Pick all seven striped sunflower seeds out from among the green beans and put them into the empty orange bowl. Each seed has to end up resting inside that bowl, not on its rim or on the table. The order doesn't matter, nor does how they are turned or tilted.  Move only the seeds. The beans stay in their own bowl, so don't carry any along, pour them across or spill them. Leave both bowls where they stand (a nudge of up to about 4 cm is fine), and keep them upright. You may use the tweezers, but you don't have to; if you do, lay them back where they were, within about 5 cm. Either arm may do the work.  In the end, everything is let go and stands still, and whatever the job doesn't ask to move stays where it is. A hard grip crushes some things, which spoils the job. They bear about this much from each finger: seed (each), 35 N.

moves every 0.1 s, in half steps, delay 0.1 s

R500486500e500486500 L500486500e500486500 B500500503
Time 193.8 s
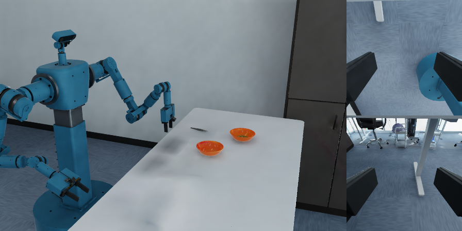C520 R393731607585540466463498407072e257709658 L492724797503600500463501407072e442700822 E500534

R502468499e501474497 L498476501e498474501
R502460499e501466497 L498468501e498466501
R502462499e501466497 L498468501e498466501
R502462499e501466497 L500466500e500466500
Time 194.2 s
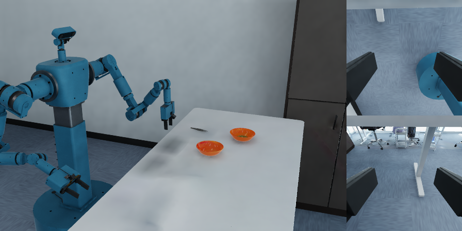C520 R394725608585540466463499407072e257704658 L492719797503600500463501407072e442695822 E500534

R502462499e501466497 L500466500e500464500
R503464501e502464499 L500466500e500464500
R501464502e500464500 L499466498e500464500
R500462500e500466500 L500466500e500466500
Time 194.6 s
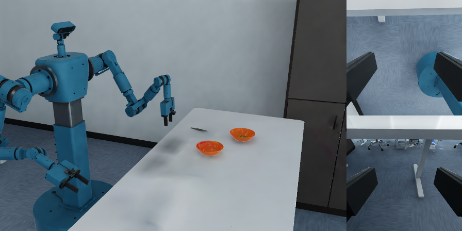C520 R394719608585540466463499407072e257698658 L492713797503600500463501407072e442688822 E500534

R502462499e502466499 L500466500e500466500
R502462499e501466497 L500466500e500466500
R500462500e499464498 L498466501e500466500
R500464500e500464500 L500466500e500466500
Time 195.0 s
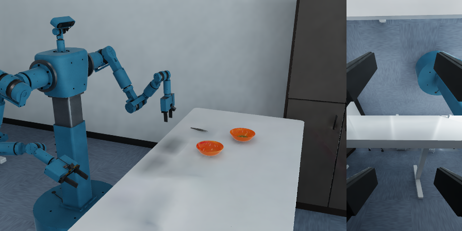C520 R394711608585540466463499407072e257690658 L492705797503600500463501407072e442681822 E500534

R502464499e502464499 L500466500e500464500
R502464499e502466499 L500464500e500464500
R500462500e500466500 L500464500e500466500
R500464500e499466498 L500466500e500466500
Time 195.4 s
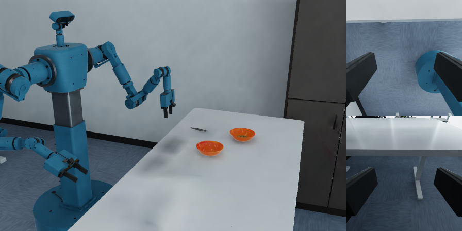C520 R394704608585540466464499407072e257683658 L492698797503600500463501407072e442674822 E500534

R502464499e501464497 L500466500e498466501
R502468499e502470499 L500472500e498472501
R501482502e500486500 L498486501e500486500
R501494502e500496500 Le500496500
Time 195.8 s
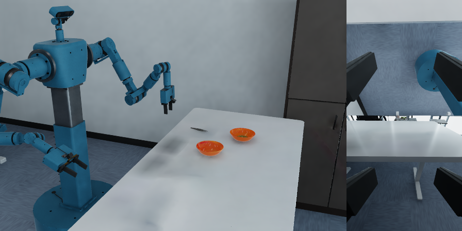C520 R394698608585539466464499407072e257677658 L492692797503600500463501407072e442668822 E500534

Re502500499 Le500500500
Re501500497 Le500500500
Re501500497 Le500500500
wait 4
B504502494
B508504489
B511505484
B514507481
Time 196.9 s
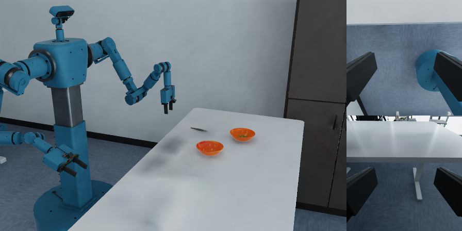C520 R394698607585539466463499407072e258677658 L492692797503600500463501407072e443667822 E500534

B514507480
B514508479
B514508479
B514507479
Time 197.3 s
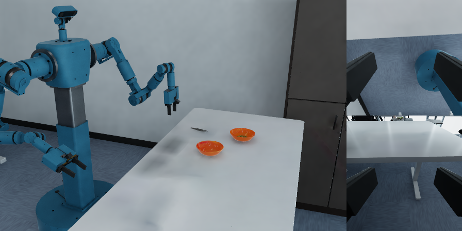C520 R393698605584539462459499409072e259677662 L499692791503600500459501409072e451667818 E500534

B515507479
B515507479
B515507479
B514508479
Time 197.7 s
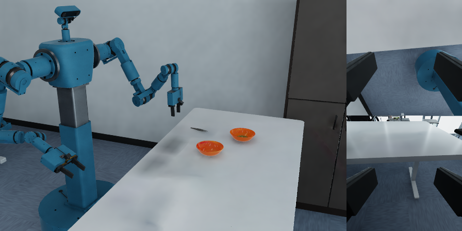C520 R391698604582539459456499410072e260677666 L505692785503600500455501411072e458667814 E500534

B514508479
B514508479
B514507479
B514507479
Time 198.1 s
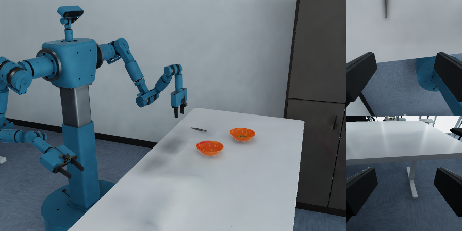C520 R390698602580539456452499412072e261677669 L511692778503600500452501413072e465667809 E500534

B514507479
B514507479
B514508479
B515508479
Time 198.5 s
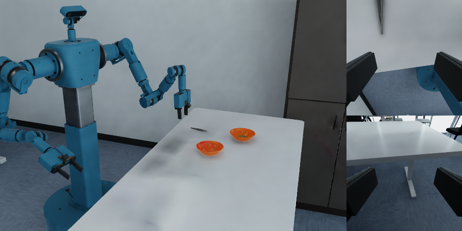C520 R388698600579539452449499414072e262677673 L516692772503600500448501415072e472667805 E500534

B515508479
B515507479
B514507479
B514507479
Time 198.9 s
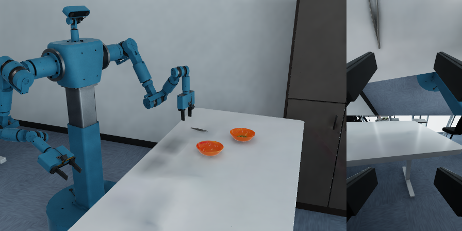C520 R387698599577539449445499416072e264677676 L521692765503600500445501417072e478667800 E500534

B514507479
B514508479
B514508479
B514508479
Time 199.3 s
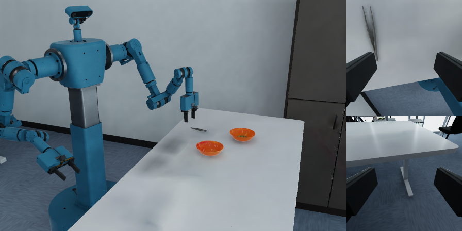C520 R386698597575539446442499419072e266677679 L526692758503600500441501419072e485667794 E500534

B514508479
B514507479
B514507479
B514507479
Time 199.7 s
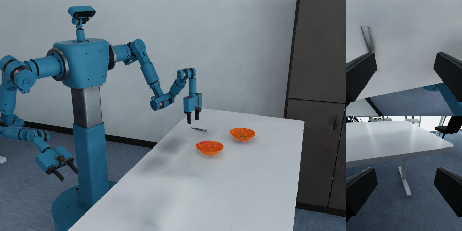C520 R384698596572539443439499421072e268677683 L531692751503600499438501421072e491667789 E500534

B514507479
B514508479
B514508479
B514508479
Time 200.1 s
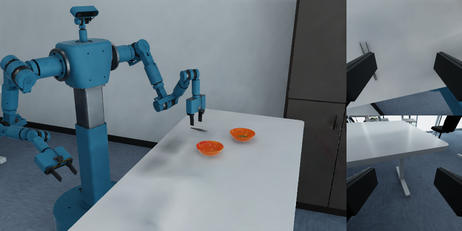C520 R382698595570539440436499423072e269677686 L535692744503600499435501424072e497667783 E500534

B514508479
B514507479
B514507479
B514507479
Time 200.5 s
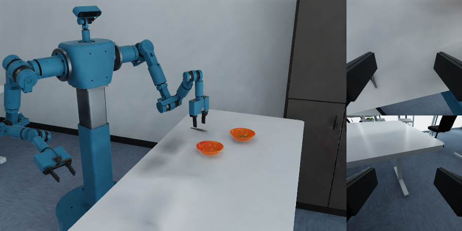C520 R381698593568539438433499426072e271677689 L540692736503600499432501426072e502667777 E500534

B514507479
B514508479
B514508479
B514508479
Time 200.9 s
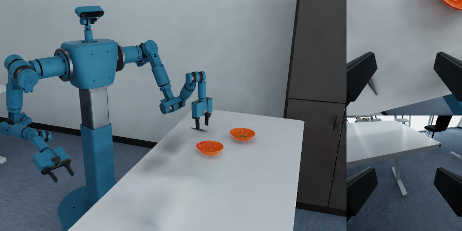C520 R379698592565539435430499429072e274677692 L543692728503600499429501429072e508667771 E500534

B514508479
B514507479
B514507479
B514507479
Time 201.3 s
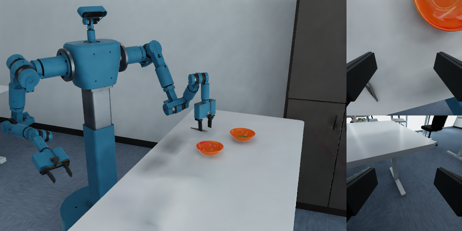C520 R377698591562539433427499432072e276677695 L547692721503600499427501432072e513667764 E500534

B514507479
B514507479
B514507479
B514507479
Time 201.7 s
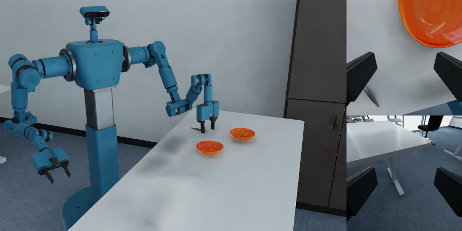C520 R376698590560539430425499434072e278677698 L550692714503600499424501435072e518667759 E500534

B514507479
B514507479
B514507480
B514506479
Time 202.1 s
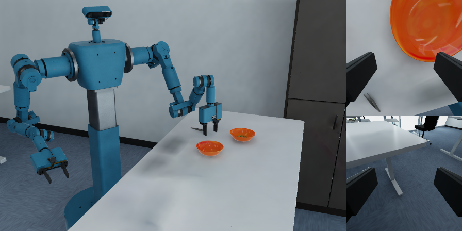C520 R374698589557539428422499438072e281677701 L553692705503600499421501438072e523667751 E500534

B515506479
B515506479
B515506479
B515506479
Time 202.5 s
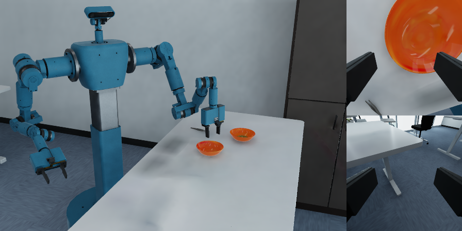C520 R372698588554539426419499441072e284677704 L556692697503600499419501441072e527667744 E500534

B515506479
B511504485
B507502491
B504500495
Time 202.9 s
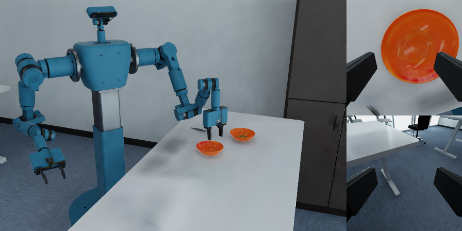C520 R370698588551539424417499444072e286677706 L558692689503600499417501444072e531667738 E500534

hold
hold
hold
hold
E762559
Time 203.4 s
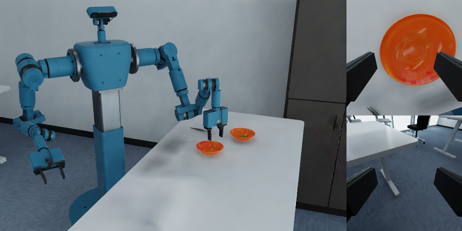C520 R369698587551539423417499444072e286677707 L558692688503600499417501445072e532667737 E505535

E762559
E718521
E647501
E576500
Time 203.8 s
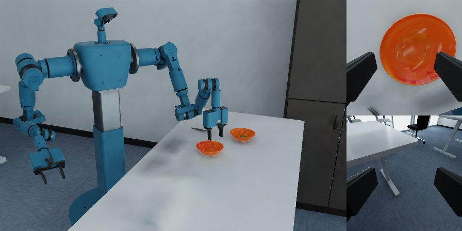C520 R369698587551539423417499444072e286677707 L558692688503600499417501445072e532667737 E539545

E519500
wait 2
L504500504
L509498509
L524498528
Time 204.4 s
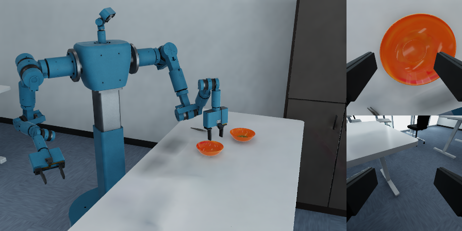C520 R369698587551539423417499444072e286677707 L558692688503600498417501445072e532667738 E552545

L540500547
L555500568
L568500581
L577500590502498502500
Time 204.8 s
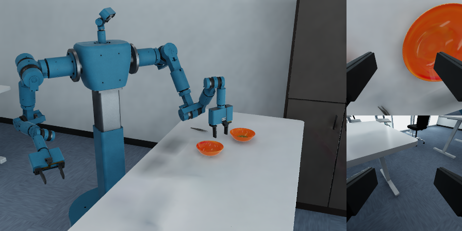C520 R369698588551539423417499445072e286677707 L568692699502600498416501445072e538668746 E552545

L580498596
L582498596
L582500598500500502500
L578502594
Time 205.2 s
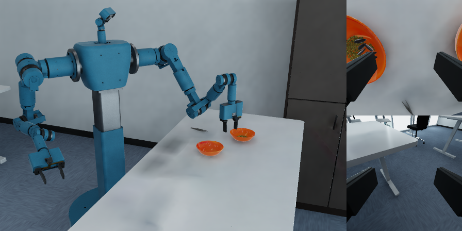C520 R369698587551539423417499445072e286677707 L585692720501600499416500446072e547666761 E552545

L575504588
L560510574
L545516559
L529512538
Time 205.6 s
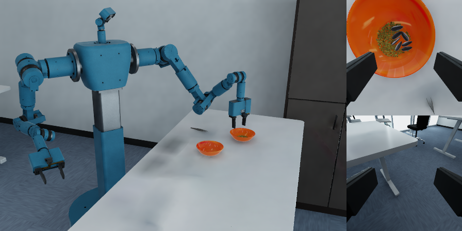C520 R369698587551539423417499444072e286677707 L599694736501600499416500445072e553662775 E552545

L516506519
L507502508
hold
hold
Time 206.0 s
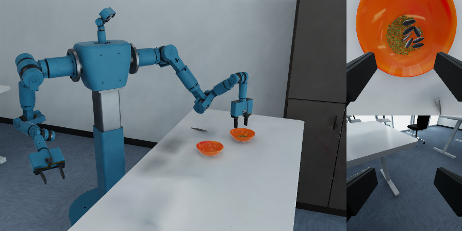C520 R369698587551539423417499444072e286677707 L602695741500600499416500445072e554662779 E552545

hold
L500500500500502500464
L500498498498506500464
L502498494494516500477
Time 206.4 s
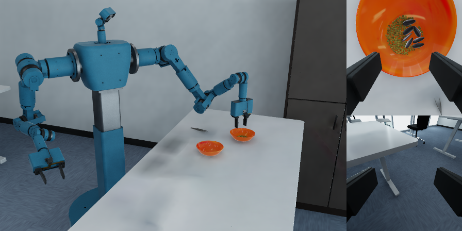C520 R369698587551539423417499444072e286677707 L602695741500600499416500446060e554662779 E552545

L504500494490524501492
L503500492484534503500
L503500490480544504500
L505498490480548506500
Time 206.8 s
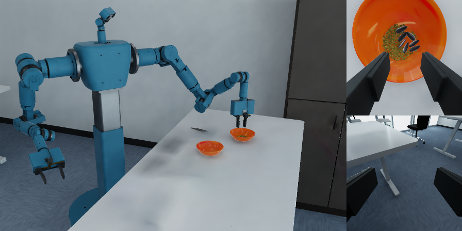C520 R369698587551539423417499444072e286677707 L603695738497599489406494468038e555660783 E552545

L505498488481550509500
L505500488481548511500
L505500488481546511500
L505510492487538511500
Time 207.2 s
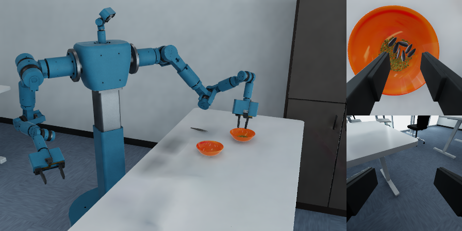C520 R369698587551539423417499444072e286677707 L603696736485596478401485503038e558656787 E552545

L504520494491530511500
L502530496492520507500
L502536496496510504500
L500536498
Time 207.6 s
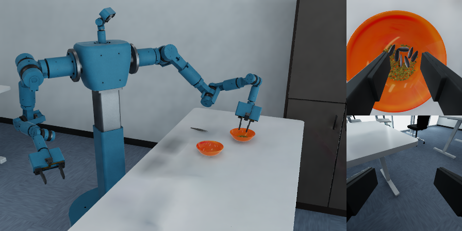C520 R369698587551539423417499444072e286677706 L604700734473593474406481528038e562651787 E552545

L498532500
L498520500
L500512500
L500506500
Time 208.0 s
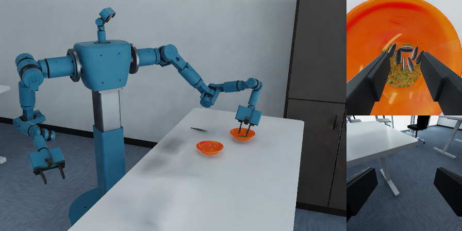C520 R369698587551539423417499444072e286677706 L604706733472592474407480530038e561652786 E552545

hold
hold
hold
L500500500500500500475
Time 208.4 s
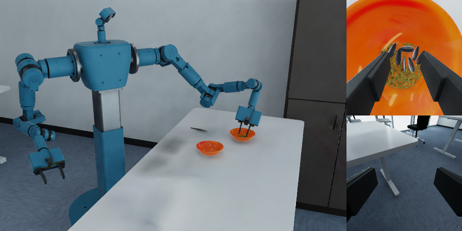C520 R369698587551539423417499444072e286677706 L604707733472592474407479530038e561653786 E552545

L498502500500498500475
L496504500500498500487
hold
hold
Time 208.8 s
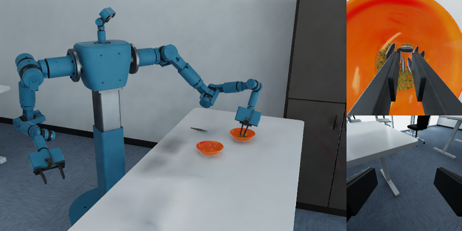C520 R369698587551539423417499444072e286677706 L604707733472592474407479530015e561653786 E552545

L500504500
L500504500
L498504500
L498504500500498500500
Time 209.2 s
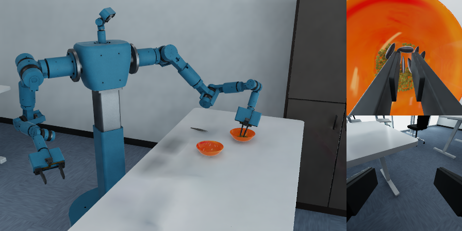C520 R369698587551539423417499444072e286677706 L604708733472592474407479529014e561653786 E552545

L498504500
hold
L500504500
L500504500
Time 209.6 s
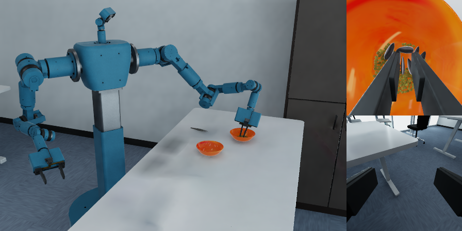C520 R369698587551539423417499444072e286677706 L604709733472592474406479529014e560654787 E552545

L500504500
L500504500
L500504500
L500504500
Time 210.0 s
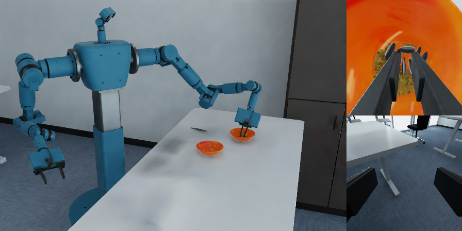C520 R369698587551539423417499444072e286677706 L604710733472592474406479528014e560654786 E552545

L500504500
hold
L498504500
L498504500
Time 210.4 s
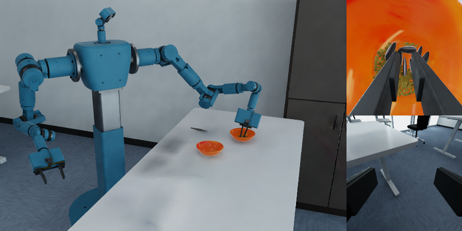C520 R369698587551539423417499444072e286677706 L604710733472592474406480528014e560654786 E552545

L500504500
L500504500
L500504500
hold
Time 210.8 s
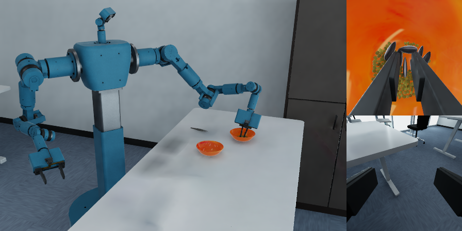C520 R369698587551539423417499444072e286677706 L604711733472592474406479528014e560655786 E552545

hold
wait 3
L500500500500498500492
L500500500500498500492
hold
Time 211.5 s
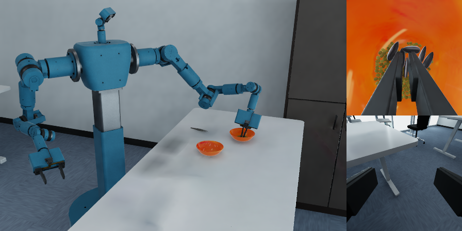C520 R369698587551539423417499444072e286677706 L604712733472592473406480528005e559655786 E552545

hold
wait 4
L500490500
L500482500
L500474500
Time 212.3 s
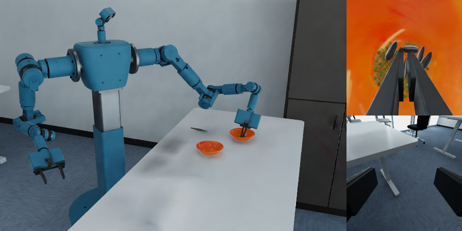C520 R369698587551539423417499444072e286677706 L603711733472592474406479528004e559655786 E552545

L500468500
L502474500
L502480500
L502488500
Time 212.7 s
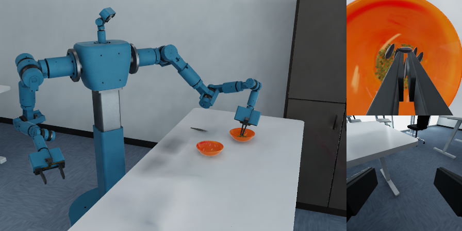C520 R369698587551539423417499444072e286677706 L603706733472592474406479528004e560654787 E552545

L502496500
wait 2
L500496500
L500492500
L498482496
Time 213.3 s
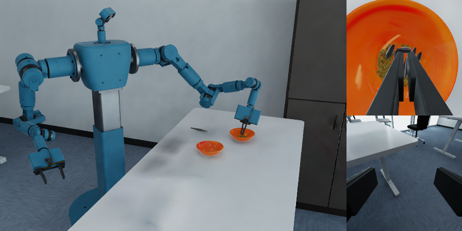C520 R369698587551539423417499444072e286677706 L603705733472592474406479528004e561653786 E552545

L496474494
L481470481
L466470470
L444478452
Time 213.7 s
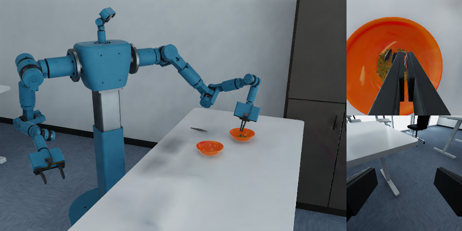C520 R369698587551539423417499444072e286677706 L600699731472593474406479527002e560654785 E552545

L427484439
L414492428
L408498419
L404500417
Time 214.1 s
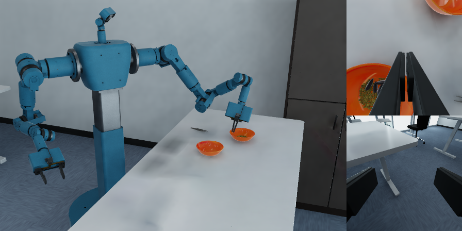C520 R369698587551539423417499444072e286677706 L584696717473592473406480527002e554661778 E552545

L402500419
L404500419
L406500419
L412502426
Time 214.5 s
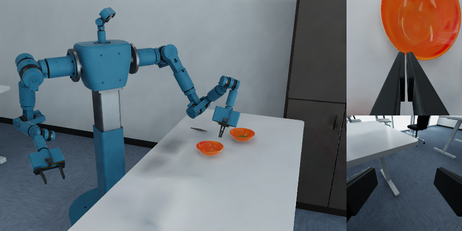C520 R369698587551539423417499444072e286677706 L564696700472592474406479527002e545669766 E552545

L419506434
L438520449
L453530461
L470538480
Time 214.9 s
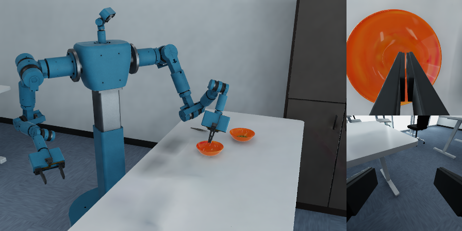C520 R369698587551539423417499444072e286677707 L550698688472592473406480527002e537672757 E552545

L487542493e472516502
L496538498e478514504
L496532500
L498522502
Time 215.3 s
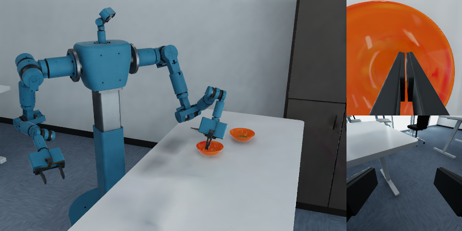C520 R369698587551539423417499444072e286677707 L546707685472592474406479527002e531676757 E552545

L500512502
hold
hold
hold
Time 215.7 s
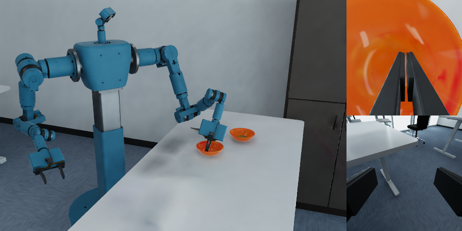C520 R369698587551539423417499444072e286677707 L546710685472592474406479527002e531677758 E552545

hold
L498494500500500500535
L500488500500500500535
L504472502500502500522
L506458504500502500507
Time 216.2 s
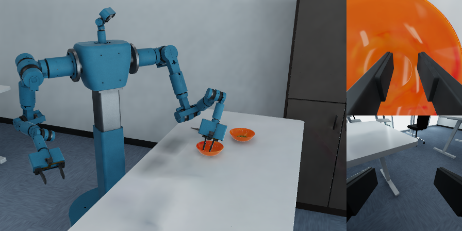C520 R369698587551539423417499444072e286677707 L546708685472592474406479528033e531676758 E552545

L523452512498506498500
L540450525498510498500
L563460541500514498500
L582472554500520496500
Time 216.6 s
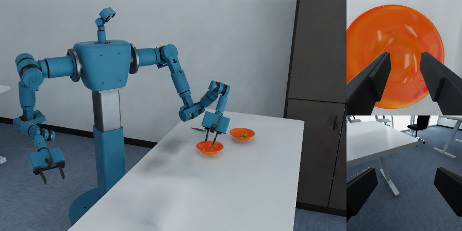C520 R369698587551539423417499444072e286677707 L552699689471592475408480534036e538671758 E552545

L595486567500522496500
L602496570500524498500e560456546
L606498574500524496500
L604498574498524496500
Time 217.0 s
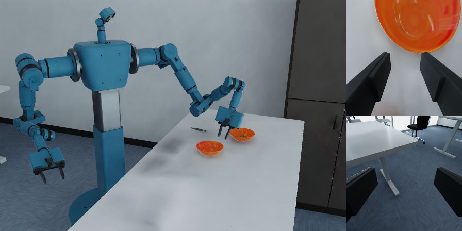C520 R369698587551539423417499444072e286677707 L572697704468593481416482552036e552662766 E552545

L604498576500524496500
L602498574500522498500
L591498563500520498500
L579500556500518498500
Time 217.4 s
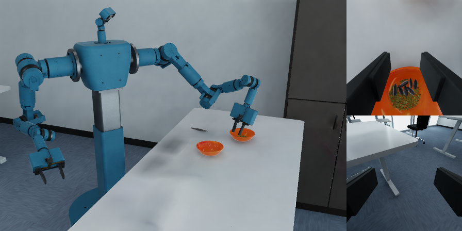C520 R369698587551539423417499444072e286677707 L594697719467593485427485567036e564650775 E552545

L557504542498514498500
L538514529500508500500
L519524515
L504532504
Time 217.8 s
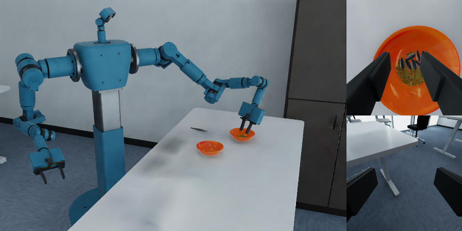C520 R369698587551539423417499444072e286677706 L605699727467593487434487574036e569642777 E552545

L500532500
L500532500
L500522500
L498512500
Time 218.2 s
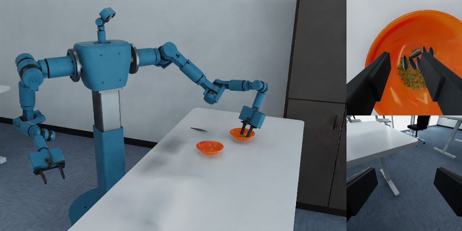C520 R369698587551539423417499444072e286677706 L606705727467594487434487574036e568643777 E552545

L498504500
hold
hold
hold
L500500500500500500476
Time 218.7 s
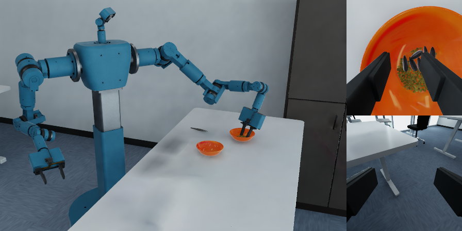C520 R369698587551539423417499444072e286677706 L606706727467594487434487574036e568644777 E552545

L498502500500500500476
L496504500500500500487
hold
L498502502
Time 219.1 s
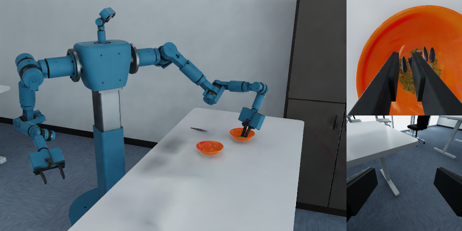C520 R369698587551539423417499444072e286677706 L605707727467594488434486574015e568644777 E552545

L500504502
L500504500
L498504500
L498504500
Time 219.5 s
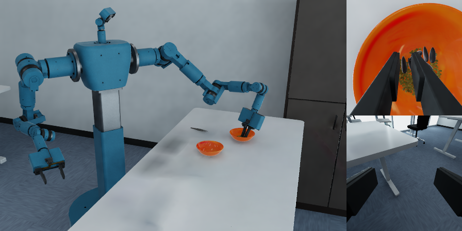C520 R369698587551539423417499444072e286677706 L605708728467594488434486574014e568644777 E552545

L500504500
L500504500
L500504500
L500504500
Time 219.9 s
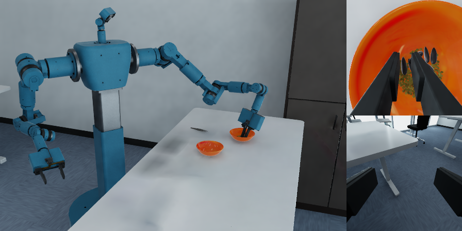C520 R369698587551539423417499444072e286677706 L605709728467594488434486574013e567645777 E552545

L500504500
L500504500
L500504500
L500504500
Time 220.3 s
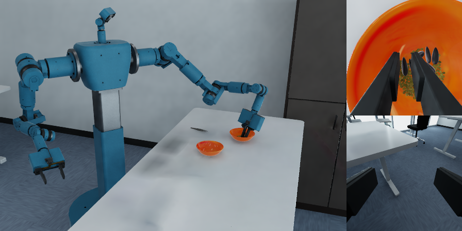C520 R369698587551539423417499444072e286677706 L605710727467594487434487574013e567645777 E552545

L500504500
L500504500
L500504500
L498504500
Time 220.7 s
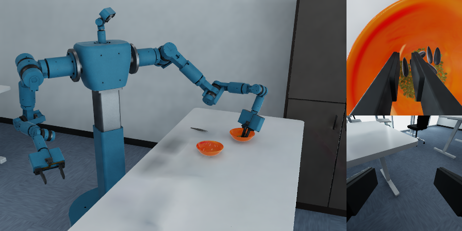C520 R369698587551539423417499444072e286677706 L605711727467594487434487574013e567645777 E552545

L500504502
L500504500
L500504500
hold
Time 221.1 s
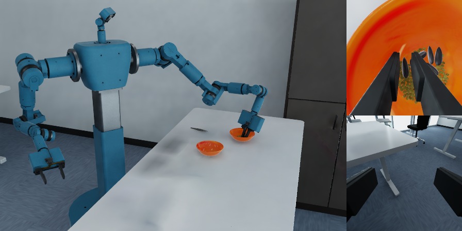C520 R369698587551539423417499444072e286677706 L605711728467594487434487574013e567646777 E552545

hold
hold
hold
hold
L500500500500500500494
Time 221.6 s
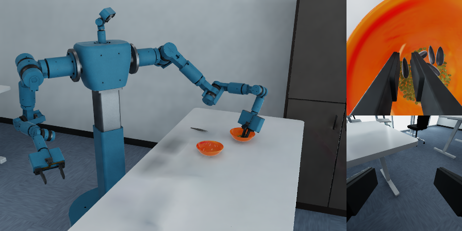C520 R369698587551539423417499444072e286677706 L605712727467594487434487574013e567646777 E552545

L500500500500500500494
hold
hold
hold
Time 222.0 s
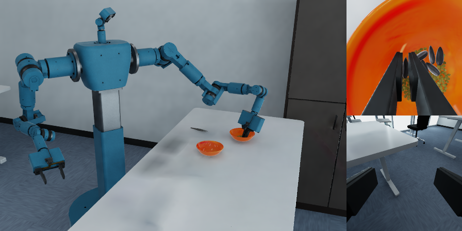C520 R369698587551539423417499444072e286677706 L605712727467594487434487574006e567646777 E552545

hold
L500500500500500500508
hold
L500490500
L500482500
L500474500
L500468498
L502474498
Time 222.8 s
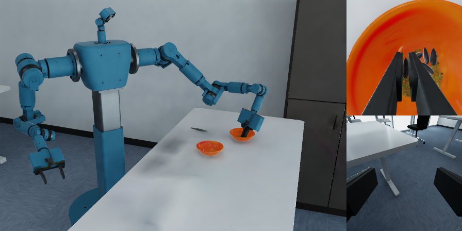C520 R369698587551539423417499444072e286677706 L604709728467593488435486574006e567645777 E552545

L502480500
L500490500
hold
hold
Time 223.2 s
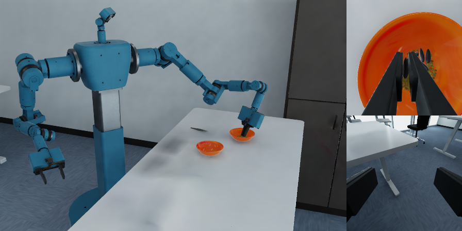C520 R369698587551539423417499444072e286677706 L604705728467594488434486574006e568644777 E552545

hold
L502494500
L502492500
L498482496
L494474494
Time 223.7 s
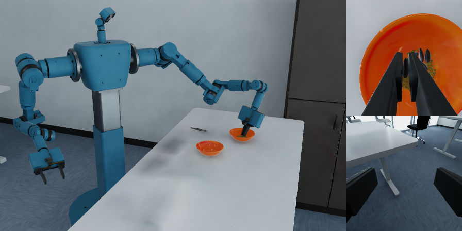C520 R369698587551539423417499444072e286677706 L604704727467594488434486574006e568644777 E552545

L481470483
L466470472
L447478458
L430486443
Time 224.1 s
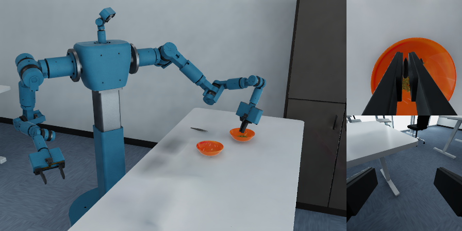C520 R369698587551539423417499444072e286677706 L599697723467594488434486574006e567646776 E552545

L415494432
L406498427
L404500423
L404500423
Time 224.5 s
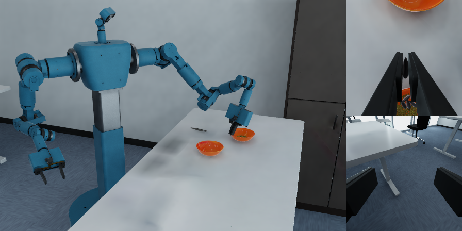C520 R369698587551539423417499444072e286677706 L580696708467594487433487573006e560654769 E552545

L404500425
L404500425
L411504430
L419508438
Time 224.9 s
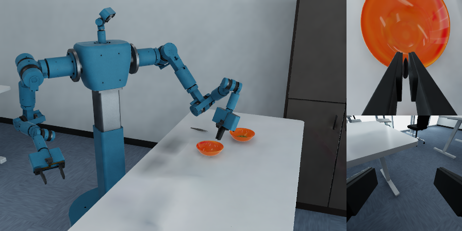C520 R370698587551539423417499444072e286677706 L562696694467594488433486573006e552661759 E552545

L438520452
L455532465
L472540480
L487542493
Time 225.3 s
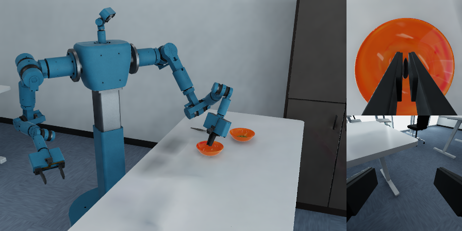C520 R369698587551539423417499444072e286677707 L548701683467594487434487574006e545665751 E552545

L496538498
L498534500
L498522502
L498512502
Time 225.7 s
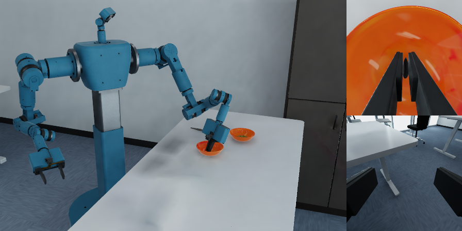C520 R369698587551539423417499444072e286677707 L548709682467594487434487574006e542668753 E552545

L500504500
hold
hold
hold
L500494500500500500530
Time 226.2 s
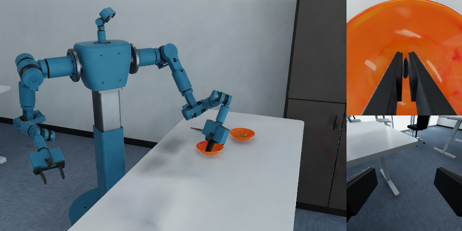C520 R369698587551539423417499444072e286677707 L547710682467594488434486574006e542668753 E552545

L500488500500500500530
L502472502500498500518
L504458504
L521452514498488502500
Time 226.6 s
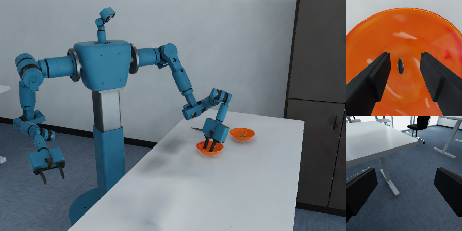C520 R369698587551539423417499444072e286677707 L547706683467594488434486574036e543668753 E552545

L534450527496476504500
L556462546494464504500
L571476559494454506500
L580488572493446509500
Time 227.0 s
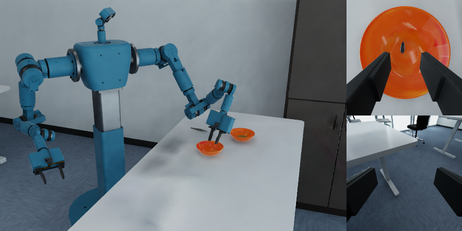C520 R369698587551539423417499445072e286677707 L556697690467592478420486558036e544667758 E552545

L590496577491440509500
L593500581490438507500
L593500581490438505500
L591500581490440505500
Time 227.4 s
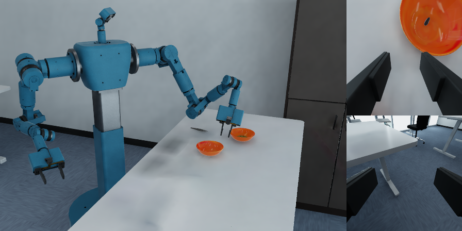C520 R369698587551539423417499445072e286677707 L576696706476588458403483518036e542671772 E552545

L588500579488442503500
L578502570490448503500
L567502563492454503500e479510508
L550508544494466500500e480510500
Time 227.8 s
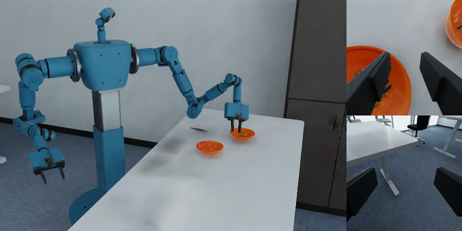C520 R369698587551539423417499444072e286677707 L594696723495583445404480478036e538674781 E552545

L532518528496478500500
L515528515498490500500
L504536506
L500534502
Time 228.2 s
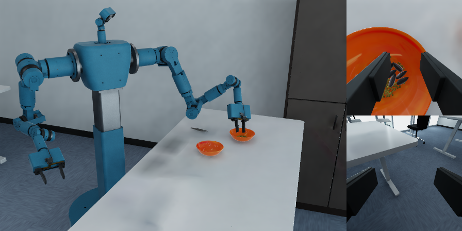C520 R369698587551539423417499444072e286677706 L601700728504582443409480465036e534676782 E552545

L498532500
L498522500
L498512500
L500504500
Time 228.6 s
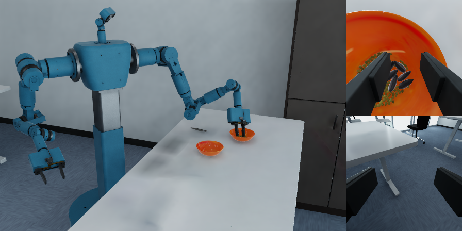C520 R369698587551539423417499444072e286677706 L601706729504582443409479465036e532677782 E552545

hold
hold
hold
L498502500500498498483
L498504500502498496483
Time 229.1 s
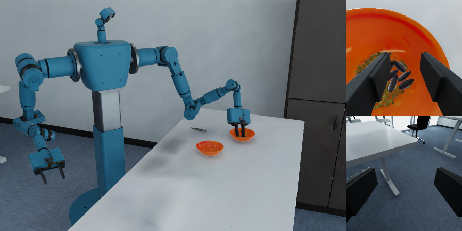C520 R369698587551539423417499444072e286677706 L600707729504582443409480465032e531677782 E552545

L496508500502500496493
L498510498
L498512498
L500512500
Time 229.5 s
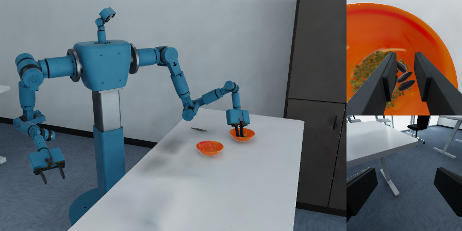C520 R369698587551539423417499444072e286677706 L600708729506582443408482464021e529679782 E552545

L500508500
L500506500
hold
L500502500
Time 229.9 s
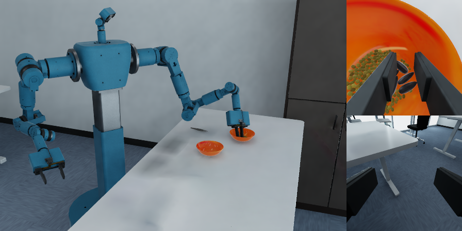C520 R369698587551539423417499444072e286677706 L600710728506582443408482464021e529679782 E552545

L506502498
L510500495
L512500495
L514500493
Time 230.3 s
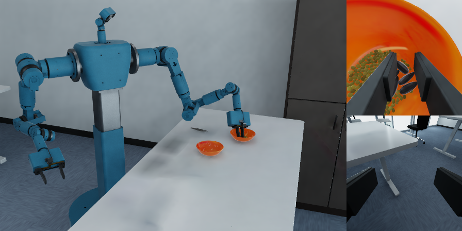C520 R369698587551539423417499444072e286677706 L602710728506582443408482464021e529679782 E552545

L508494495
L502488500
L506482504503520484500
L510478505506540469500
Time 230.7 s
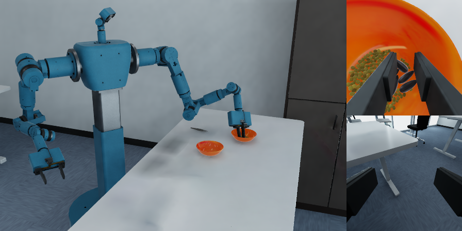C520 R369698587551539423417499444072e286677706 L603709727506582443407485467021e531678783 E552545

L513490509505550465500
L515500511505556462500
L509506511506534475500
L503508508503514490500
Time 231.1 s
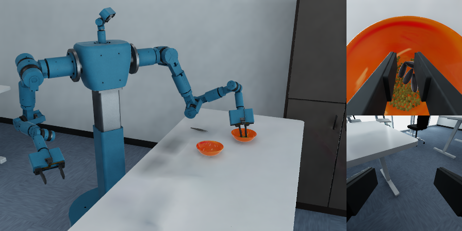C520 R369698587551539423417499444072e286677706 L606707728508582444401511503021e535675791 E552545

L502504502500506496500
hold
hold
hold
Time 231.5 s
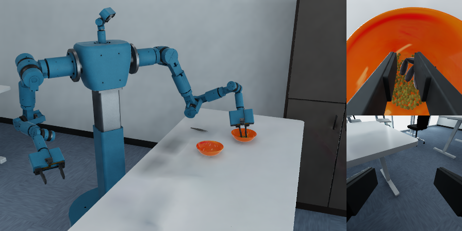C520 R369698587551539423417499444072e286677706 L606708729508583444401514507021e533676791 E552545

hold
L504498502503472492500
L508498503505446486500
L502500502505428482500
L504498504506414479500
L498502500506420479500
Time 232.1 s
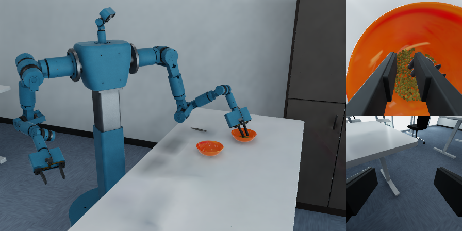C520 R370698587551539423417499444072e286677706 L609708732541582460411527463021e518683782 E552545

L496504494505426482500e391512362
L493506492503452490500e428498399
L493508488502478496500
L498504496500490498500
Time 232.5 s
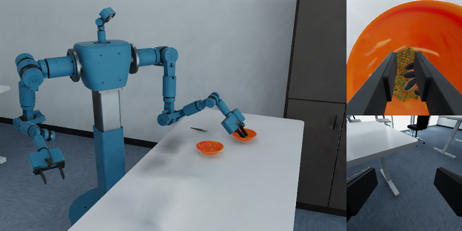C520 R369698587551539423417499445072e286677707 L609708731563577488440537429021e499687759 E552545

L498504496
hold
hold
hold
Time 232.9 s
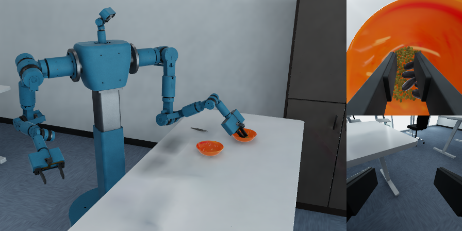C520 R369698587551539423417499445072e286677707 L609709731563577489442537428021e497686756 E552545

hold
L502500502500486500500
L504500504500472500500
L502500500500454500500
L502500500500438500500
L504500496500438500500e527470438
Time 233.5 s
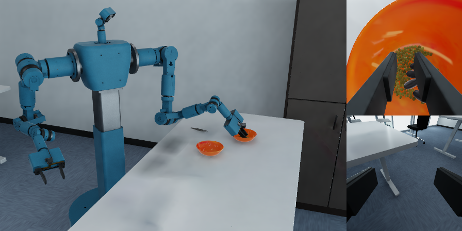C520 R369698587551539423417499444072e286677706 L610709733564577509466538414021e497683746 E552545

L508498493500442500500e547472458
L512494499500460500500
L512494497500478500500
L506492500500488500500
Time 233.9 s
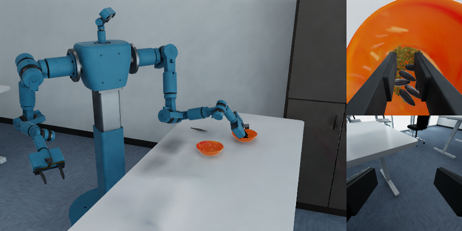C520 R369698587551539423417499444072e286677707 L611709732556577530499537407021e503677736 E552545

L502484500e517504515
L500484498492530505500e506526554
L500486496487562507500
L498488498481578510500
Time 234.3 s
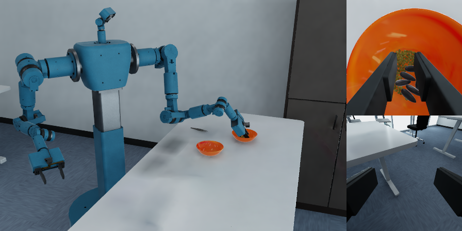C520 R369698587550539423417499445072e286677707 L611707730557580519485533407021e507679741 E552545

L496496496477590514500
L496498502479586512500
L496502502481584510500
L500504504489556507500
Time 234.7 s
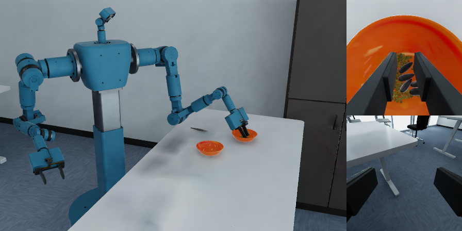C520 R369698587551539423417499445072e286677707 L609707727544584468425515435021e513684764 E552545

L503504508494526504500
L500502504498510500500
hold
hold
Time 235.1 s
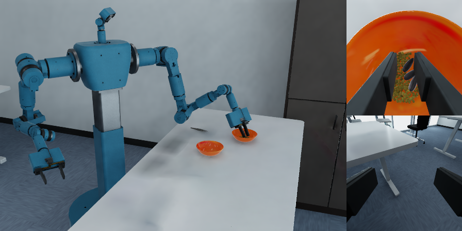C520 R370698587551539423417499444072e286677706 L610707729535583457414511450021e521682776 E552545

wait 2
L492498495495520514500
L481496491488538529500
L486494495484546533500
L483498493485554539500
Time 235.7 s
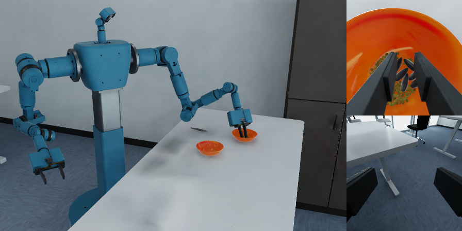C520 R369698587551539423417499444072e286677706 L606708727513584447405495469021e530678780 E552545

L492502497488540529500
L498504498491524517500
L496508498497510510500
L502504500
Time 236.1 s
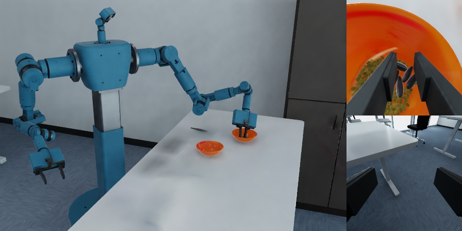C520 R369698587551539423417499444072e286677706 L603709726482579441403475496021e545668783 E552545

hold
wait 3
L500502500
L500504502
hold
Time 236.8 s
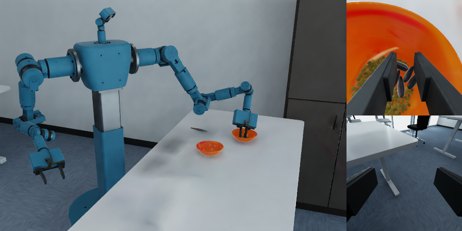C520 R369698587551539423417499444072e286677706 L603710726481579441404474496021e546668783 E552545

L502502500
L508500499
L510500497
L512500495
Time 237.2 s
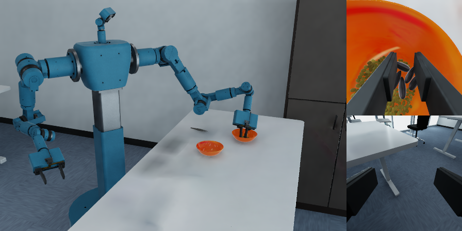C520 R369698587551539423417499444072e286677706 L604710726481578441404473496021e547667783 E552545

L512500497
L506490500
L502482500
L506482504507480483500
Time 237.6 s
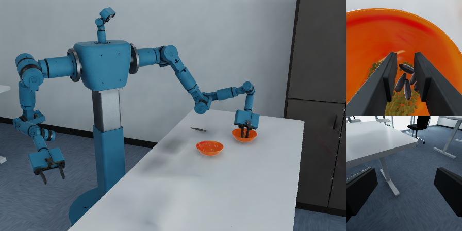C520 R369698587551539423417499444072e286677706 L606709726481579441404474496021e546667782 E552545

L513480507514460467500
L509496509515452461500
L515506511517446455500
L502512504510466471500
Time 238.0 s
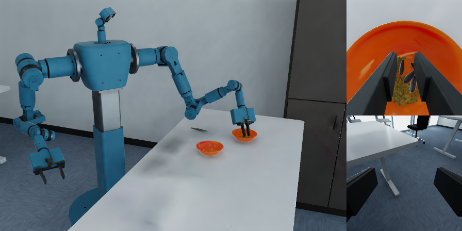C520 R369698587551539423417499444072e286677706 L610705728521584450407501463021e533677780 E552545

L494514498503486490500
L500508500502494496500
hold
hold
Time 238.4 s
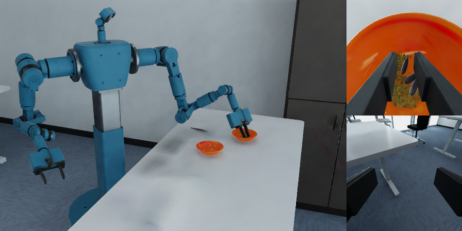C520 R369698587551539423417499444072e286677706 L610708728534583456413511453021e522682777 E552545

hold
L500502500502512500492
L500504498506524500492
L502502500506522500500
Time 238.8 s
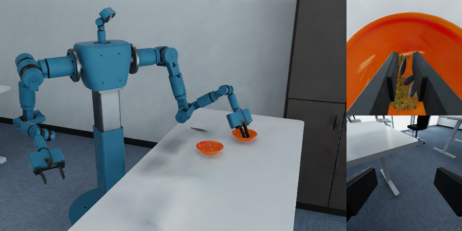C520 R369698587551539423417499444072e286677706 L610708728531584455410511459015e523682778 E552545

L502502500504514498500
L502504500504510498500
L500504500502510500500
L500504500502510500500
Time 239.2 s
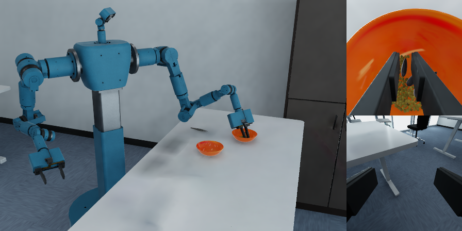C520 R369698587551539423417499444072e286677706 L610709727527585454406513470014e527680782 E552545

L500504500504510500500e508496497
L500502500502506500500e503498492
L500502498
L500504500
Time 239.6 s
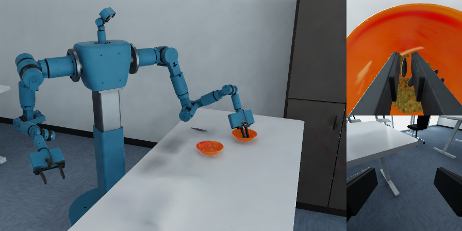C520 R369698587551539423417499444072e286677706 L610710728524586454404514475014e528679782 E552545

L500504500500502500500
L500504500
L500504500
L500504500500502500500
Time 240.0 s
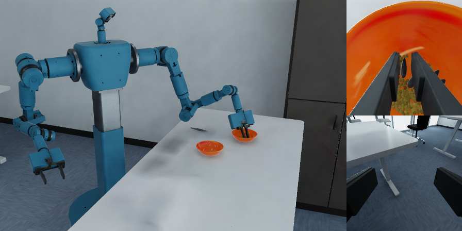C520 R369698587551539423417499444072e286677706 L610711727524585454404514476014e528679782 E552545

L500504500
L500504502
L500504502
L500504500e495502488
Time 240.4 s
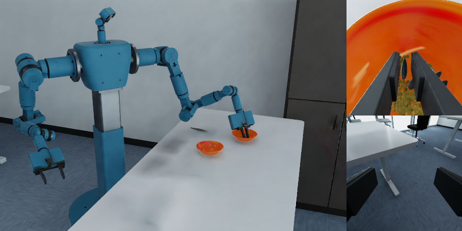C520 R369698587551539423417499444072e286677706 L610711727524585453404514477014e528680782 E552545

Le495502486
hold
hold
hold
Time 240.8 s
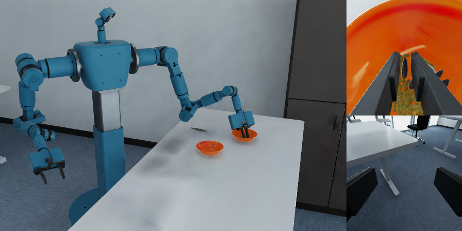C520 R369698587551539423417499444072e286677706 L610712727524585453404514477014e527680781 E552545

hold
L500502500500500500493
L500502500500500500493
hold
hold
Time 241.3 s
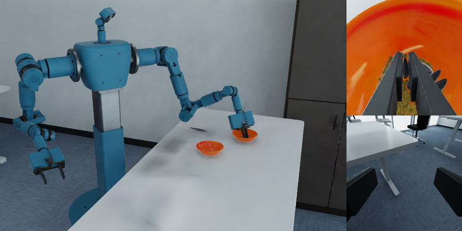C520 R369698587551539423417499444072e286677706 L610712727524585453404514477006e527680781 E552545

L500490500
L500482500
L502474500500500500507
L502468500
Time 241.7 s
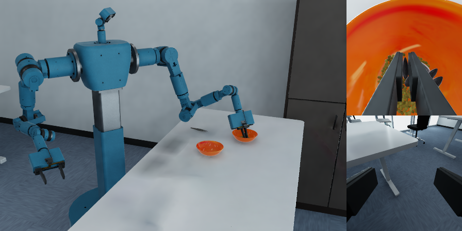C520 R369698587551539423417499444072e286677706 L610710727523586454404514477006e528680781 E552545

L502472500
L502480500
L502490500e501500488
Le497500488
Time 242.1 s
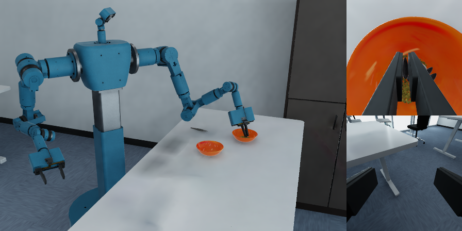C520 R369698587551539423417499444072e286677706 L610705728523586454404514477006e530678780 E552545

hold
hold
hold
L500496500
L500492500
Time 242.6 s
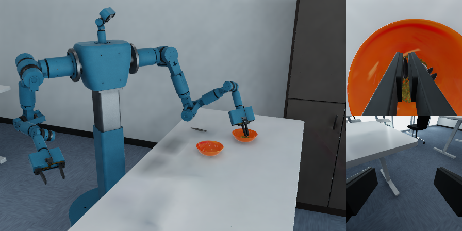C520 R369698587551539423417499444072e286677706 L610705728523586454404514477006e530678779 E552545

L498482496
L496474494
L481468483
L466466472
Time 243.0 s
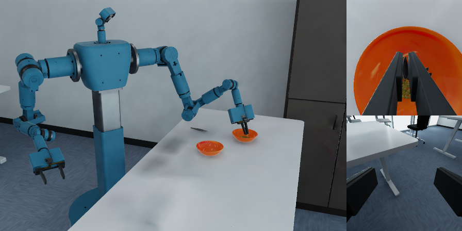C520 R369698587551539423417499444072e286677706 L609702727523586454404513477006e531678778 E552545

L446476454e472512452
L431484441e455516439
L416490426
L410496420
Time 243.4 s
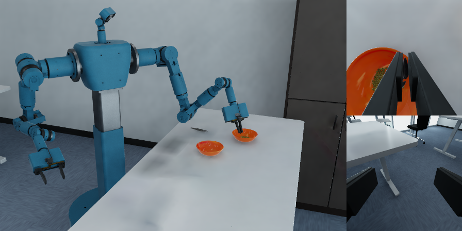C520 R370698587551539423417499444072e286677706 L596696717524586454404514477006e523679765 E552545

L404502419
L404498417e336428237
L401496413
L399496407496502506500
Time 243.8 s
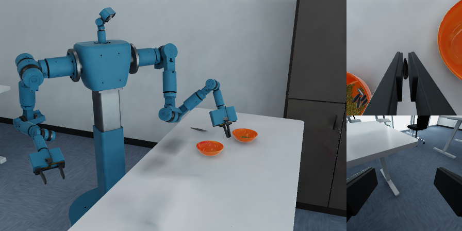C520 R369698587551539423417499444072e287676707 L577696701524586455404515477006e498674731 E552545

L440498448498500502500
L451502460502502500500
L462502477500500498500
R500506500 L452506474
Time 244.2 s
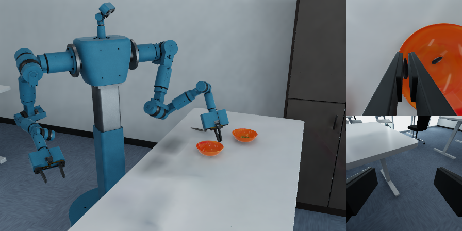C520 R370696587551539423417498444072e288670708 L564696688523586454404514477006e481667728 E552545

R500512500 L445518464
R500516502 L449528466
R500522502 L473540484e496524552
R500520500 L488544495e510524553
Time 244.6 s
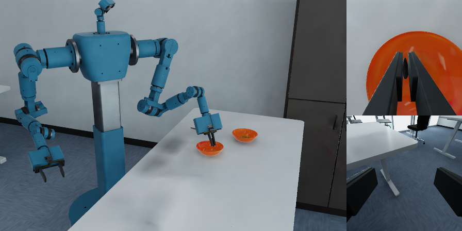C520 R369696587551539423417498444072e290665709 L555701681524585453404514477006e474669741 E552545

R500512500 L494542500
R500506500 L498536502
R500504500 L500524502e527518544
L500512502e540520551
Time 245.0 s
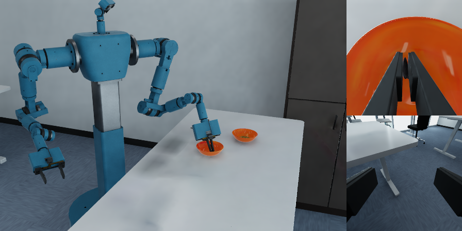C520 R369697587551539423417498444072e290665710 L554709680524585453404514477006e474672749 E552545

L500506504
hold
hold
hold
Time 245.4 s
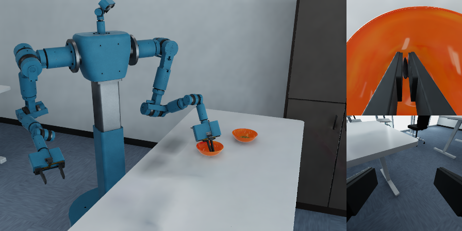C520 R369698587551539423417498444072e290665710 L554710681524585454404515477006e478675755 E552545

L500492500500500502519
L500488500500500502519
L504472502500498498509e538508521
L506458504e550508526
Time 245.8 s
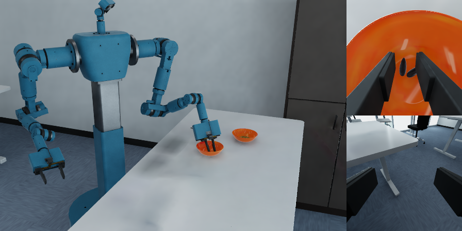C520 R369698587551539423417498444072e290664710 L554708681523585454404514476025e479674753 E552545

L524454520502494496500
L539450533500486496500
L551460544498476496500
L567470561501472492500
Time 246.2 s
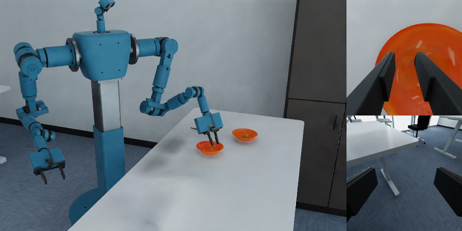C520 R370698587551540424417499444072e291663710 L560699687529585457406517469025e477670747 E552545

L578486572501468492500
L589496584503466490500
R500508500 L593500585503464490500e553526562
R500506500 L591500585503464490500e562528569
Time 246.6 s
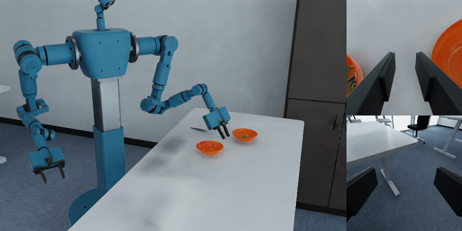C520 R369697587551539423417499444072e292661710 L578696703545583467418523447025e478666744 E552545

R500504500 L591500589507468489500
L591498585507466489500
L582500576507470491500e548504528
L569504565506474494500e551504532
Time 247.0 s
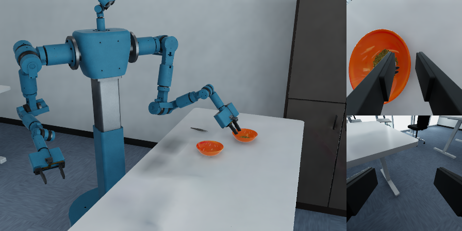C520 R370698587551539424417499444072e292661710 L597696722558580484437531429025e488670753 E552545

L552512548506482494500
L535522533504488498500
L517532517502494500500
L504540506
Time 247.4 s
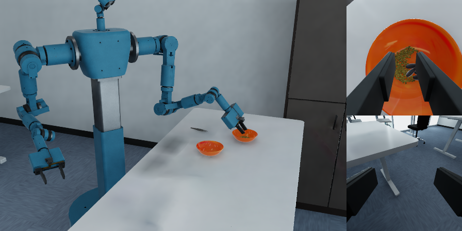C520 R370698587551539424417499444072e292661710 L607700731562578494447535423025e495670757 E552545

L500538502e496506530
L498534502e500506532
L500522502
L498512502
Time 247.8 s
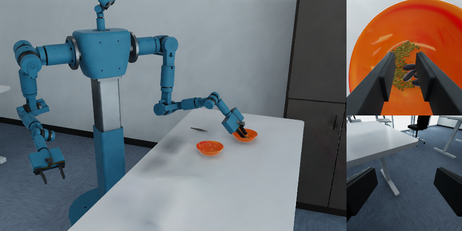C520 R370698587551539424417499444072e292661710 L608707731562578495448536422025e494671761 E552545

L500504502
hold
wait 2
L500502502
L502506504
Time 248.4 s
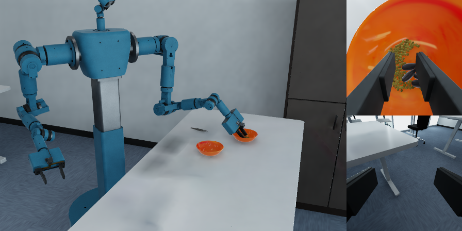C520 R370698587551539423417499444072e292661710 L608708731562578495448536423025e494672762 E552545

L502506504
hold
L506500500
L510500499e515500515
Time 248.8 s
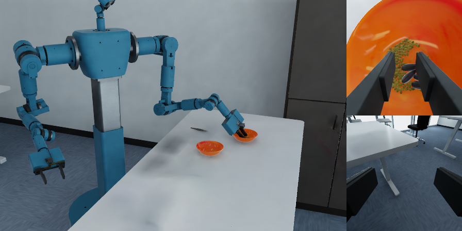C520 R370698587551539423417499444072e292661710 L608709732562578494448536423025e494672763 E552545

L514500501e519500517
L516500501
L514498499
L512498501
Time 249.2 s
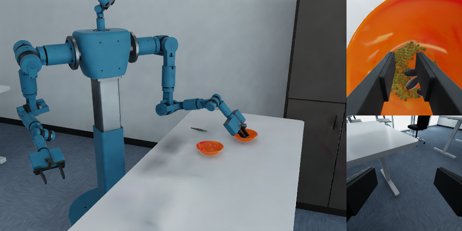C520 R370698587551539424417499444072e292661710 L611710732562578495448536423025e497672765 E552545

L506492502
L502486500
L496484496501520514500
L491482493502540530500
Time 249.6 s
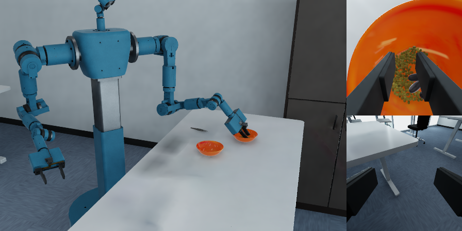C520 R369698587551539423417499444072e292661710 L611709731559580493444534425025e502671766 E552545

L496488496503548536500
L496498494503554538500
L500502498502536524500
L506502502501514510500
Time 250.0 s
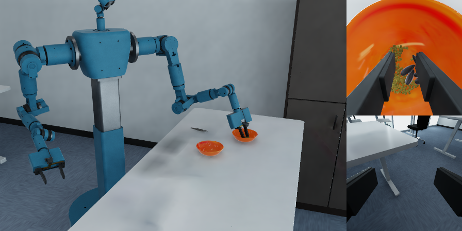C520 R369698587551539423417499444072e292661711 L608708729532592478416518449025e520667774 E552545

L500504500500506506500
hold
hold
hold
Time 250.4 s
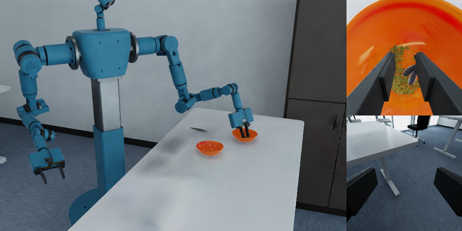C520 R369698587551539423417499444072e292661711 L609708729526594476412513455025e525665775 E552545

hold
L500498500500500500511
L500496500500500500511
L500494500
L500490500
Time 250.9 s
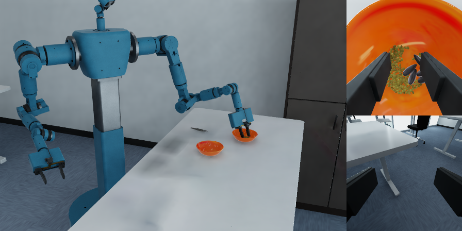C520 R369698587551539423417499444072e292661711 L609708729526594477412513455036e525665775 E552545

L498488498496492506500
L498488496495486510500
L497490492491480515500
L495494488487474519500
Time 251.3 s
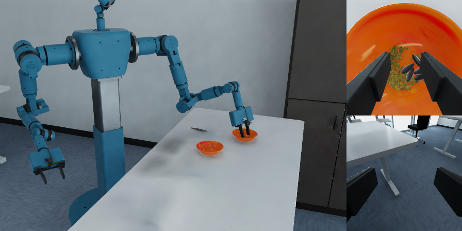C520 R369698587551539423417499444072e292661710 L609706729523594476415507448036e527664772 E552545

L495496488483472519500
L497496488483472517500
L497498490485476515500
L497498490485478513500
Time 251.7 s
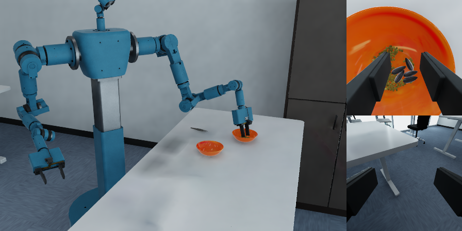C520 R369698587551539423417499444072e292661711 L608705727515594469427489432036e529662767 E552545

L498500494491484511500
L498502496494492506500
L500506498
L500510500
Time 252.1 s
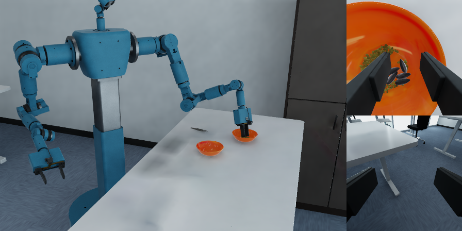C520 R369698587551539423417499444072e292661711 L607706726512593464436480426036e529661764 E552545

L498508500
L498506500
hold
hold
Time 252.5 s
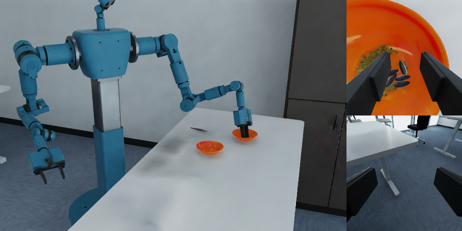C520 R369698587551539423417499444072e292661711 L607707725512592464436479426036e528662764 E552545

hold
hold
L502498506499520482487
L503496510499542462487
L499504516500552454495
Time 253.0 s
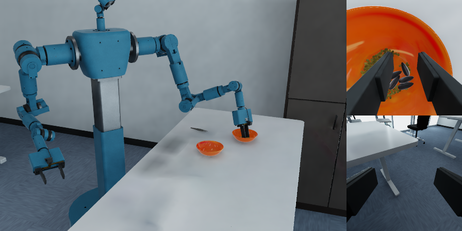C520 R369698587551539423417499444072e292661711 L608707726518591461426486434027e525663768 E552545

L497508518502558450500
L495514516501538466500
L493516513501520484500
L496512506501510492500
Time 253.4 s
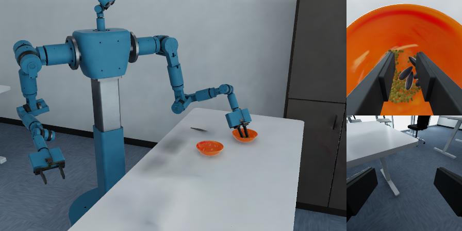C520 R370698587551539424417499444072e292661710 L608709729530583453408512463025e516668782 E552545

L500508504
hold
hold
hold
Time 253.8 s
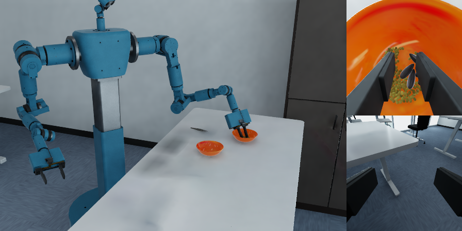C520 R370698587551539424417499444072e292661710 L608710730530583453407514465025e515668785 E552545

hold
L502502500
L502506498
L502506498
L502506500
hold
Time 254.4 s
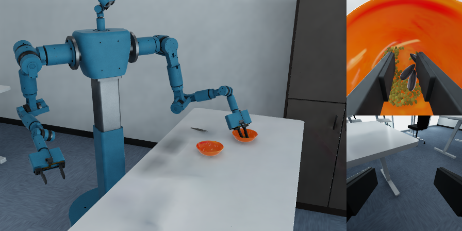C520 R370698587551539424417499444072e292661710 L608711729530583453407514465025e515668785 E552545

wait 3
L500498500
L502496500
L506496502
L508498501
L512500501
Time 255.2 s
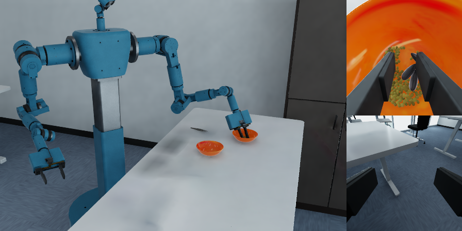C520 R370698587551539424417499444072e292661710 L609711730530583453407514465025e516668785 E552545

L516500501
L516498501
L516498499
L510492499
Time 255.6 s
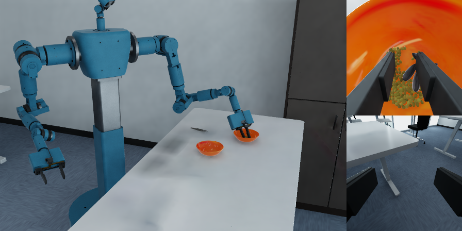C520 R370698587551539424417499444072e292661710 L612711729530583453407514465025e518667784 E552545

L502486500
L494480502504482504500
L490478503508466505500
L486486497510458505500
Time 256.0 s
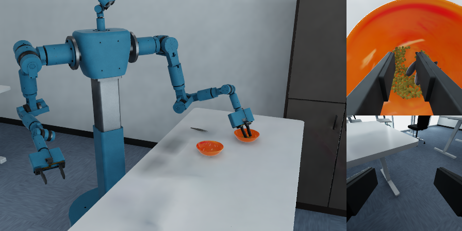C520 R370698587551539424417499444072e292661710 L612708731533585459411514457025e518667781 E552545

L482498497513452507500
L488504497508470505500
L496506496502488502500
L498504498
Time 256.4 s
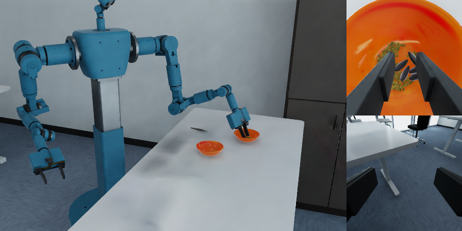C520 R370698587551539423417499444072e292661710 L609708730538589474424514436025e513668768 E552545

hold
hold
hold
L508500497494522502510
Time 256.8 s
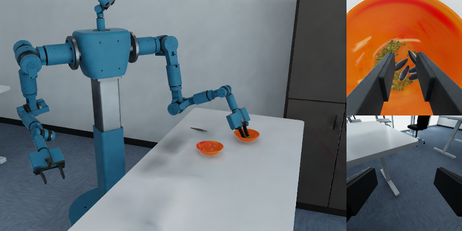C520 R369698587551539423417499444072e292661711 L609708730538589475425514435025e514668769 E552545

L514500495486544505510
L520500500482550505500
L522502502482556505500
L516504505488540505500
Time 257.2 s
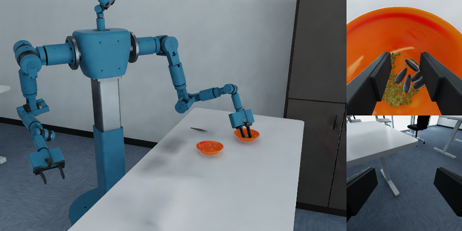C520 R369698587551539423417499444072e292661711 L611709727523586454407505463035e523665779 E552545

L513504507494520502500
L506502502496510500500
L502502504
hold
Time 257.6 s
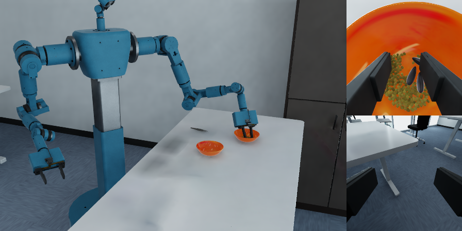C520 R370698587551539423417499444072e292661710 L613710728514584447403502477035e531661786 E552545

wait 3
L498502502
L498506504
L498508502
L498508500
L500506500
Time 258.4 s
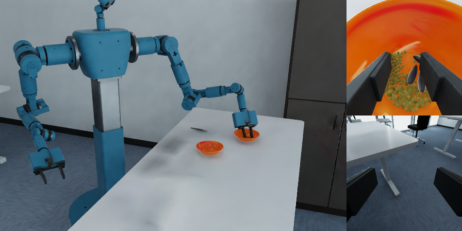C520 R370698587551539423417499444072e292661710 L613711729514584447403502477035e531661786 E552545

hold
hold
hold
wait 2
L500502500500500500482
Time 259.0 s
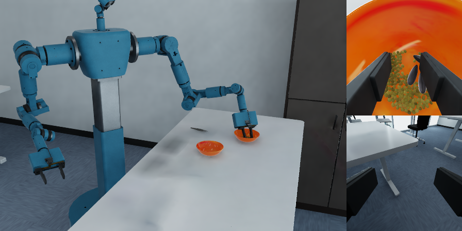C520 R370698587551539423417499444072e292661710 L613711729514584447403502477035e531661786 E552545

L500502500500500500482
L500500500500500500492
hold
L500492500
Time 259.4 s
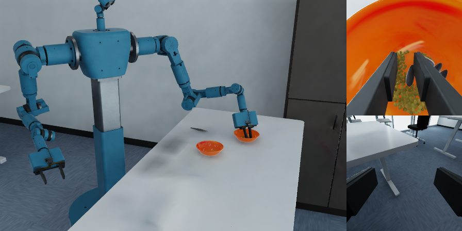C520 R370698587551539423417499444072e292661710 L614711729515583447403502477019e530662786 E552545

L500482500
L496474502508478497500
L492472503516456495500
L486486497517446493500
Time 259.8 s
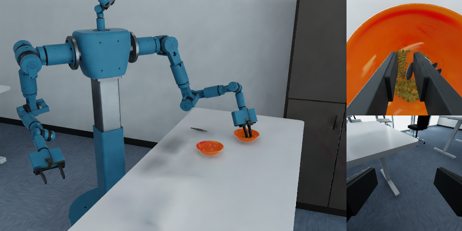C520 R370698587551539424417499444072e292661710 L613708730522586453407505465019e527663783 E552545

L484496497519440493500
L486506495512464495500
L491510493504486498500
L498506498502494500500
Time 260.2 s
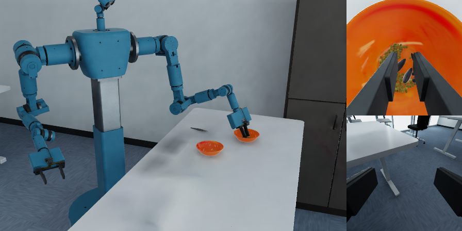C520 R369698587551539423417499444072e292661710 L610708730537589473423513437019e515668771 E552545

L498502496
hold
hold
L502498500500502500518
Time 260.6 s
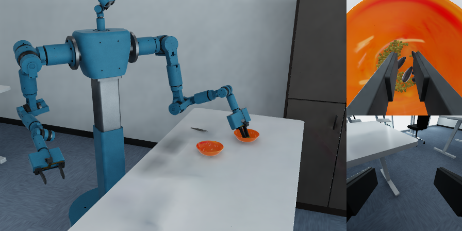C520 R369698587551539423417499444072e292661711 L610709730538589475425514436019e514668770 E552545

L502496500500506500518
L502494500502518502507
L502492500504530502500
L504488500506540502500
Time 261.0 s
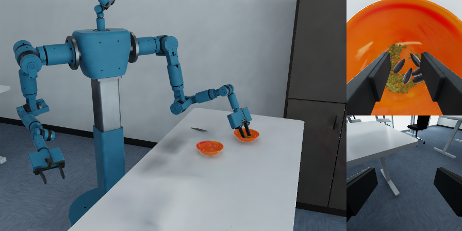C520 R369698587551539423417499444072e292661711 L610708729534589471418514444036e518667773 E552545

L504490502508548503500
L506492502508550503500
L508492503508550501500
L506494504508544501500
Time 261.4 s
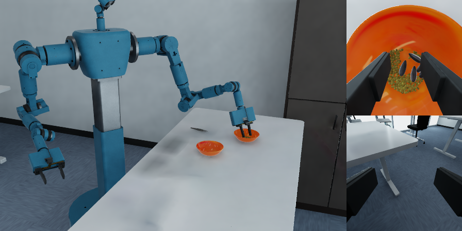C520 R369698587551539423417499444072e292661711 L611706729521592466403514478036e530662782 E552545

L506496502506538502500
L504502502504526500500
L502502502502514500500
L502506500502508500500
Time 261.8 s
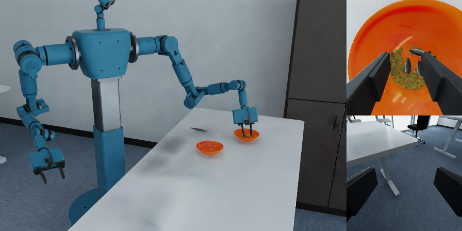C520 R369698587551539423417499444072e292661711 L611706730512593466401514503036e538657787 E552545

L502510502
L500510500
L500506500
hold
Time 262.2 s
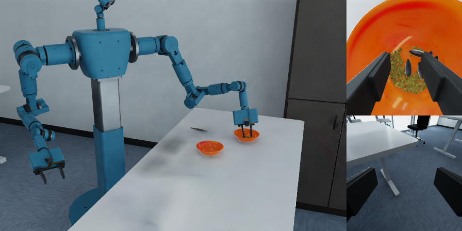C520 R369698587551539423417499444072e292661711 L612708729511594467401514506036e538657787 E552545

hold
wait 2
L498500502498500500477
L498502502500500500477
L498504504500500500488
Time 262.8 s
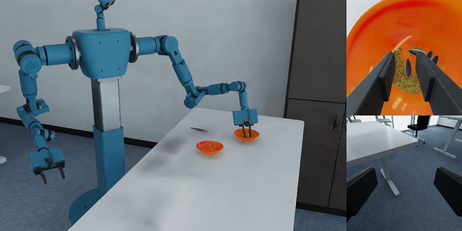C520 R369698587551539423417499444072e292661711 L612708730511593466401514506021e538657787 E552545

L498502504
hold
L498500500
L498502502
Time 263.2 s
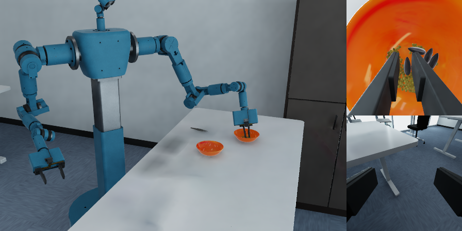C520 R369698587551539423417499444072e292661711 L611709730511593466401514506014e538657788 E552545

L498504502
L498504502
L498504502
L498504502
hold
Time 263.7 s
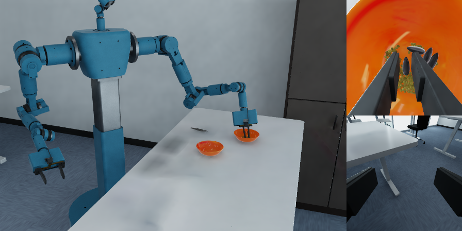C520 R369698587551539423417499444072e292661711 L611710730511593466401514506014e537658788 E552545

L500502500
L500504500
L500504500
L500504502
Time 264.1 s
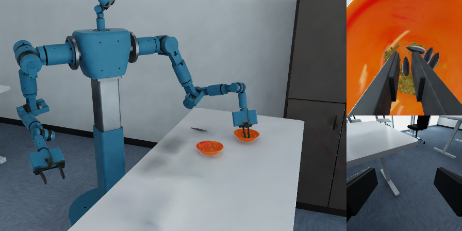C520 R369698587551539423417499444072e292661711 L611710730511593466401514506014e537658788 E552545

L498504502
L498504500
L500504500
L500504500
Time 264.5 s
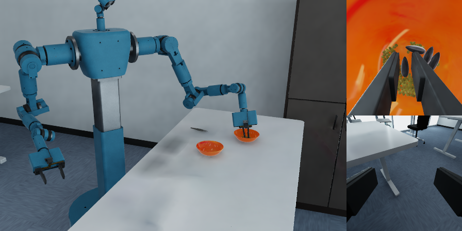C520 R369698587551539423417499444072e292661711 L611711731511593466401514506014e537658788 E552545

L500504500
L498504500
L498504500
L500504500
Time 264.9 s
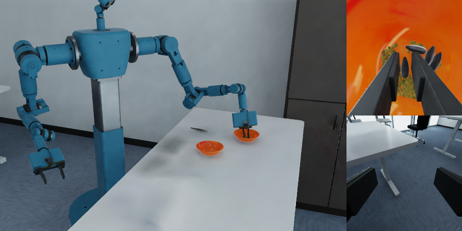C520 R369698587551539423417499444072e292661711 L611712730511593466401514506014e537658788 E552545

hold
hold
hold
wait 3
L500500500500500500494
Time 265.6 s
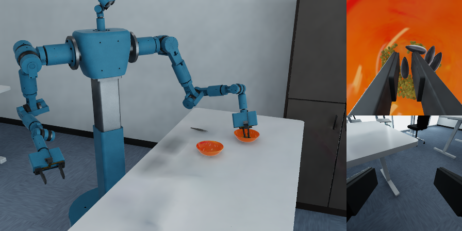C520 R369698587551539423417499444072e292661710 L611712730512593466401514505014e536658788 E552545

L500500500500500500493
hold
hold
hold
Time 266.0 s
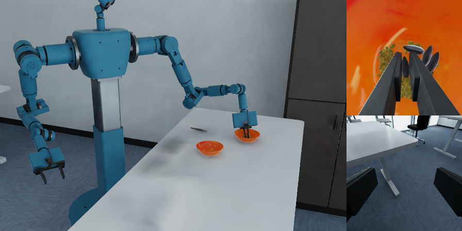C520 R369698587551539423417499444072e292661710 L611712730512593466401514505008e537658788 E552545

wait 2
L500500500
L500490500
L498482500
L500474500
L500470500
L502474500
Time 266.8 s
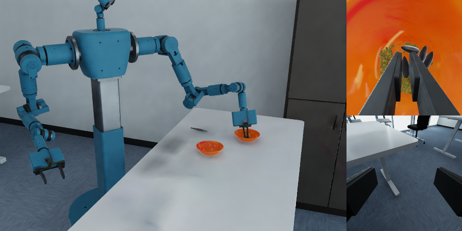C520 R369698587551539423417499444072e292661710 L610709730511594466401514506008e537658788 E552545

L502480500
L500490500
hold
hold
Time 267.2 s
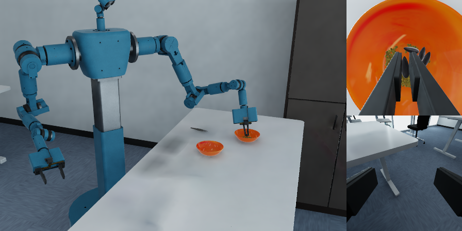C520 R369698587551539423417499444072e292661710 L611706730511593466401514506008e538657788 E552545

hold
L500496500
L500492500
L498482498
L496472496
L479466484
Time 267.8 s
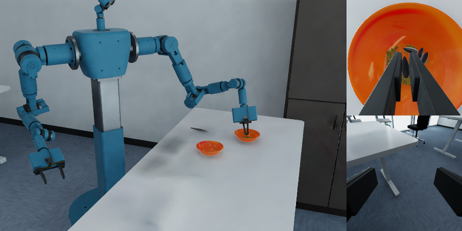C520 R369698587551539423417499444072e292661710 L610703730511594466401514506008e538657788 E552545

L462466473
L438476457
L421484444
L407492435
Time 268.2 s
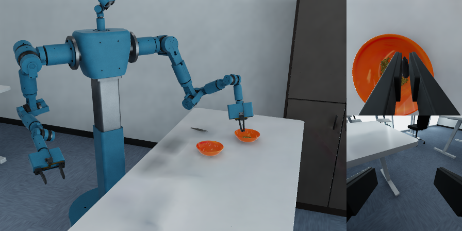C520 R370698587551539423417499444072e292661710 L600696723512593466401514505008e535660784 E552545

L400498431
L396500426
L394502426
L394502428
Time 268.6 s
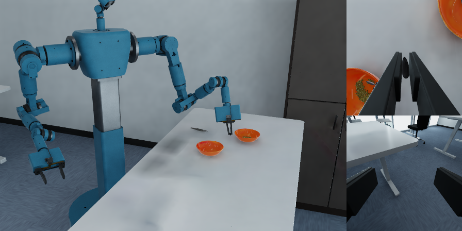C520 R370698587551539423417499444072e292661710 L579696709512593466401515505008e523666775 E552545

L394500428e425522438
L403504433e395516410
L411508437
L426520449
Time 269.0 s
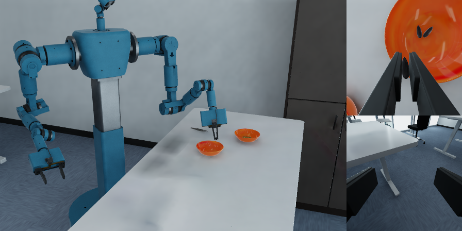C520 R370698587551539423417499444072e292661710 L558697695512594467401515505008e505670762 E552545

L445530462
L469540482
L485544493
L494540500e504506532
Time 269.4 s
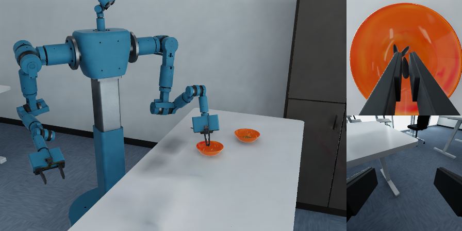C520 R369698587551539423417499444072e292661711 L548704687511593466401514506008e494671757 E552545

L498534502e510506531
L500522504
L498512502
L500506500
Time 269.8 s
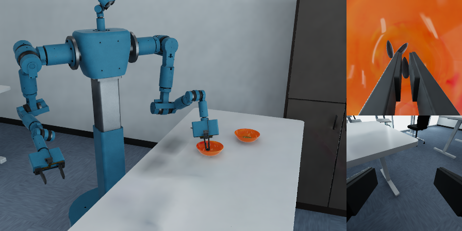C520 R369698587551539423417499444072e292661711 L548710687511593466401514506008e494672762 E552545

hold
hold
hold
L500494500500500500528
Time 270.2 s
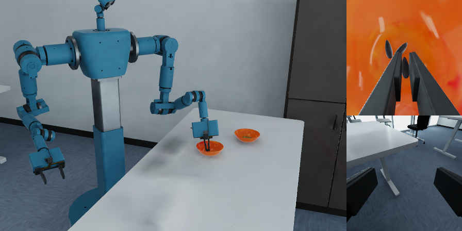C520 R369698587551539423417499444072e292661711 L548710687511593466401514506008e494673762 E552545

L500488500500500500528
L502472502500498500517
L504458502
L519452509500490502500e529492484
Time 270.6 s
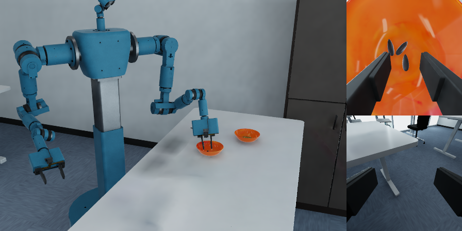C520 R369698587551539423417499444072e292661711 L548706688511594467401514505036e495672761 E552545

L533448517500480504500e535490479
L554460530498470504500
L569474537499460508500
L582486548497452510500
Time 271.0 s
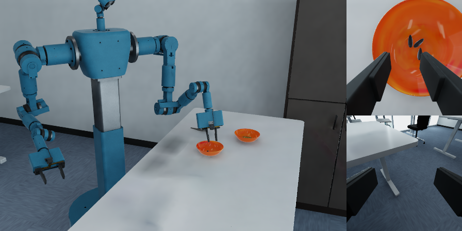C520 R369698587551539423417499444072e292661711 L557698693514594469401510487036e501670757 E552545

L590494553497446508500
L593498559497444510500
L595498557493444511500
L597498559493442509500
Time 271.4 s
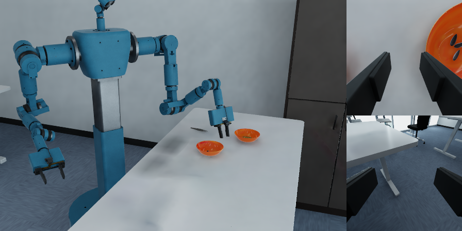C520 R369698587551539423417499444072e292661710 L576697705518595473415501448036e507667753 E552545

L595498559493444509500
L593498557490446507500
L591496557490446507500
L576500548492454505500
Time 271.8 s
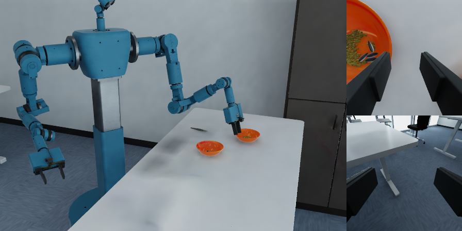C520 R369698587551539423417499444072e292661710 L596697718523594475445492417036e516664751 E552545

L567502539492462503500
L546512529494472502500
L530522520498482500500
L515532509498492500500
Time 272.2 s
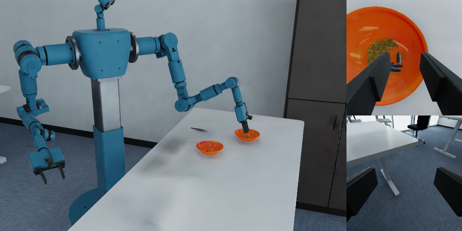C520 R369698587551539423417499444072e292661710 L609698726527594477469487406036e522661750 E552545

L502540504
L500538502
L498534502
L498522500
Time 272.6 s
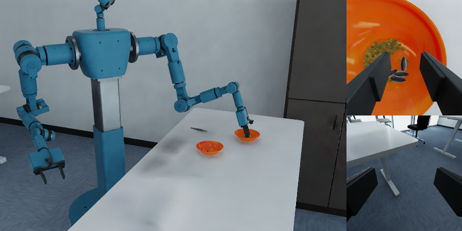C520 R369698587551539423417499444072e292661710 L611706727528593478471486405036e520662752 E552545

L498512500
L500506500
hold
hold
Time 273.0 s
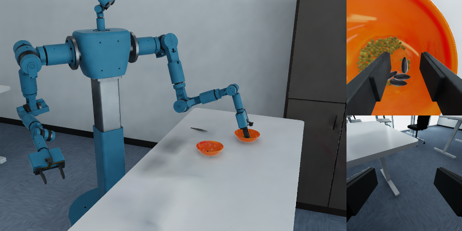C520 R369698587551539423417499444072e292661710 L611708727528593478471486405036e519663753 E552545

hold
L498502500500500500476
L498502502500500500476
L500502502500500500488
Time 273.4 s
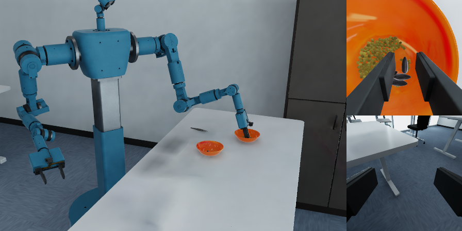C520 R369698587551539423417499444072e292661710 L611709727528593478471486405020e519663753 E552545

L500502500
L498504500
L498506500
L500504500
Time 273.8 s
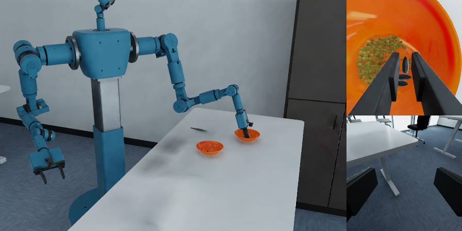C520 R369698587551539423417499444072e292661710 L611709727528593478471486405014e519663753 E552545

L500504500
hold
L498504500
L500504500
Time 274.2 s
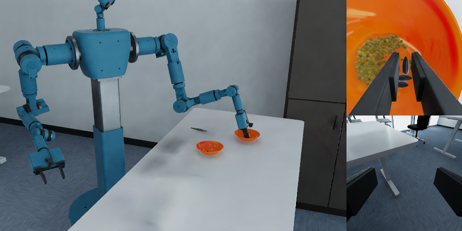C520 R369698587551539423417499444072e292661710 L611710727528593478471486405014e519663753 E552545

L500504500
L500504502
L498506500
L500504500
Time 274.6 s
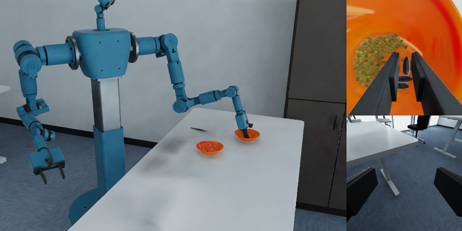C520 R369698587551539423417499444072e292661710 L611711727528593478471486405014e519663753 E552545

L500502500
L500504500
L500506500
L500504500
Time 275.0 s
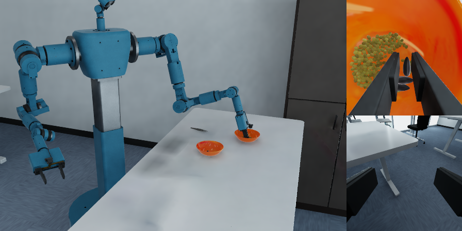C520 R369698587551539423417499444072e292661710 L611712727528593478471486405014e518663753 E552545

hold
hold
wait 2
L498502500500500502493
L498502500500500502493
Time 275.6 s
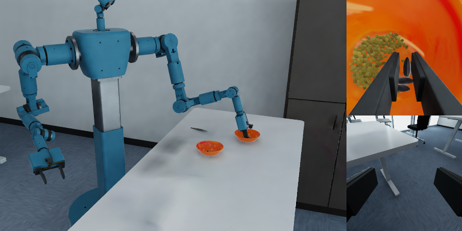C520 R369698587551539423417499444072e292661710 L611712727528593478471486405011e518663754 E552545

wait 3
L500500500
hold
L500490500
L498482500
L500474500
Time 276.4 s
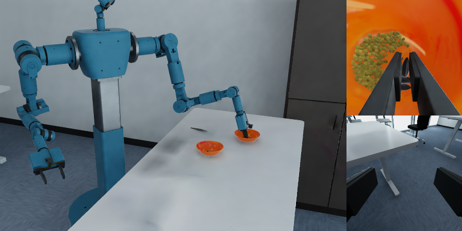C520 R370698587551539423417499444072e292661710 L610712727527594478471486405008e519663753 E552545

L502470500
L502474498
L500480498
L500490500
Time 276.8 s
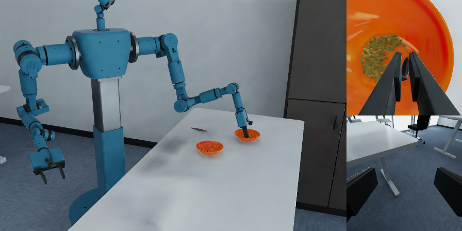C520 R370698587551539423417499444072e292661710 L610707727527594477471485405008e520662752 E552545

hold
hold
hold
L500496500
L500492500
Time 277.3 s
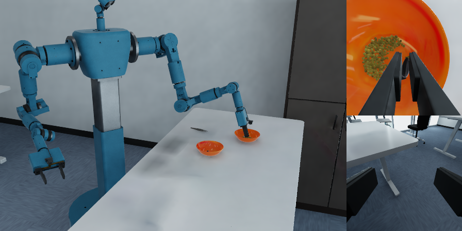C520 R370698587551539423417499444072e292661710 L610706727527594477471485405008e520662752 E552545

L500482498
L496474496
L483470485
L472468476
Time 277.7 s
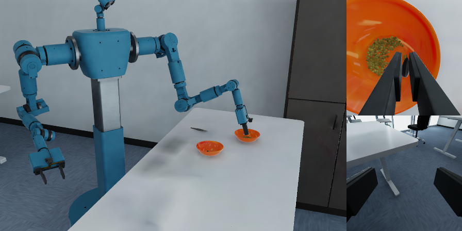C520 R370698587551539424417499444072e292661710 L609701727527594478471486405008e520662750 E552545

L453474459
L438482447
L423494436
L415500432
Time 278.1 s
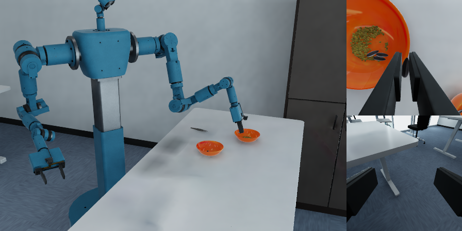C520 R370698587551539424417499444072e292661710 L598696718528594478472486405008e513662744 E552545

L410502428
L408500427
L408500427e429506487
L410502428e438510503
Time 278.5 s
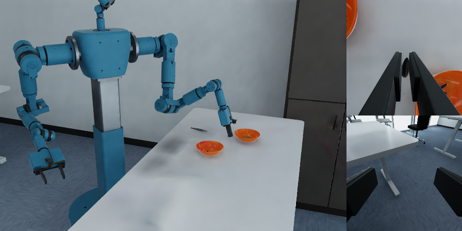C520 R370698587551539424417499444072e292661710 L579696702527594478472486405008e496662736 E552545

L419506436
L428510443
L445522458e472514524
L460534469e493524545
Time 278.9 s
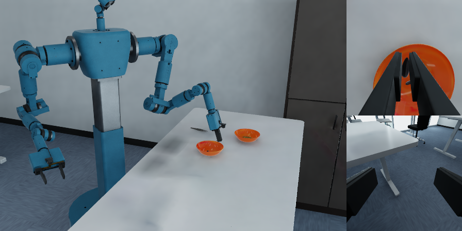C520 R370698587551539424417499444072e292661710 L563697689527594477472485405008e484663735 E552545

L479540486
L490544495
L494540500e520520549
L498534502e532522556
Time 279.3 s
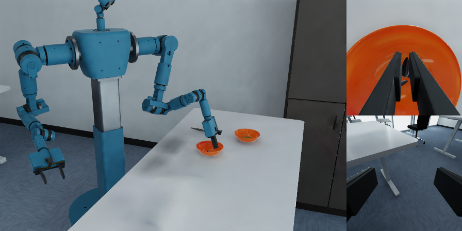C520 R369698587551539423417499444072e292661710 L559706686527594477472485405008e483666742 E552545

L502524506
L500512502
L500504500e520506521
Le520506521
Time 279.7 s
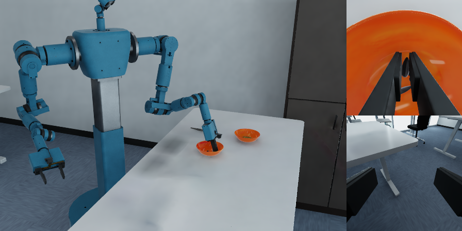C520 R369698587551539423417499444072e292661710 L559710686527594477472485405008e487669748 E552545

hold
hold
hold
hold
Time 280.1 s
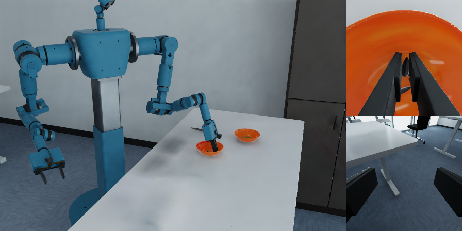C520 R369698587551539423417499444072e292661710 L559710686527594477471485405008e489670750 E552545

hold
L500494500500500500528
L500488500500500498528
L502472502500500498517e531502512
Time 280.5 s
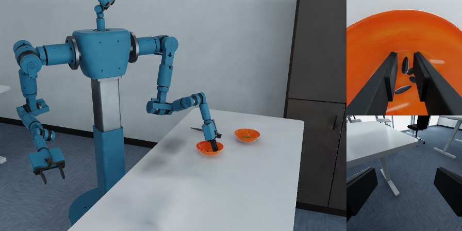C520 R369698587551539423417499444072e292661710 L559710686527594478471486405027e490670750 E552545

L502460504500502500500e545500511
L521452512502512498500
L532448522500516498500
L551460538500524494500
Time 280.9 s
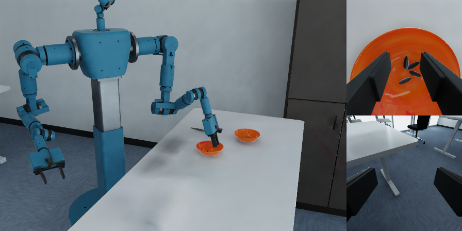C520 R369698587551539423417499444072e292661710 L561701688526594477466486407036e498670753 E552545

L564474553502534494500e577498562
L577486566501540492500
L588494573501544490500
L586500578499544492500
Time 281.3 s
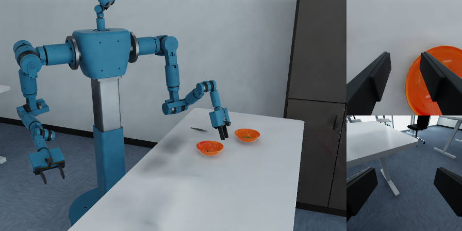C520 R369698587551539423417499444072e292661711 L575696699523592469440488421036e514668766 E552545

L591498581499544492500
L586498578500544494500e569464587
L586498578499544492500e564458577
L575500566498536494500
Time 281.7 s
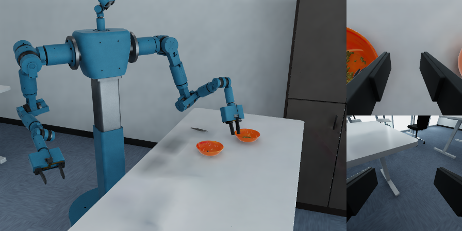C520 R369698587551539423417499444072e292661710 L593696715516591461415492448036e530662786 E552545

L565502557500530496500
L545512541500522496500
L530520528500514496500
L513532515500506500500
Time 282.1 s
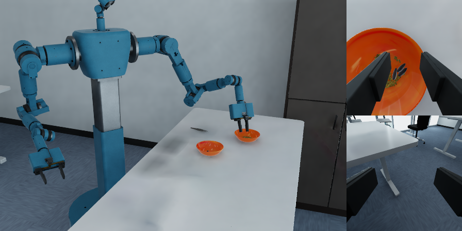C520 R370698587551539423417499444072e292661710 L605698725510590457406495467036e538656797 E552545

L504538506
L500536502
L498534500
L498522500
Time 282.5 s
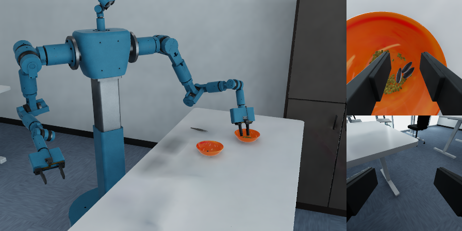C520 R370698587551539423417499444072e292661710 L607705727510589456405495468036e538656798 E552545

L498512500
L500504500
hold
hold
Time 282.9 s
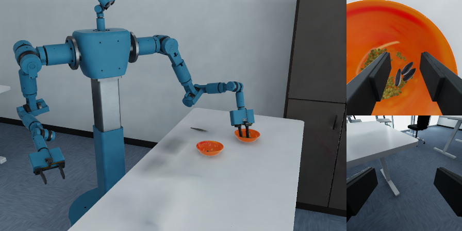C520 R370698587551539423417499444072e292661710 L606708727510589456405495468036e537657798 E552545

hold
L498502500500500500484
L498502500500500500484
L498502500500500500493
hold
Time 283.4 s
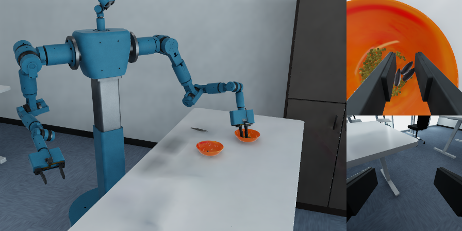C520 R370698587551539423417499444072e292661710 L606708727510590456405495468022e536657798 E552545

L498504500
L498506500
L498504500
hold
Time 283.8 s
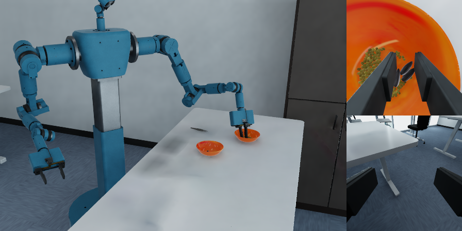C520 R370698587551539423417499444072e292661710 L606709727510589456405495468022e536657798 E552545

L500504500
L500506500
L500504500
L500504500
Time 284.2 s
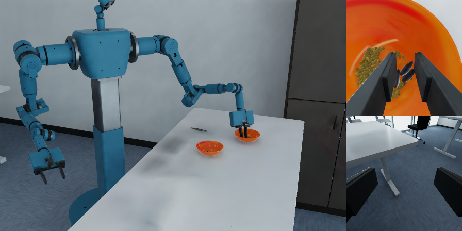C520 R370698587551539423417499444072e292661710 L606710727510589456405495468022e536657798 E552545

hold
L498502500
L500504500
L500506500
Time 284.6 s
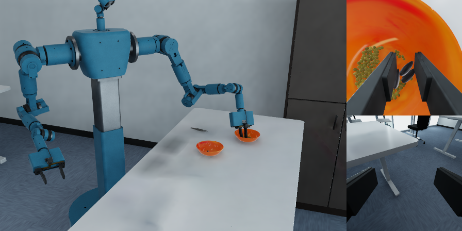C520 R370698587551539423417499444072e292661710 L606711727510590456405495468022e536657798 E552545

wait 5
L500498500
L500496500
L502498500
L504500500
hold
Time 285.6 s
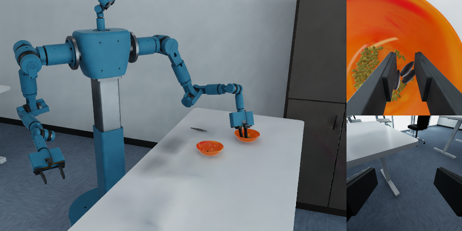C520 R370698587551539423417499444072e292661710 L606711727510589456405495468022e535657798 E552545

L504500502
hold
hold
hold
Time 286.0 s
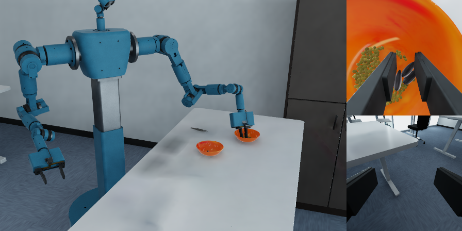C520 R370698587551539423417499444072e292661710 L606711727510589456405495468022e536657798 E552545

hold
L500498500
L500496498
L502498498
L504500500
L504500500
L506500498
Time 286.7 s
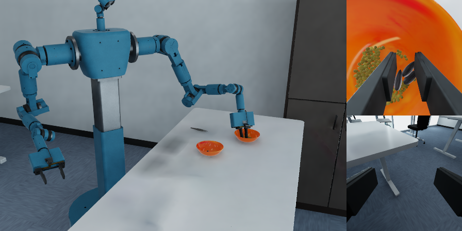C520 R370698587551539423417499444072e292661710 L607712727509590457405494468022e536657798 E552545

L506500498
L506500498
L506500498
L506498498
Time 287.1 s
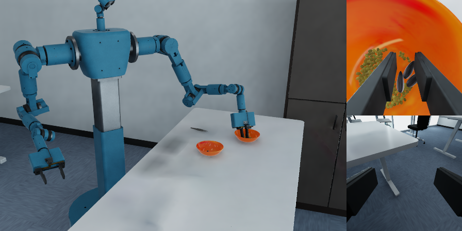C520 R370698587551539423417499444072e292661710 L608712726509590457405494468022e537657797 E552545

hold
hold
hold
hold
L500500500500500500492
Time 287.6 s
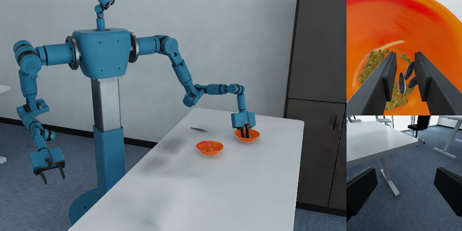C520 R370698587551539423417499444072e292661710 L608712726509590457405494468022e538656797 E552545

L500500500500500500492
hold
hold
hold
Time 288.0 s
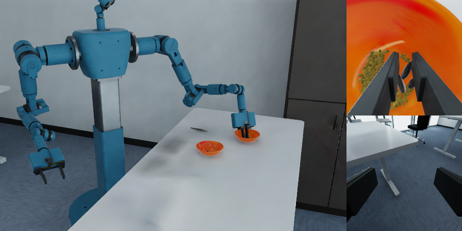C520 R370698587551539423417499444072e292661710 L608712726509590457405494468015e538656797 E552545

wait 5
L498500500504516500500
L496500500506532500500
L498500502508536497500
L496500502508538499500
L498498500504522500500
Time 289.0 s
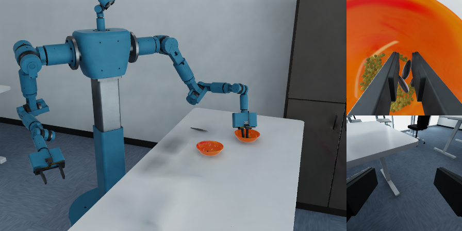C520 R370698587551539424417499444072e292661710 L607712726500591460400496491015e544652797 E552545

L502498500502510500500
L498502500504512500500
L500500500502506500500
hold
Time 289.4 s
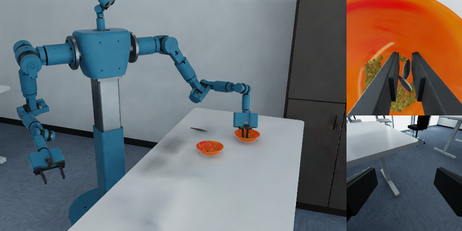C520 R370698587551539424417499444072e292661710 L607712726496592462400497502015e548648797 E552545

hold
hold
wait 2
L500502502500500500493
L500502502500500500493
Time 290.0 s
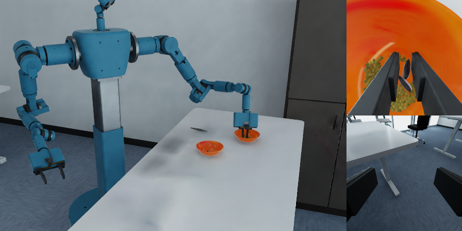C520 R370698587551539424417499444072e292661710 L607712726496592462400497502012e548648797 E552545

L500500500
L500498500
L500490500
L500484500
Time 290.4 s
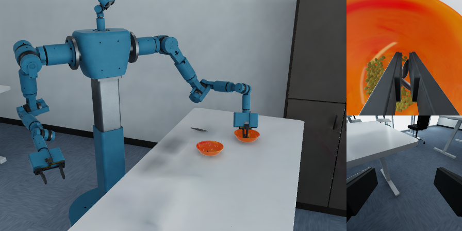C520 R370698587551539424417499444072e292661710 L607712726496592462400497502008e548648797 E552545

L500474500
L500468500
L502474500
L502482500
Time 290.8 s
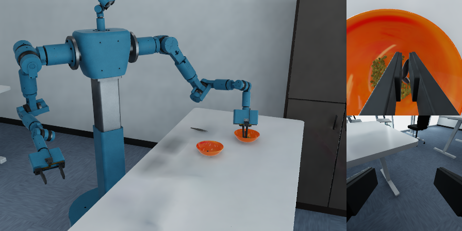C520 R370698587551539424417499444072e292661710 L607707726496593462400496503008e549647797 E552545

L500490500
hold
hold
hold
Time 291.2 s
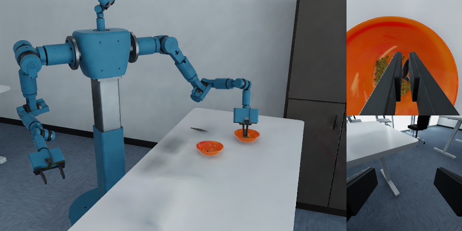C520 R370698587551539424417499444072e292661710 L607705726496593462400497503008e550647798 E552545

L500496500
L500492500
L498484498
L496474498
L483470487
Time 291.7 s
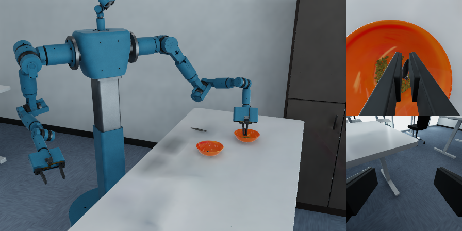C520 R370698587551539424417499444072e292661710 L607704726496593462400496503008e550646798 E552545

L468468478
L447476466
L430486455
L418492446
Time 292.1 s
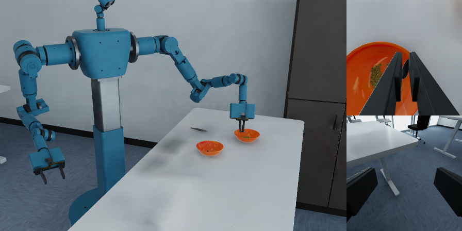C520 R370698587551539424417499444072e292661710 L600696721497592462400497502008e549648797 E552545

L409496439
L403498437
L401500437
L401500437e450540448
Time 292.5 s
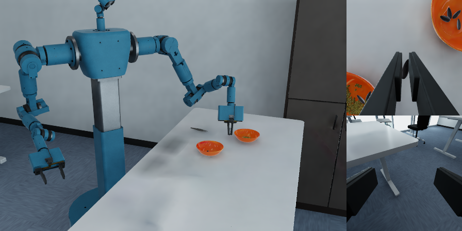C520 R370698587551539424417499444072e292661710 L579696708497592462400497502008e540656791 E552545

L403500437e445540442
L411504440
L424508450
L441522462
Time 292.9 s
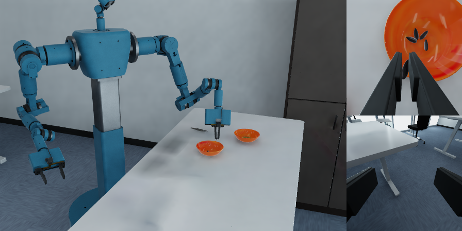C520 R370698587551539424417499444072e292661710 L560697696496593462400497502008e530663781 E552545

L456532471
L473540486
L488544495e466514501
L496540500e472510500
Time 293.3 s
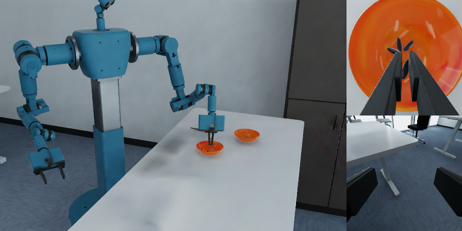C520 R370698587551539423417499444072e292661710 L552703690496592462400497502008e524666778 E552545

L498532500
L498520502
L498510502
L500504500
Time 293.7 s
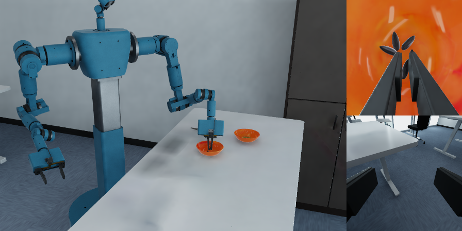C520 R370698587551539423417499444072e292661710 L551710690496592462400497502008e520668779 E552545

hold
hold
hold
L500494500500500500529
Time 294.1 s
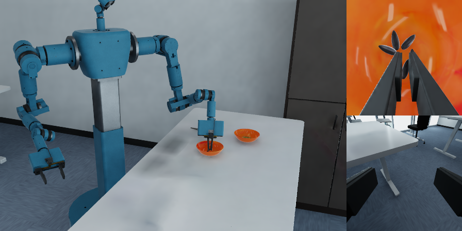C520 R370698587551539423417499444072e292661710 L551711690496593462400496502008e520668779 E552545

L500488500500500500529
L502472502500502500517
L504456504
L521450512498504500500
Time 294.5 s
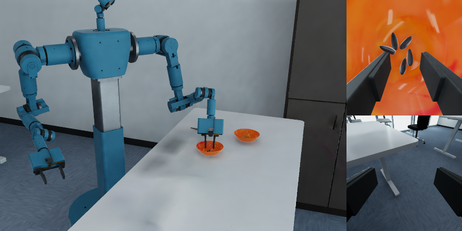C520 R370698587551539423417499444072e292661710 L551707691495593463400496503036e521668779 E552545

L534448522498506500500
L555460540498510500500e541478513
L570472551498514502500e546474527
L581486560498516504500
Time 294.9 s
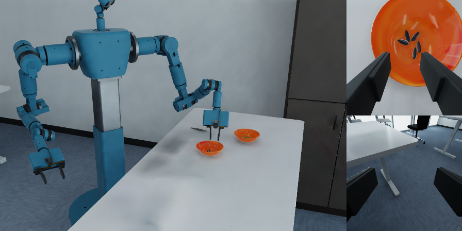C520 R369698587551539423417499444072e292661710 L559698697491592462401495511036e529663781 E552545

L591496567496518502500
L596498575498518502500
L594498575500518504500
L592498571498518504500
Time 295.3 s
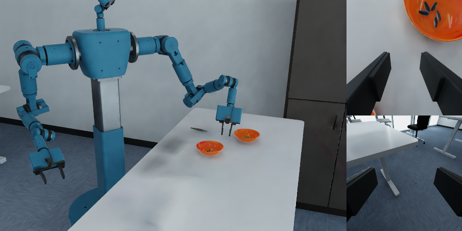C520 R369698587551539423417499444072e292661710 L578697712483591462404493526036e542654790 E552545

L592498569498518504500
L579502560500514504500
L568500551498512502500
L549510536500508502500
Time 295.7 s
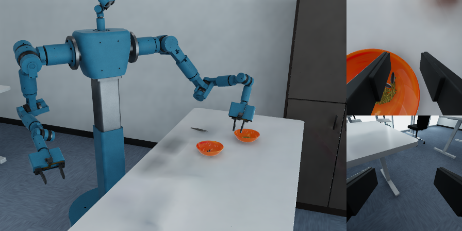C520 R369698587551539423417499444072e292661710 L596697725475590463408491539036e554643795 E552545

L534520525500506502500
L517530513
L504538504
L500536500
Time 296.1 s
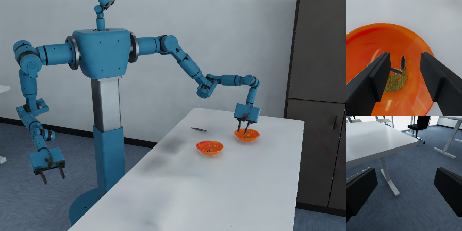C520 R370698587551539423417499444072e292661710 L602702730473589464410490543036e558639794 E552545

L500534500
L498522500
L498510500
L500504500
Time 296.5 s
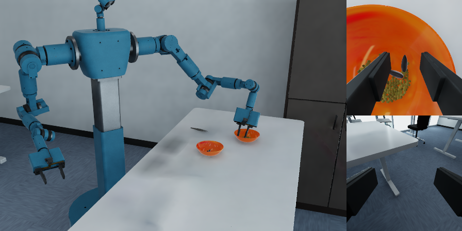C520 R370698587551539423417499444072e292661710 L602708730473589464410490542036e557640793 E552545

hold
hold
hold
L500502500500500500476
L500504500500500500476
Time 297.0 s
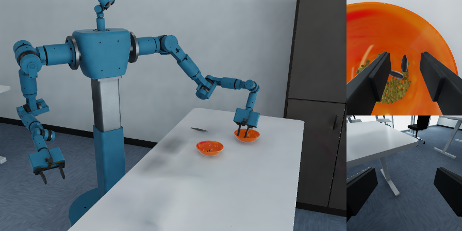C520 R370698587551539423417499444072e292661710 L602709730473589464410490542031e557641793 E552545

L498504500500500500487
L498504498
L500504500
L500504500
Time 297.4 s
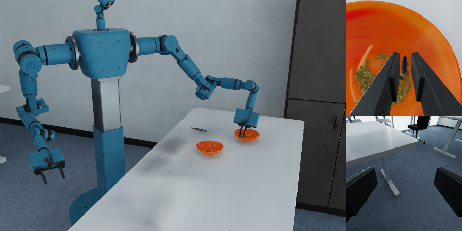C520 R370698587551539423417499444072e292661710 L602709730473589464410490542014e557641793 E552545

L500504500
L500504500
L500504500
L500504500
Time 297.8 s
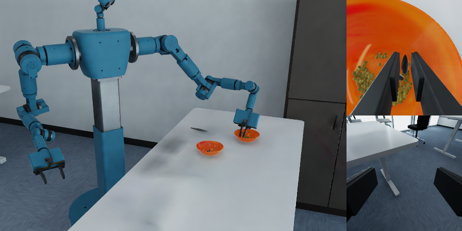C520 R370698587551539423417499444072e292661710 L602710730473589464410490542013e557641793 E552545

L500506500
L500506498
hold
L500502500
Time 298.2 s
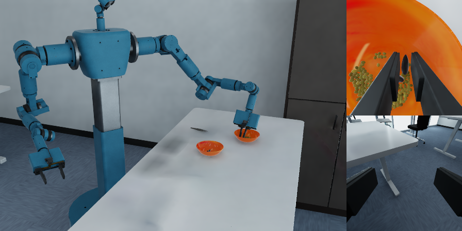C520 R370698587551539423417499444072e292661710 L602711730473589464410490542013e556641792 E552545

L500504500
L500504500
L500504500
hold
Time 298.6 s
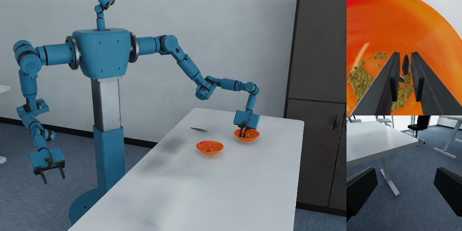C520 R370698587551539423417499444072e292661710 L602712730473589463410490542013e556641792 E552545

hold
hold
hold
L498500500500500500494
L500500500500500500494
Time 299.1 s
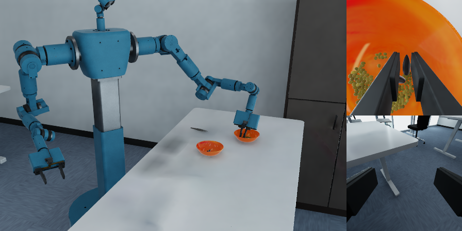C520 R370698587551539423417499444072e292661710 L602712730473589463410490543011e556641792 E552545

hold
hold
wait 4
L500490500
L500482500
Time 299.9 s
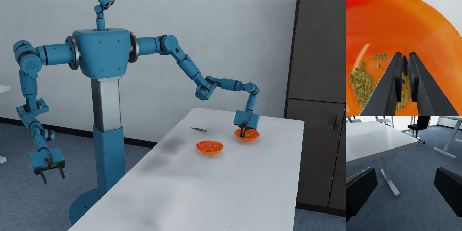C520 R370698587551539423417499444072e292661710 L602712729473589463410490543007e557641792 E552545

L500474500
L500468500
L500474500
L500482500
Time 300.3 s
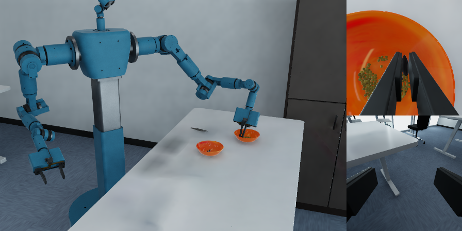C520 R370698587551539423417499444072e292661710 L602707729473589464410490543007e557641793 E552545

L502492500
hold
hold
hold
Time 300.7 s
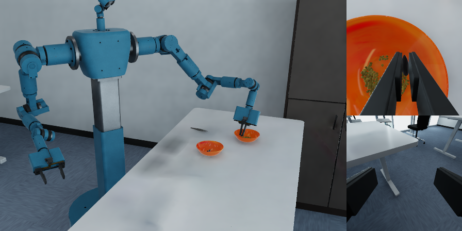C520 R370698587551539423417499444072e292661710 L602706730473589464410490543007e557640793 E552545

hold
L500494500
L500492500
L498482498
L494474496
L479470484
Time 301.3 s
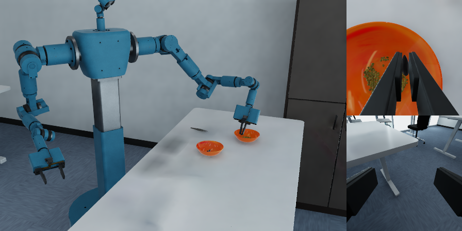C520 R370698587551539423417499444072e292661710 L602703729473589464410490543007e557640794 E552545

L466468471
L444478452
L427484437
L412494430
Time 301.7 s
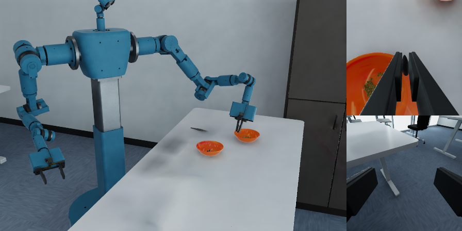C520 R370698587551539423417499444072e292661710 L592696721474589463410491542007e554644793 E552545

L406500423
L402502421
L404500421
L412504426
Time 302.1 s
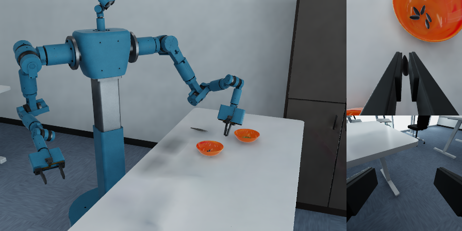C520 R370698587551539424417499444072e292661710 L572696705474589464410490542007e546652786 E552545

L419508432
L436520447e459530457
L453530461e462526469
L470538476
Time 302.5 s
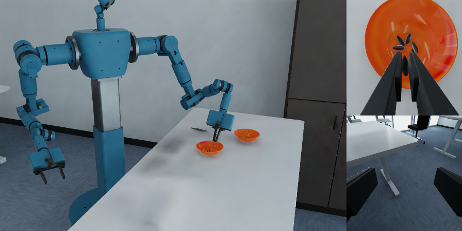C520 R370698587551539423417499444072e292661710 L557699692473589464410490542007e538659778 E552545

L487544493
L494540498
L498534500
L498522500
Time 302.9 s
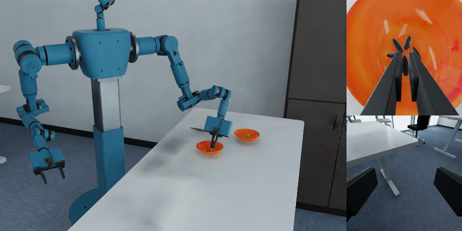C520 R369698587551539423417499444072e292661710 L555708690473589463410490542007e534661777 E552545

L498510500
hold
hold
hold
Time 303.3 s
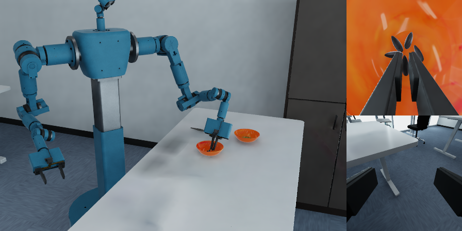C520 R369698587551539423417499444072e292661710 L554710690473589464410490542007e533662777 E552545

hold
L500494500500500500529
L500488500500500500529
L504474502500498500517
L506460504
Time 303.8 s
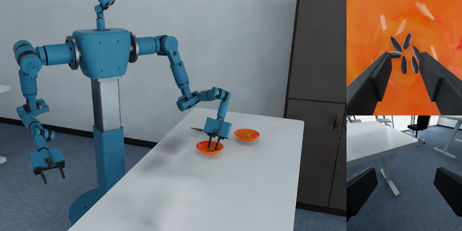C520 R369698587551539423417499444072e292661710 L554708690473589464410490543035e534661777 E552545

L521452514500488496500
L536448523500478494500
L555462540501468492500
L570476553503460490500
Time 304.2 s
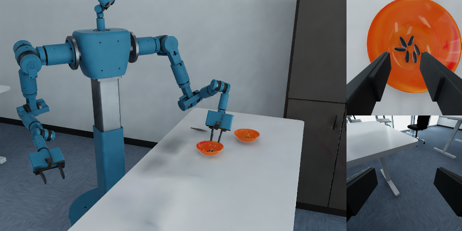C520 R369698587551539423417499444072e292661710 L560698694480590461405493531036e534661779 E552545

L583488562503452490500
L590498569505446488500e467514519
L592500573507444487500e468514506
L592500571507444489500
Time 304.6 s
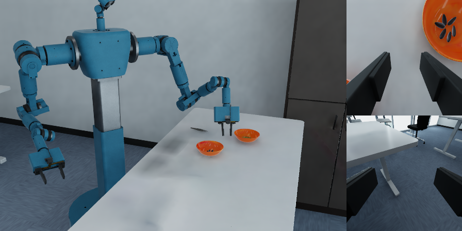C520 R369698587551539423417499444072e292661710 L577696706501592461400500498036e531662784 E552545

L590500569507446491500
L592500571509446491500
L579502560510452493500
L566504551508458493500e502500474
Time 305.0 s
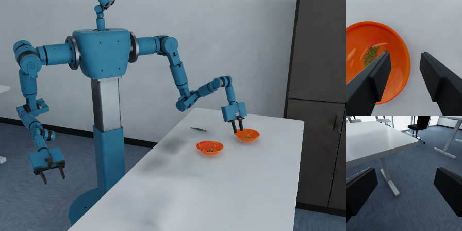C520 R370698587551539423417499444072e292661710 L598697724524594474412510453036e529663784 E552545

L547514537506470496500e494502478
L530524522504482500500
L515534513502490500500
L504540504
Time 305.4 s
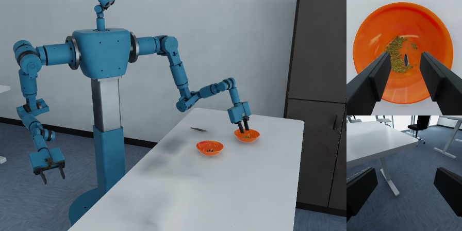C520 R370698587551539423417499444072e292661710 L608700731531594483424514437036e529663781 E552545

L500538502
L500532502
L498522500
L498512500
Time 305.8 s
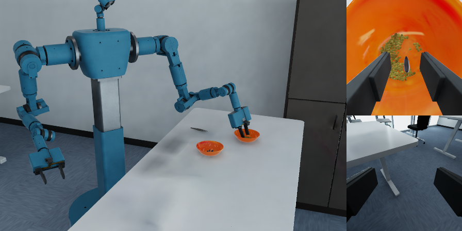C520 R369698587551539423417499444072e292661710 L609708731531593483425514436036e526664781 E552545

L500504500
hold
hold
hold
L500502502500498500476
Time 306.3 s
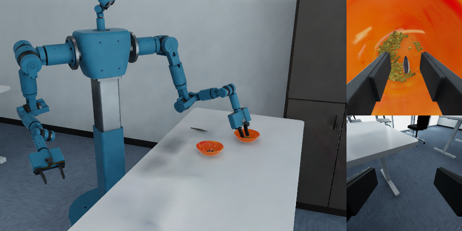C520 R369698587551539423417499444072e292661710 L609709731531594484425514436036e526665782 E552545

L498504502500494500476
L498504500500494500488
hold
L500504500
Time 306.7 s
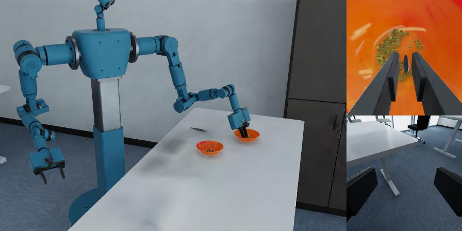C520 R369698587551539423417499444072e292661710 L608709732532594485426514434015e525665781 E552545

L500504502500496500500
L500504502
L500506500
L500504500
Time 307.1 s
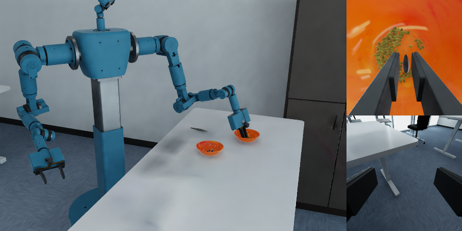C520 R369698587551539423417499444072e292661710 L608710732532594485427514433014e524665781 E552545

L500504500
L500504500
L498504500
L500506500
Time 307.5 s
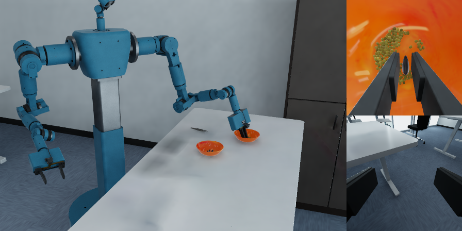C520 R369698587551539423417499444072e292661710 L608711732532594485428514433014e524665781 E552545

L500504502500498500500
L500504502
L500504500
L500504500
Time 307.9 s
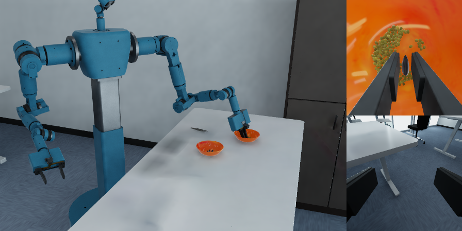C520 R369698587551539423417499444072e292661710 L609712732532594485428514432014e524666781 E552545

L500504500
hold
hold
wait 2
L500502500500498500493
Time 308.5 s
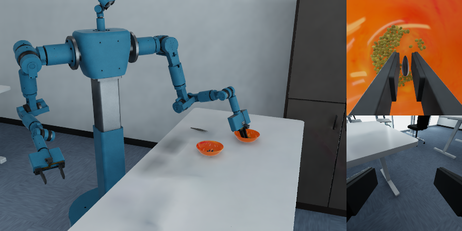C520 R369698587551539423417499444072e292661710 L609712732532593485428514432014e524666781 E552545

L500502500500498500493
hold
hold
hold
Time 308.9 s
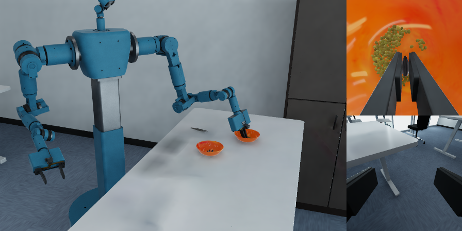C520 R370698587551539423417499444072e292661710 L609712732533593486429515432007e523666780 E552545

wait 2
L500500502
L498490500
L498482500
L502474500
L502470500
L502476500
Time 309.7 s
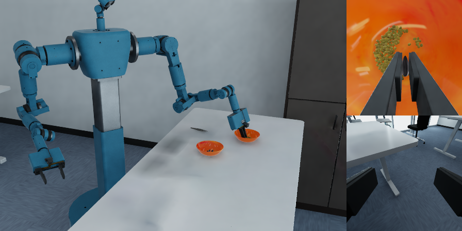C520 R370698587551539423417499444072e292661710 L608709732532594486428514432007e524665780 E552545

L502480500
L500490500
hold
hold
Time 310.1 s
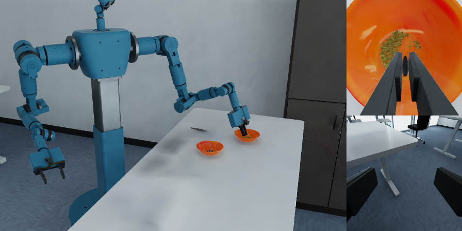C520 R370698587551539423417499444072e292661710 L608706732532594486428514432007e525665780 E552545

hold
L500496500
L500492500
L500482498
L498472496
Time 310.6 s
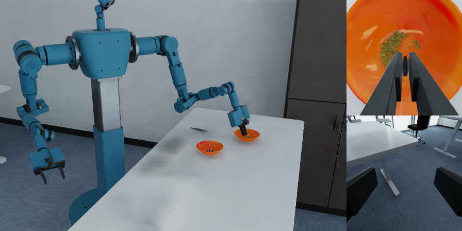C520 R370698587551539423417499444072e292661710 L608705732532594486428514432007e526665779 E552545

L485468485
L472466474
L455474457
L440484444
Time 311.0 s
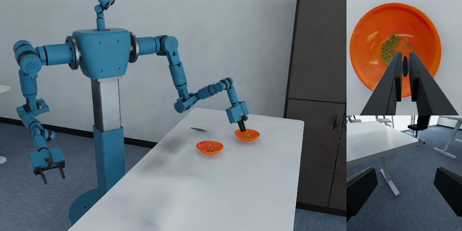C520 R370698587551539423417499444072e292661710 L603698728532594486429514431007e525665775 E552545

L427492431e451516442
L420498424e441516436
L416500422
L412502420
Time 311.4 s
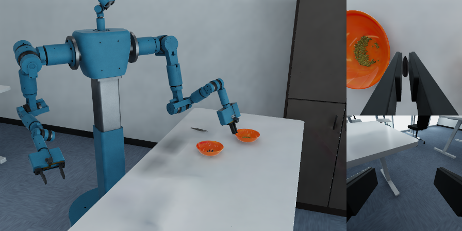C520 R370698587551539424417499444072e292661710 L590696716533594486429515431007e517667765 E552545

L414500422
L416500424
L423504430
L431508437
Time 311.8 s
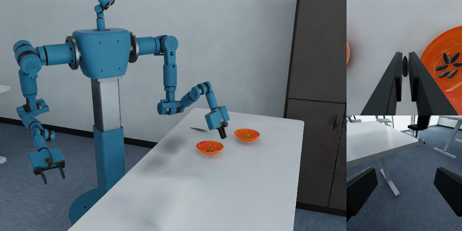C520 R370698587551539424417499444072e292661710 L570696698533593486429514431007e504669754 E552545

L448520454
L461528467
L477536482
L489544493e508508531
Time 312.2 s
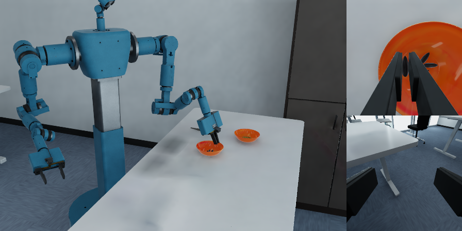C520 R370698587551539423417499444072e292661710 L560701688532594485429514431007e497669750 E552545

L496540500e519508537
L500534504
L500522502
L500512502
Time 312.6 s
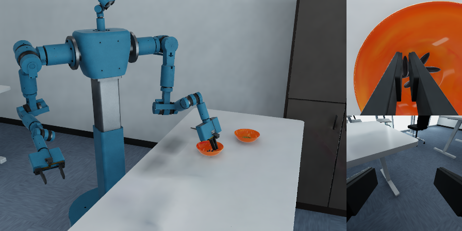C520 R370698587551539423417499444072e292661710 L559709687532594485429514431007e498671755 E552545

L500504500
Le511500507
Le511500507
hold
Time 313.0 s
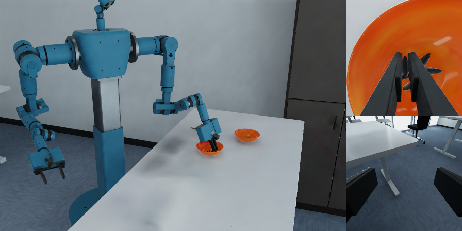C520 R370698587551539423417499444072e292661710 L559710687532594485429514431007e498671756 E552545

hold
hold
L500492500500500500529
L500484500500500500529
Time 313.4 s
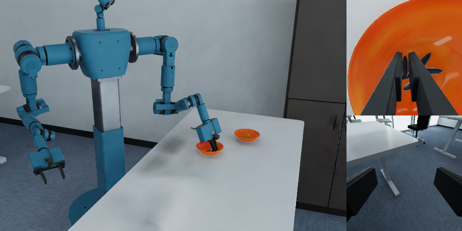C520 R370698587551539423417499444072e292661710 L559710688532594486429514431013e499671756 E552545

L496466498500500500518
L492450499
L483434493e516492479
L473426492e518488471
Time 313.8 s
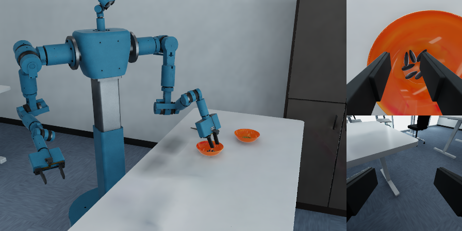C520 R370698587551539423417499444072e292661710 L557701688532594486429514431036e500670753 E552545

L469430490
L467438490
L473458492
L479472494
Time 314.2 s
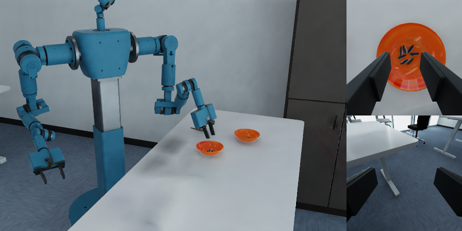C520 R370698587551539423417499444072e292661710 L551688687532594486429514431036e501668746 E552545

L490486497e510498497
L498496496e512500505
hold
hold
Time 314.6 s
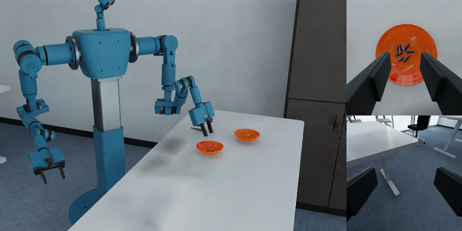C520 R370698587551539423417499444072e292661710 L549685686532594486429514431036e502667744 E552545

hold
hold
hold
hold
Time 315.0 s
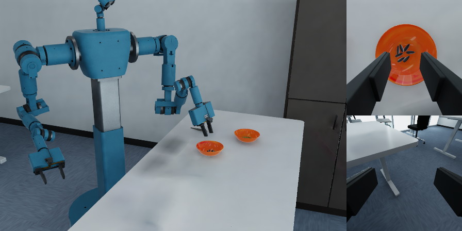C520 R370698587551539423417499444072e292661710 L549685686532594486429514431036e502667744 E552545

hold
hold
hold
hold
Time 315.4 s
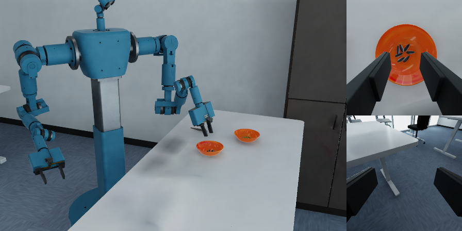C520 R370698587551539423417499444072e292661710 L549685686532594486429514431036e502667744 E552545

hold
hold
hold
hold
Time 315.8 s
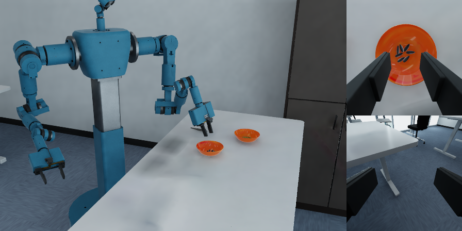C520 R370698587551539423417499444072e292661710 L549685686532594486429514431036e502667744 E552545

done
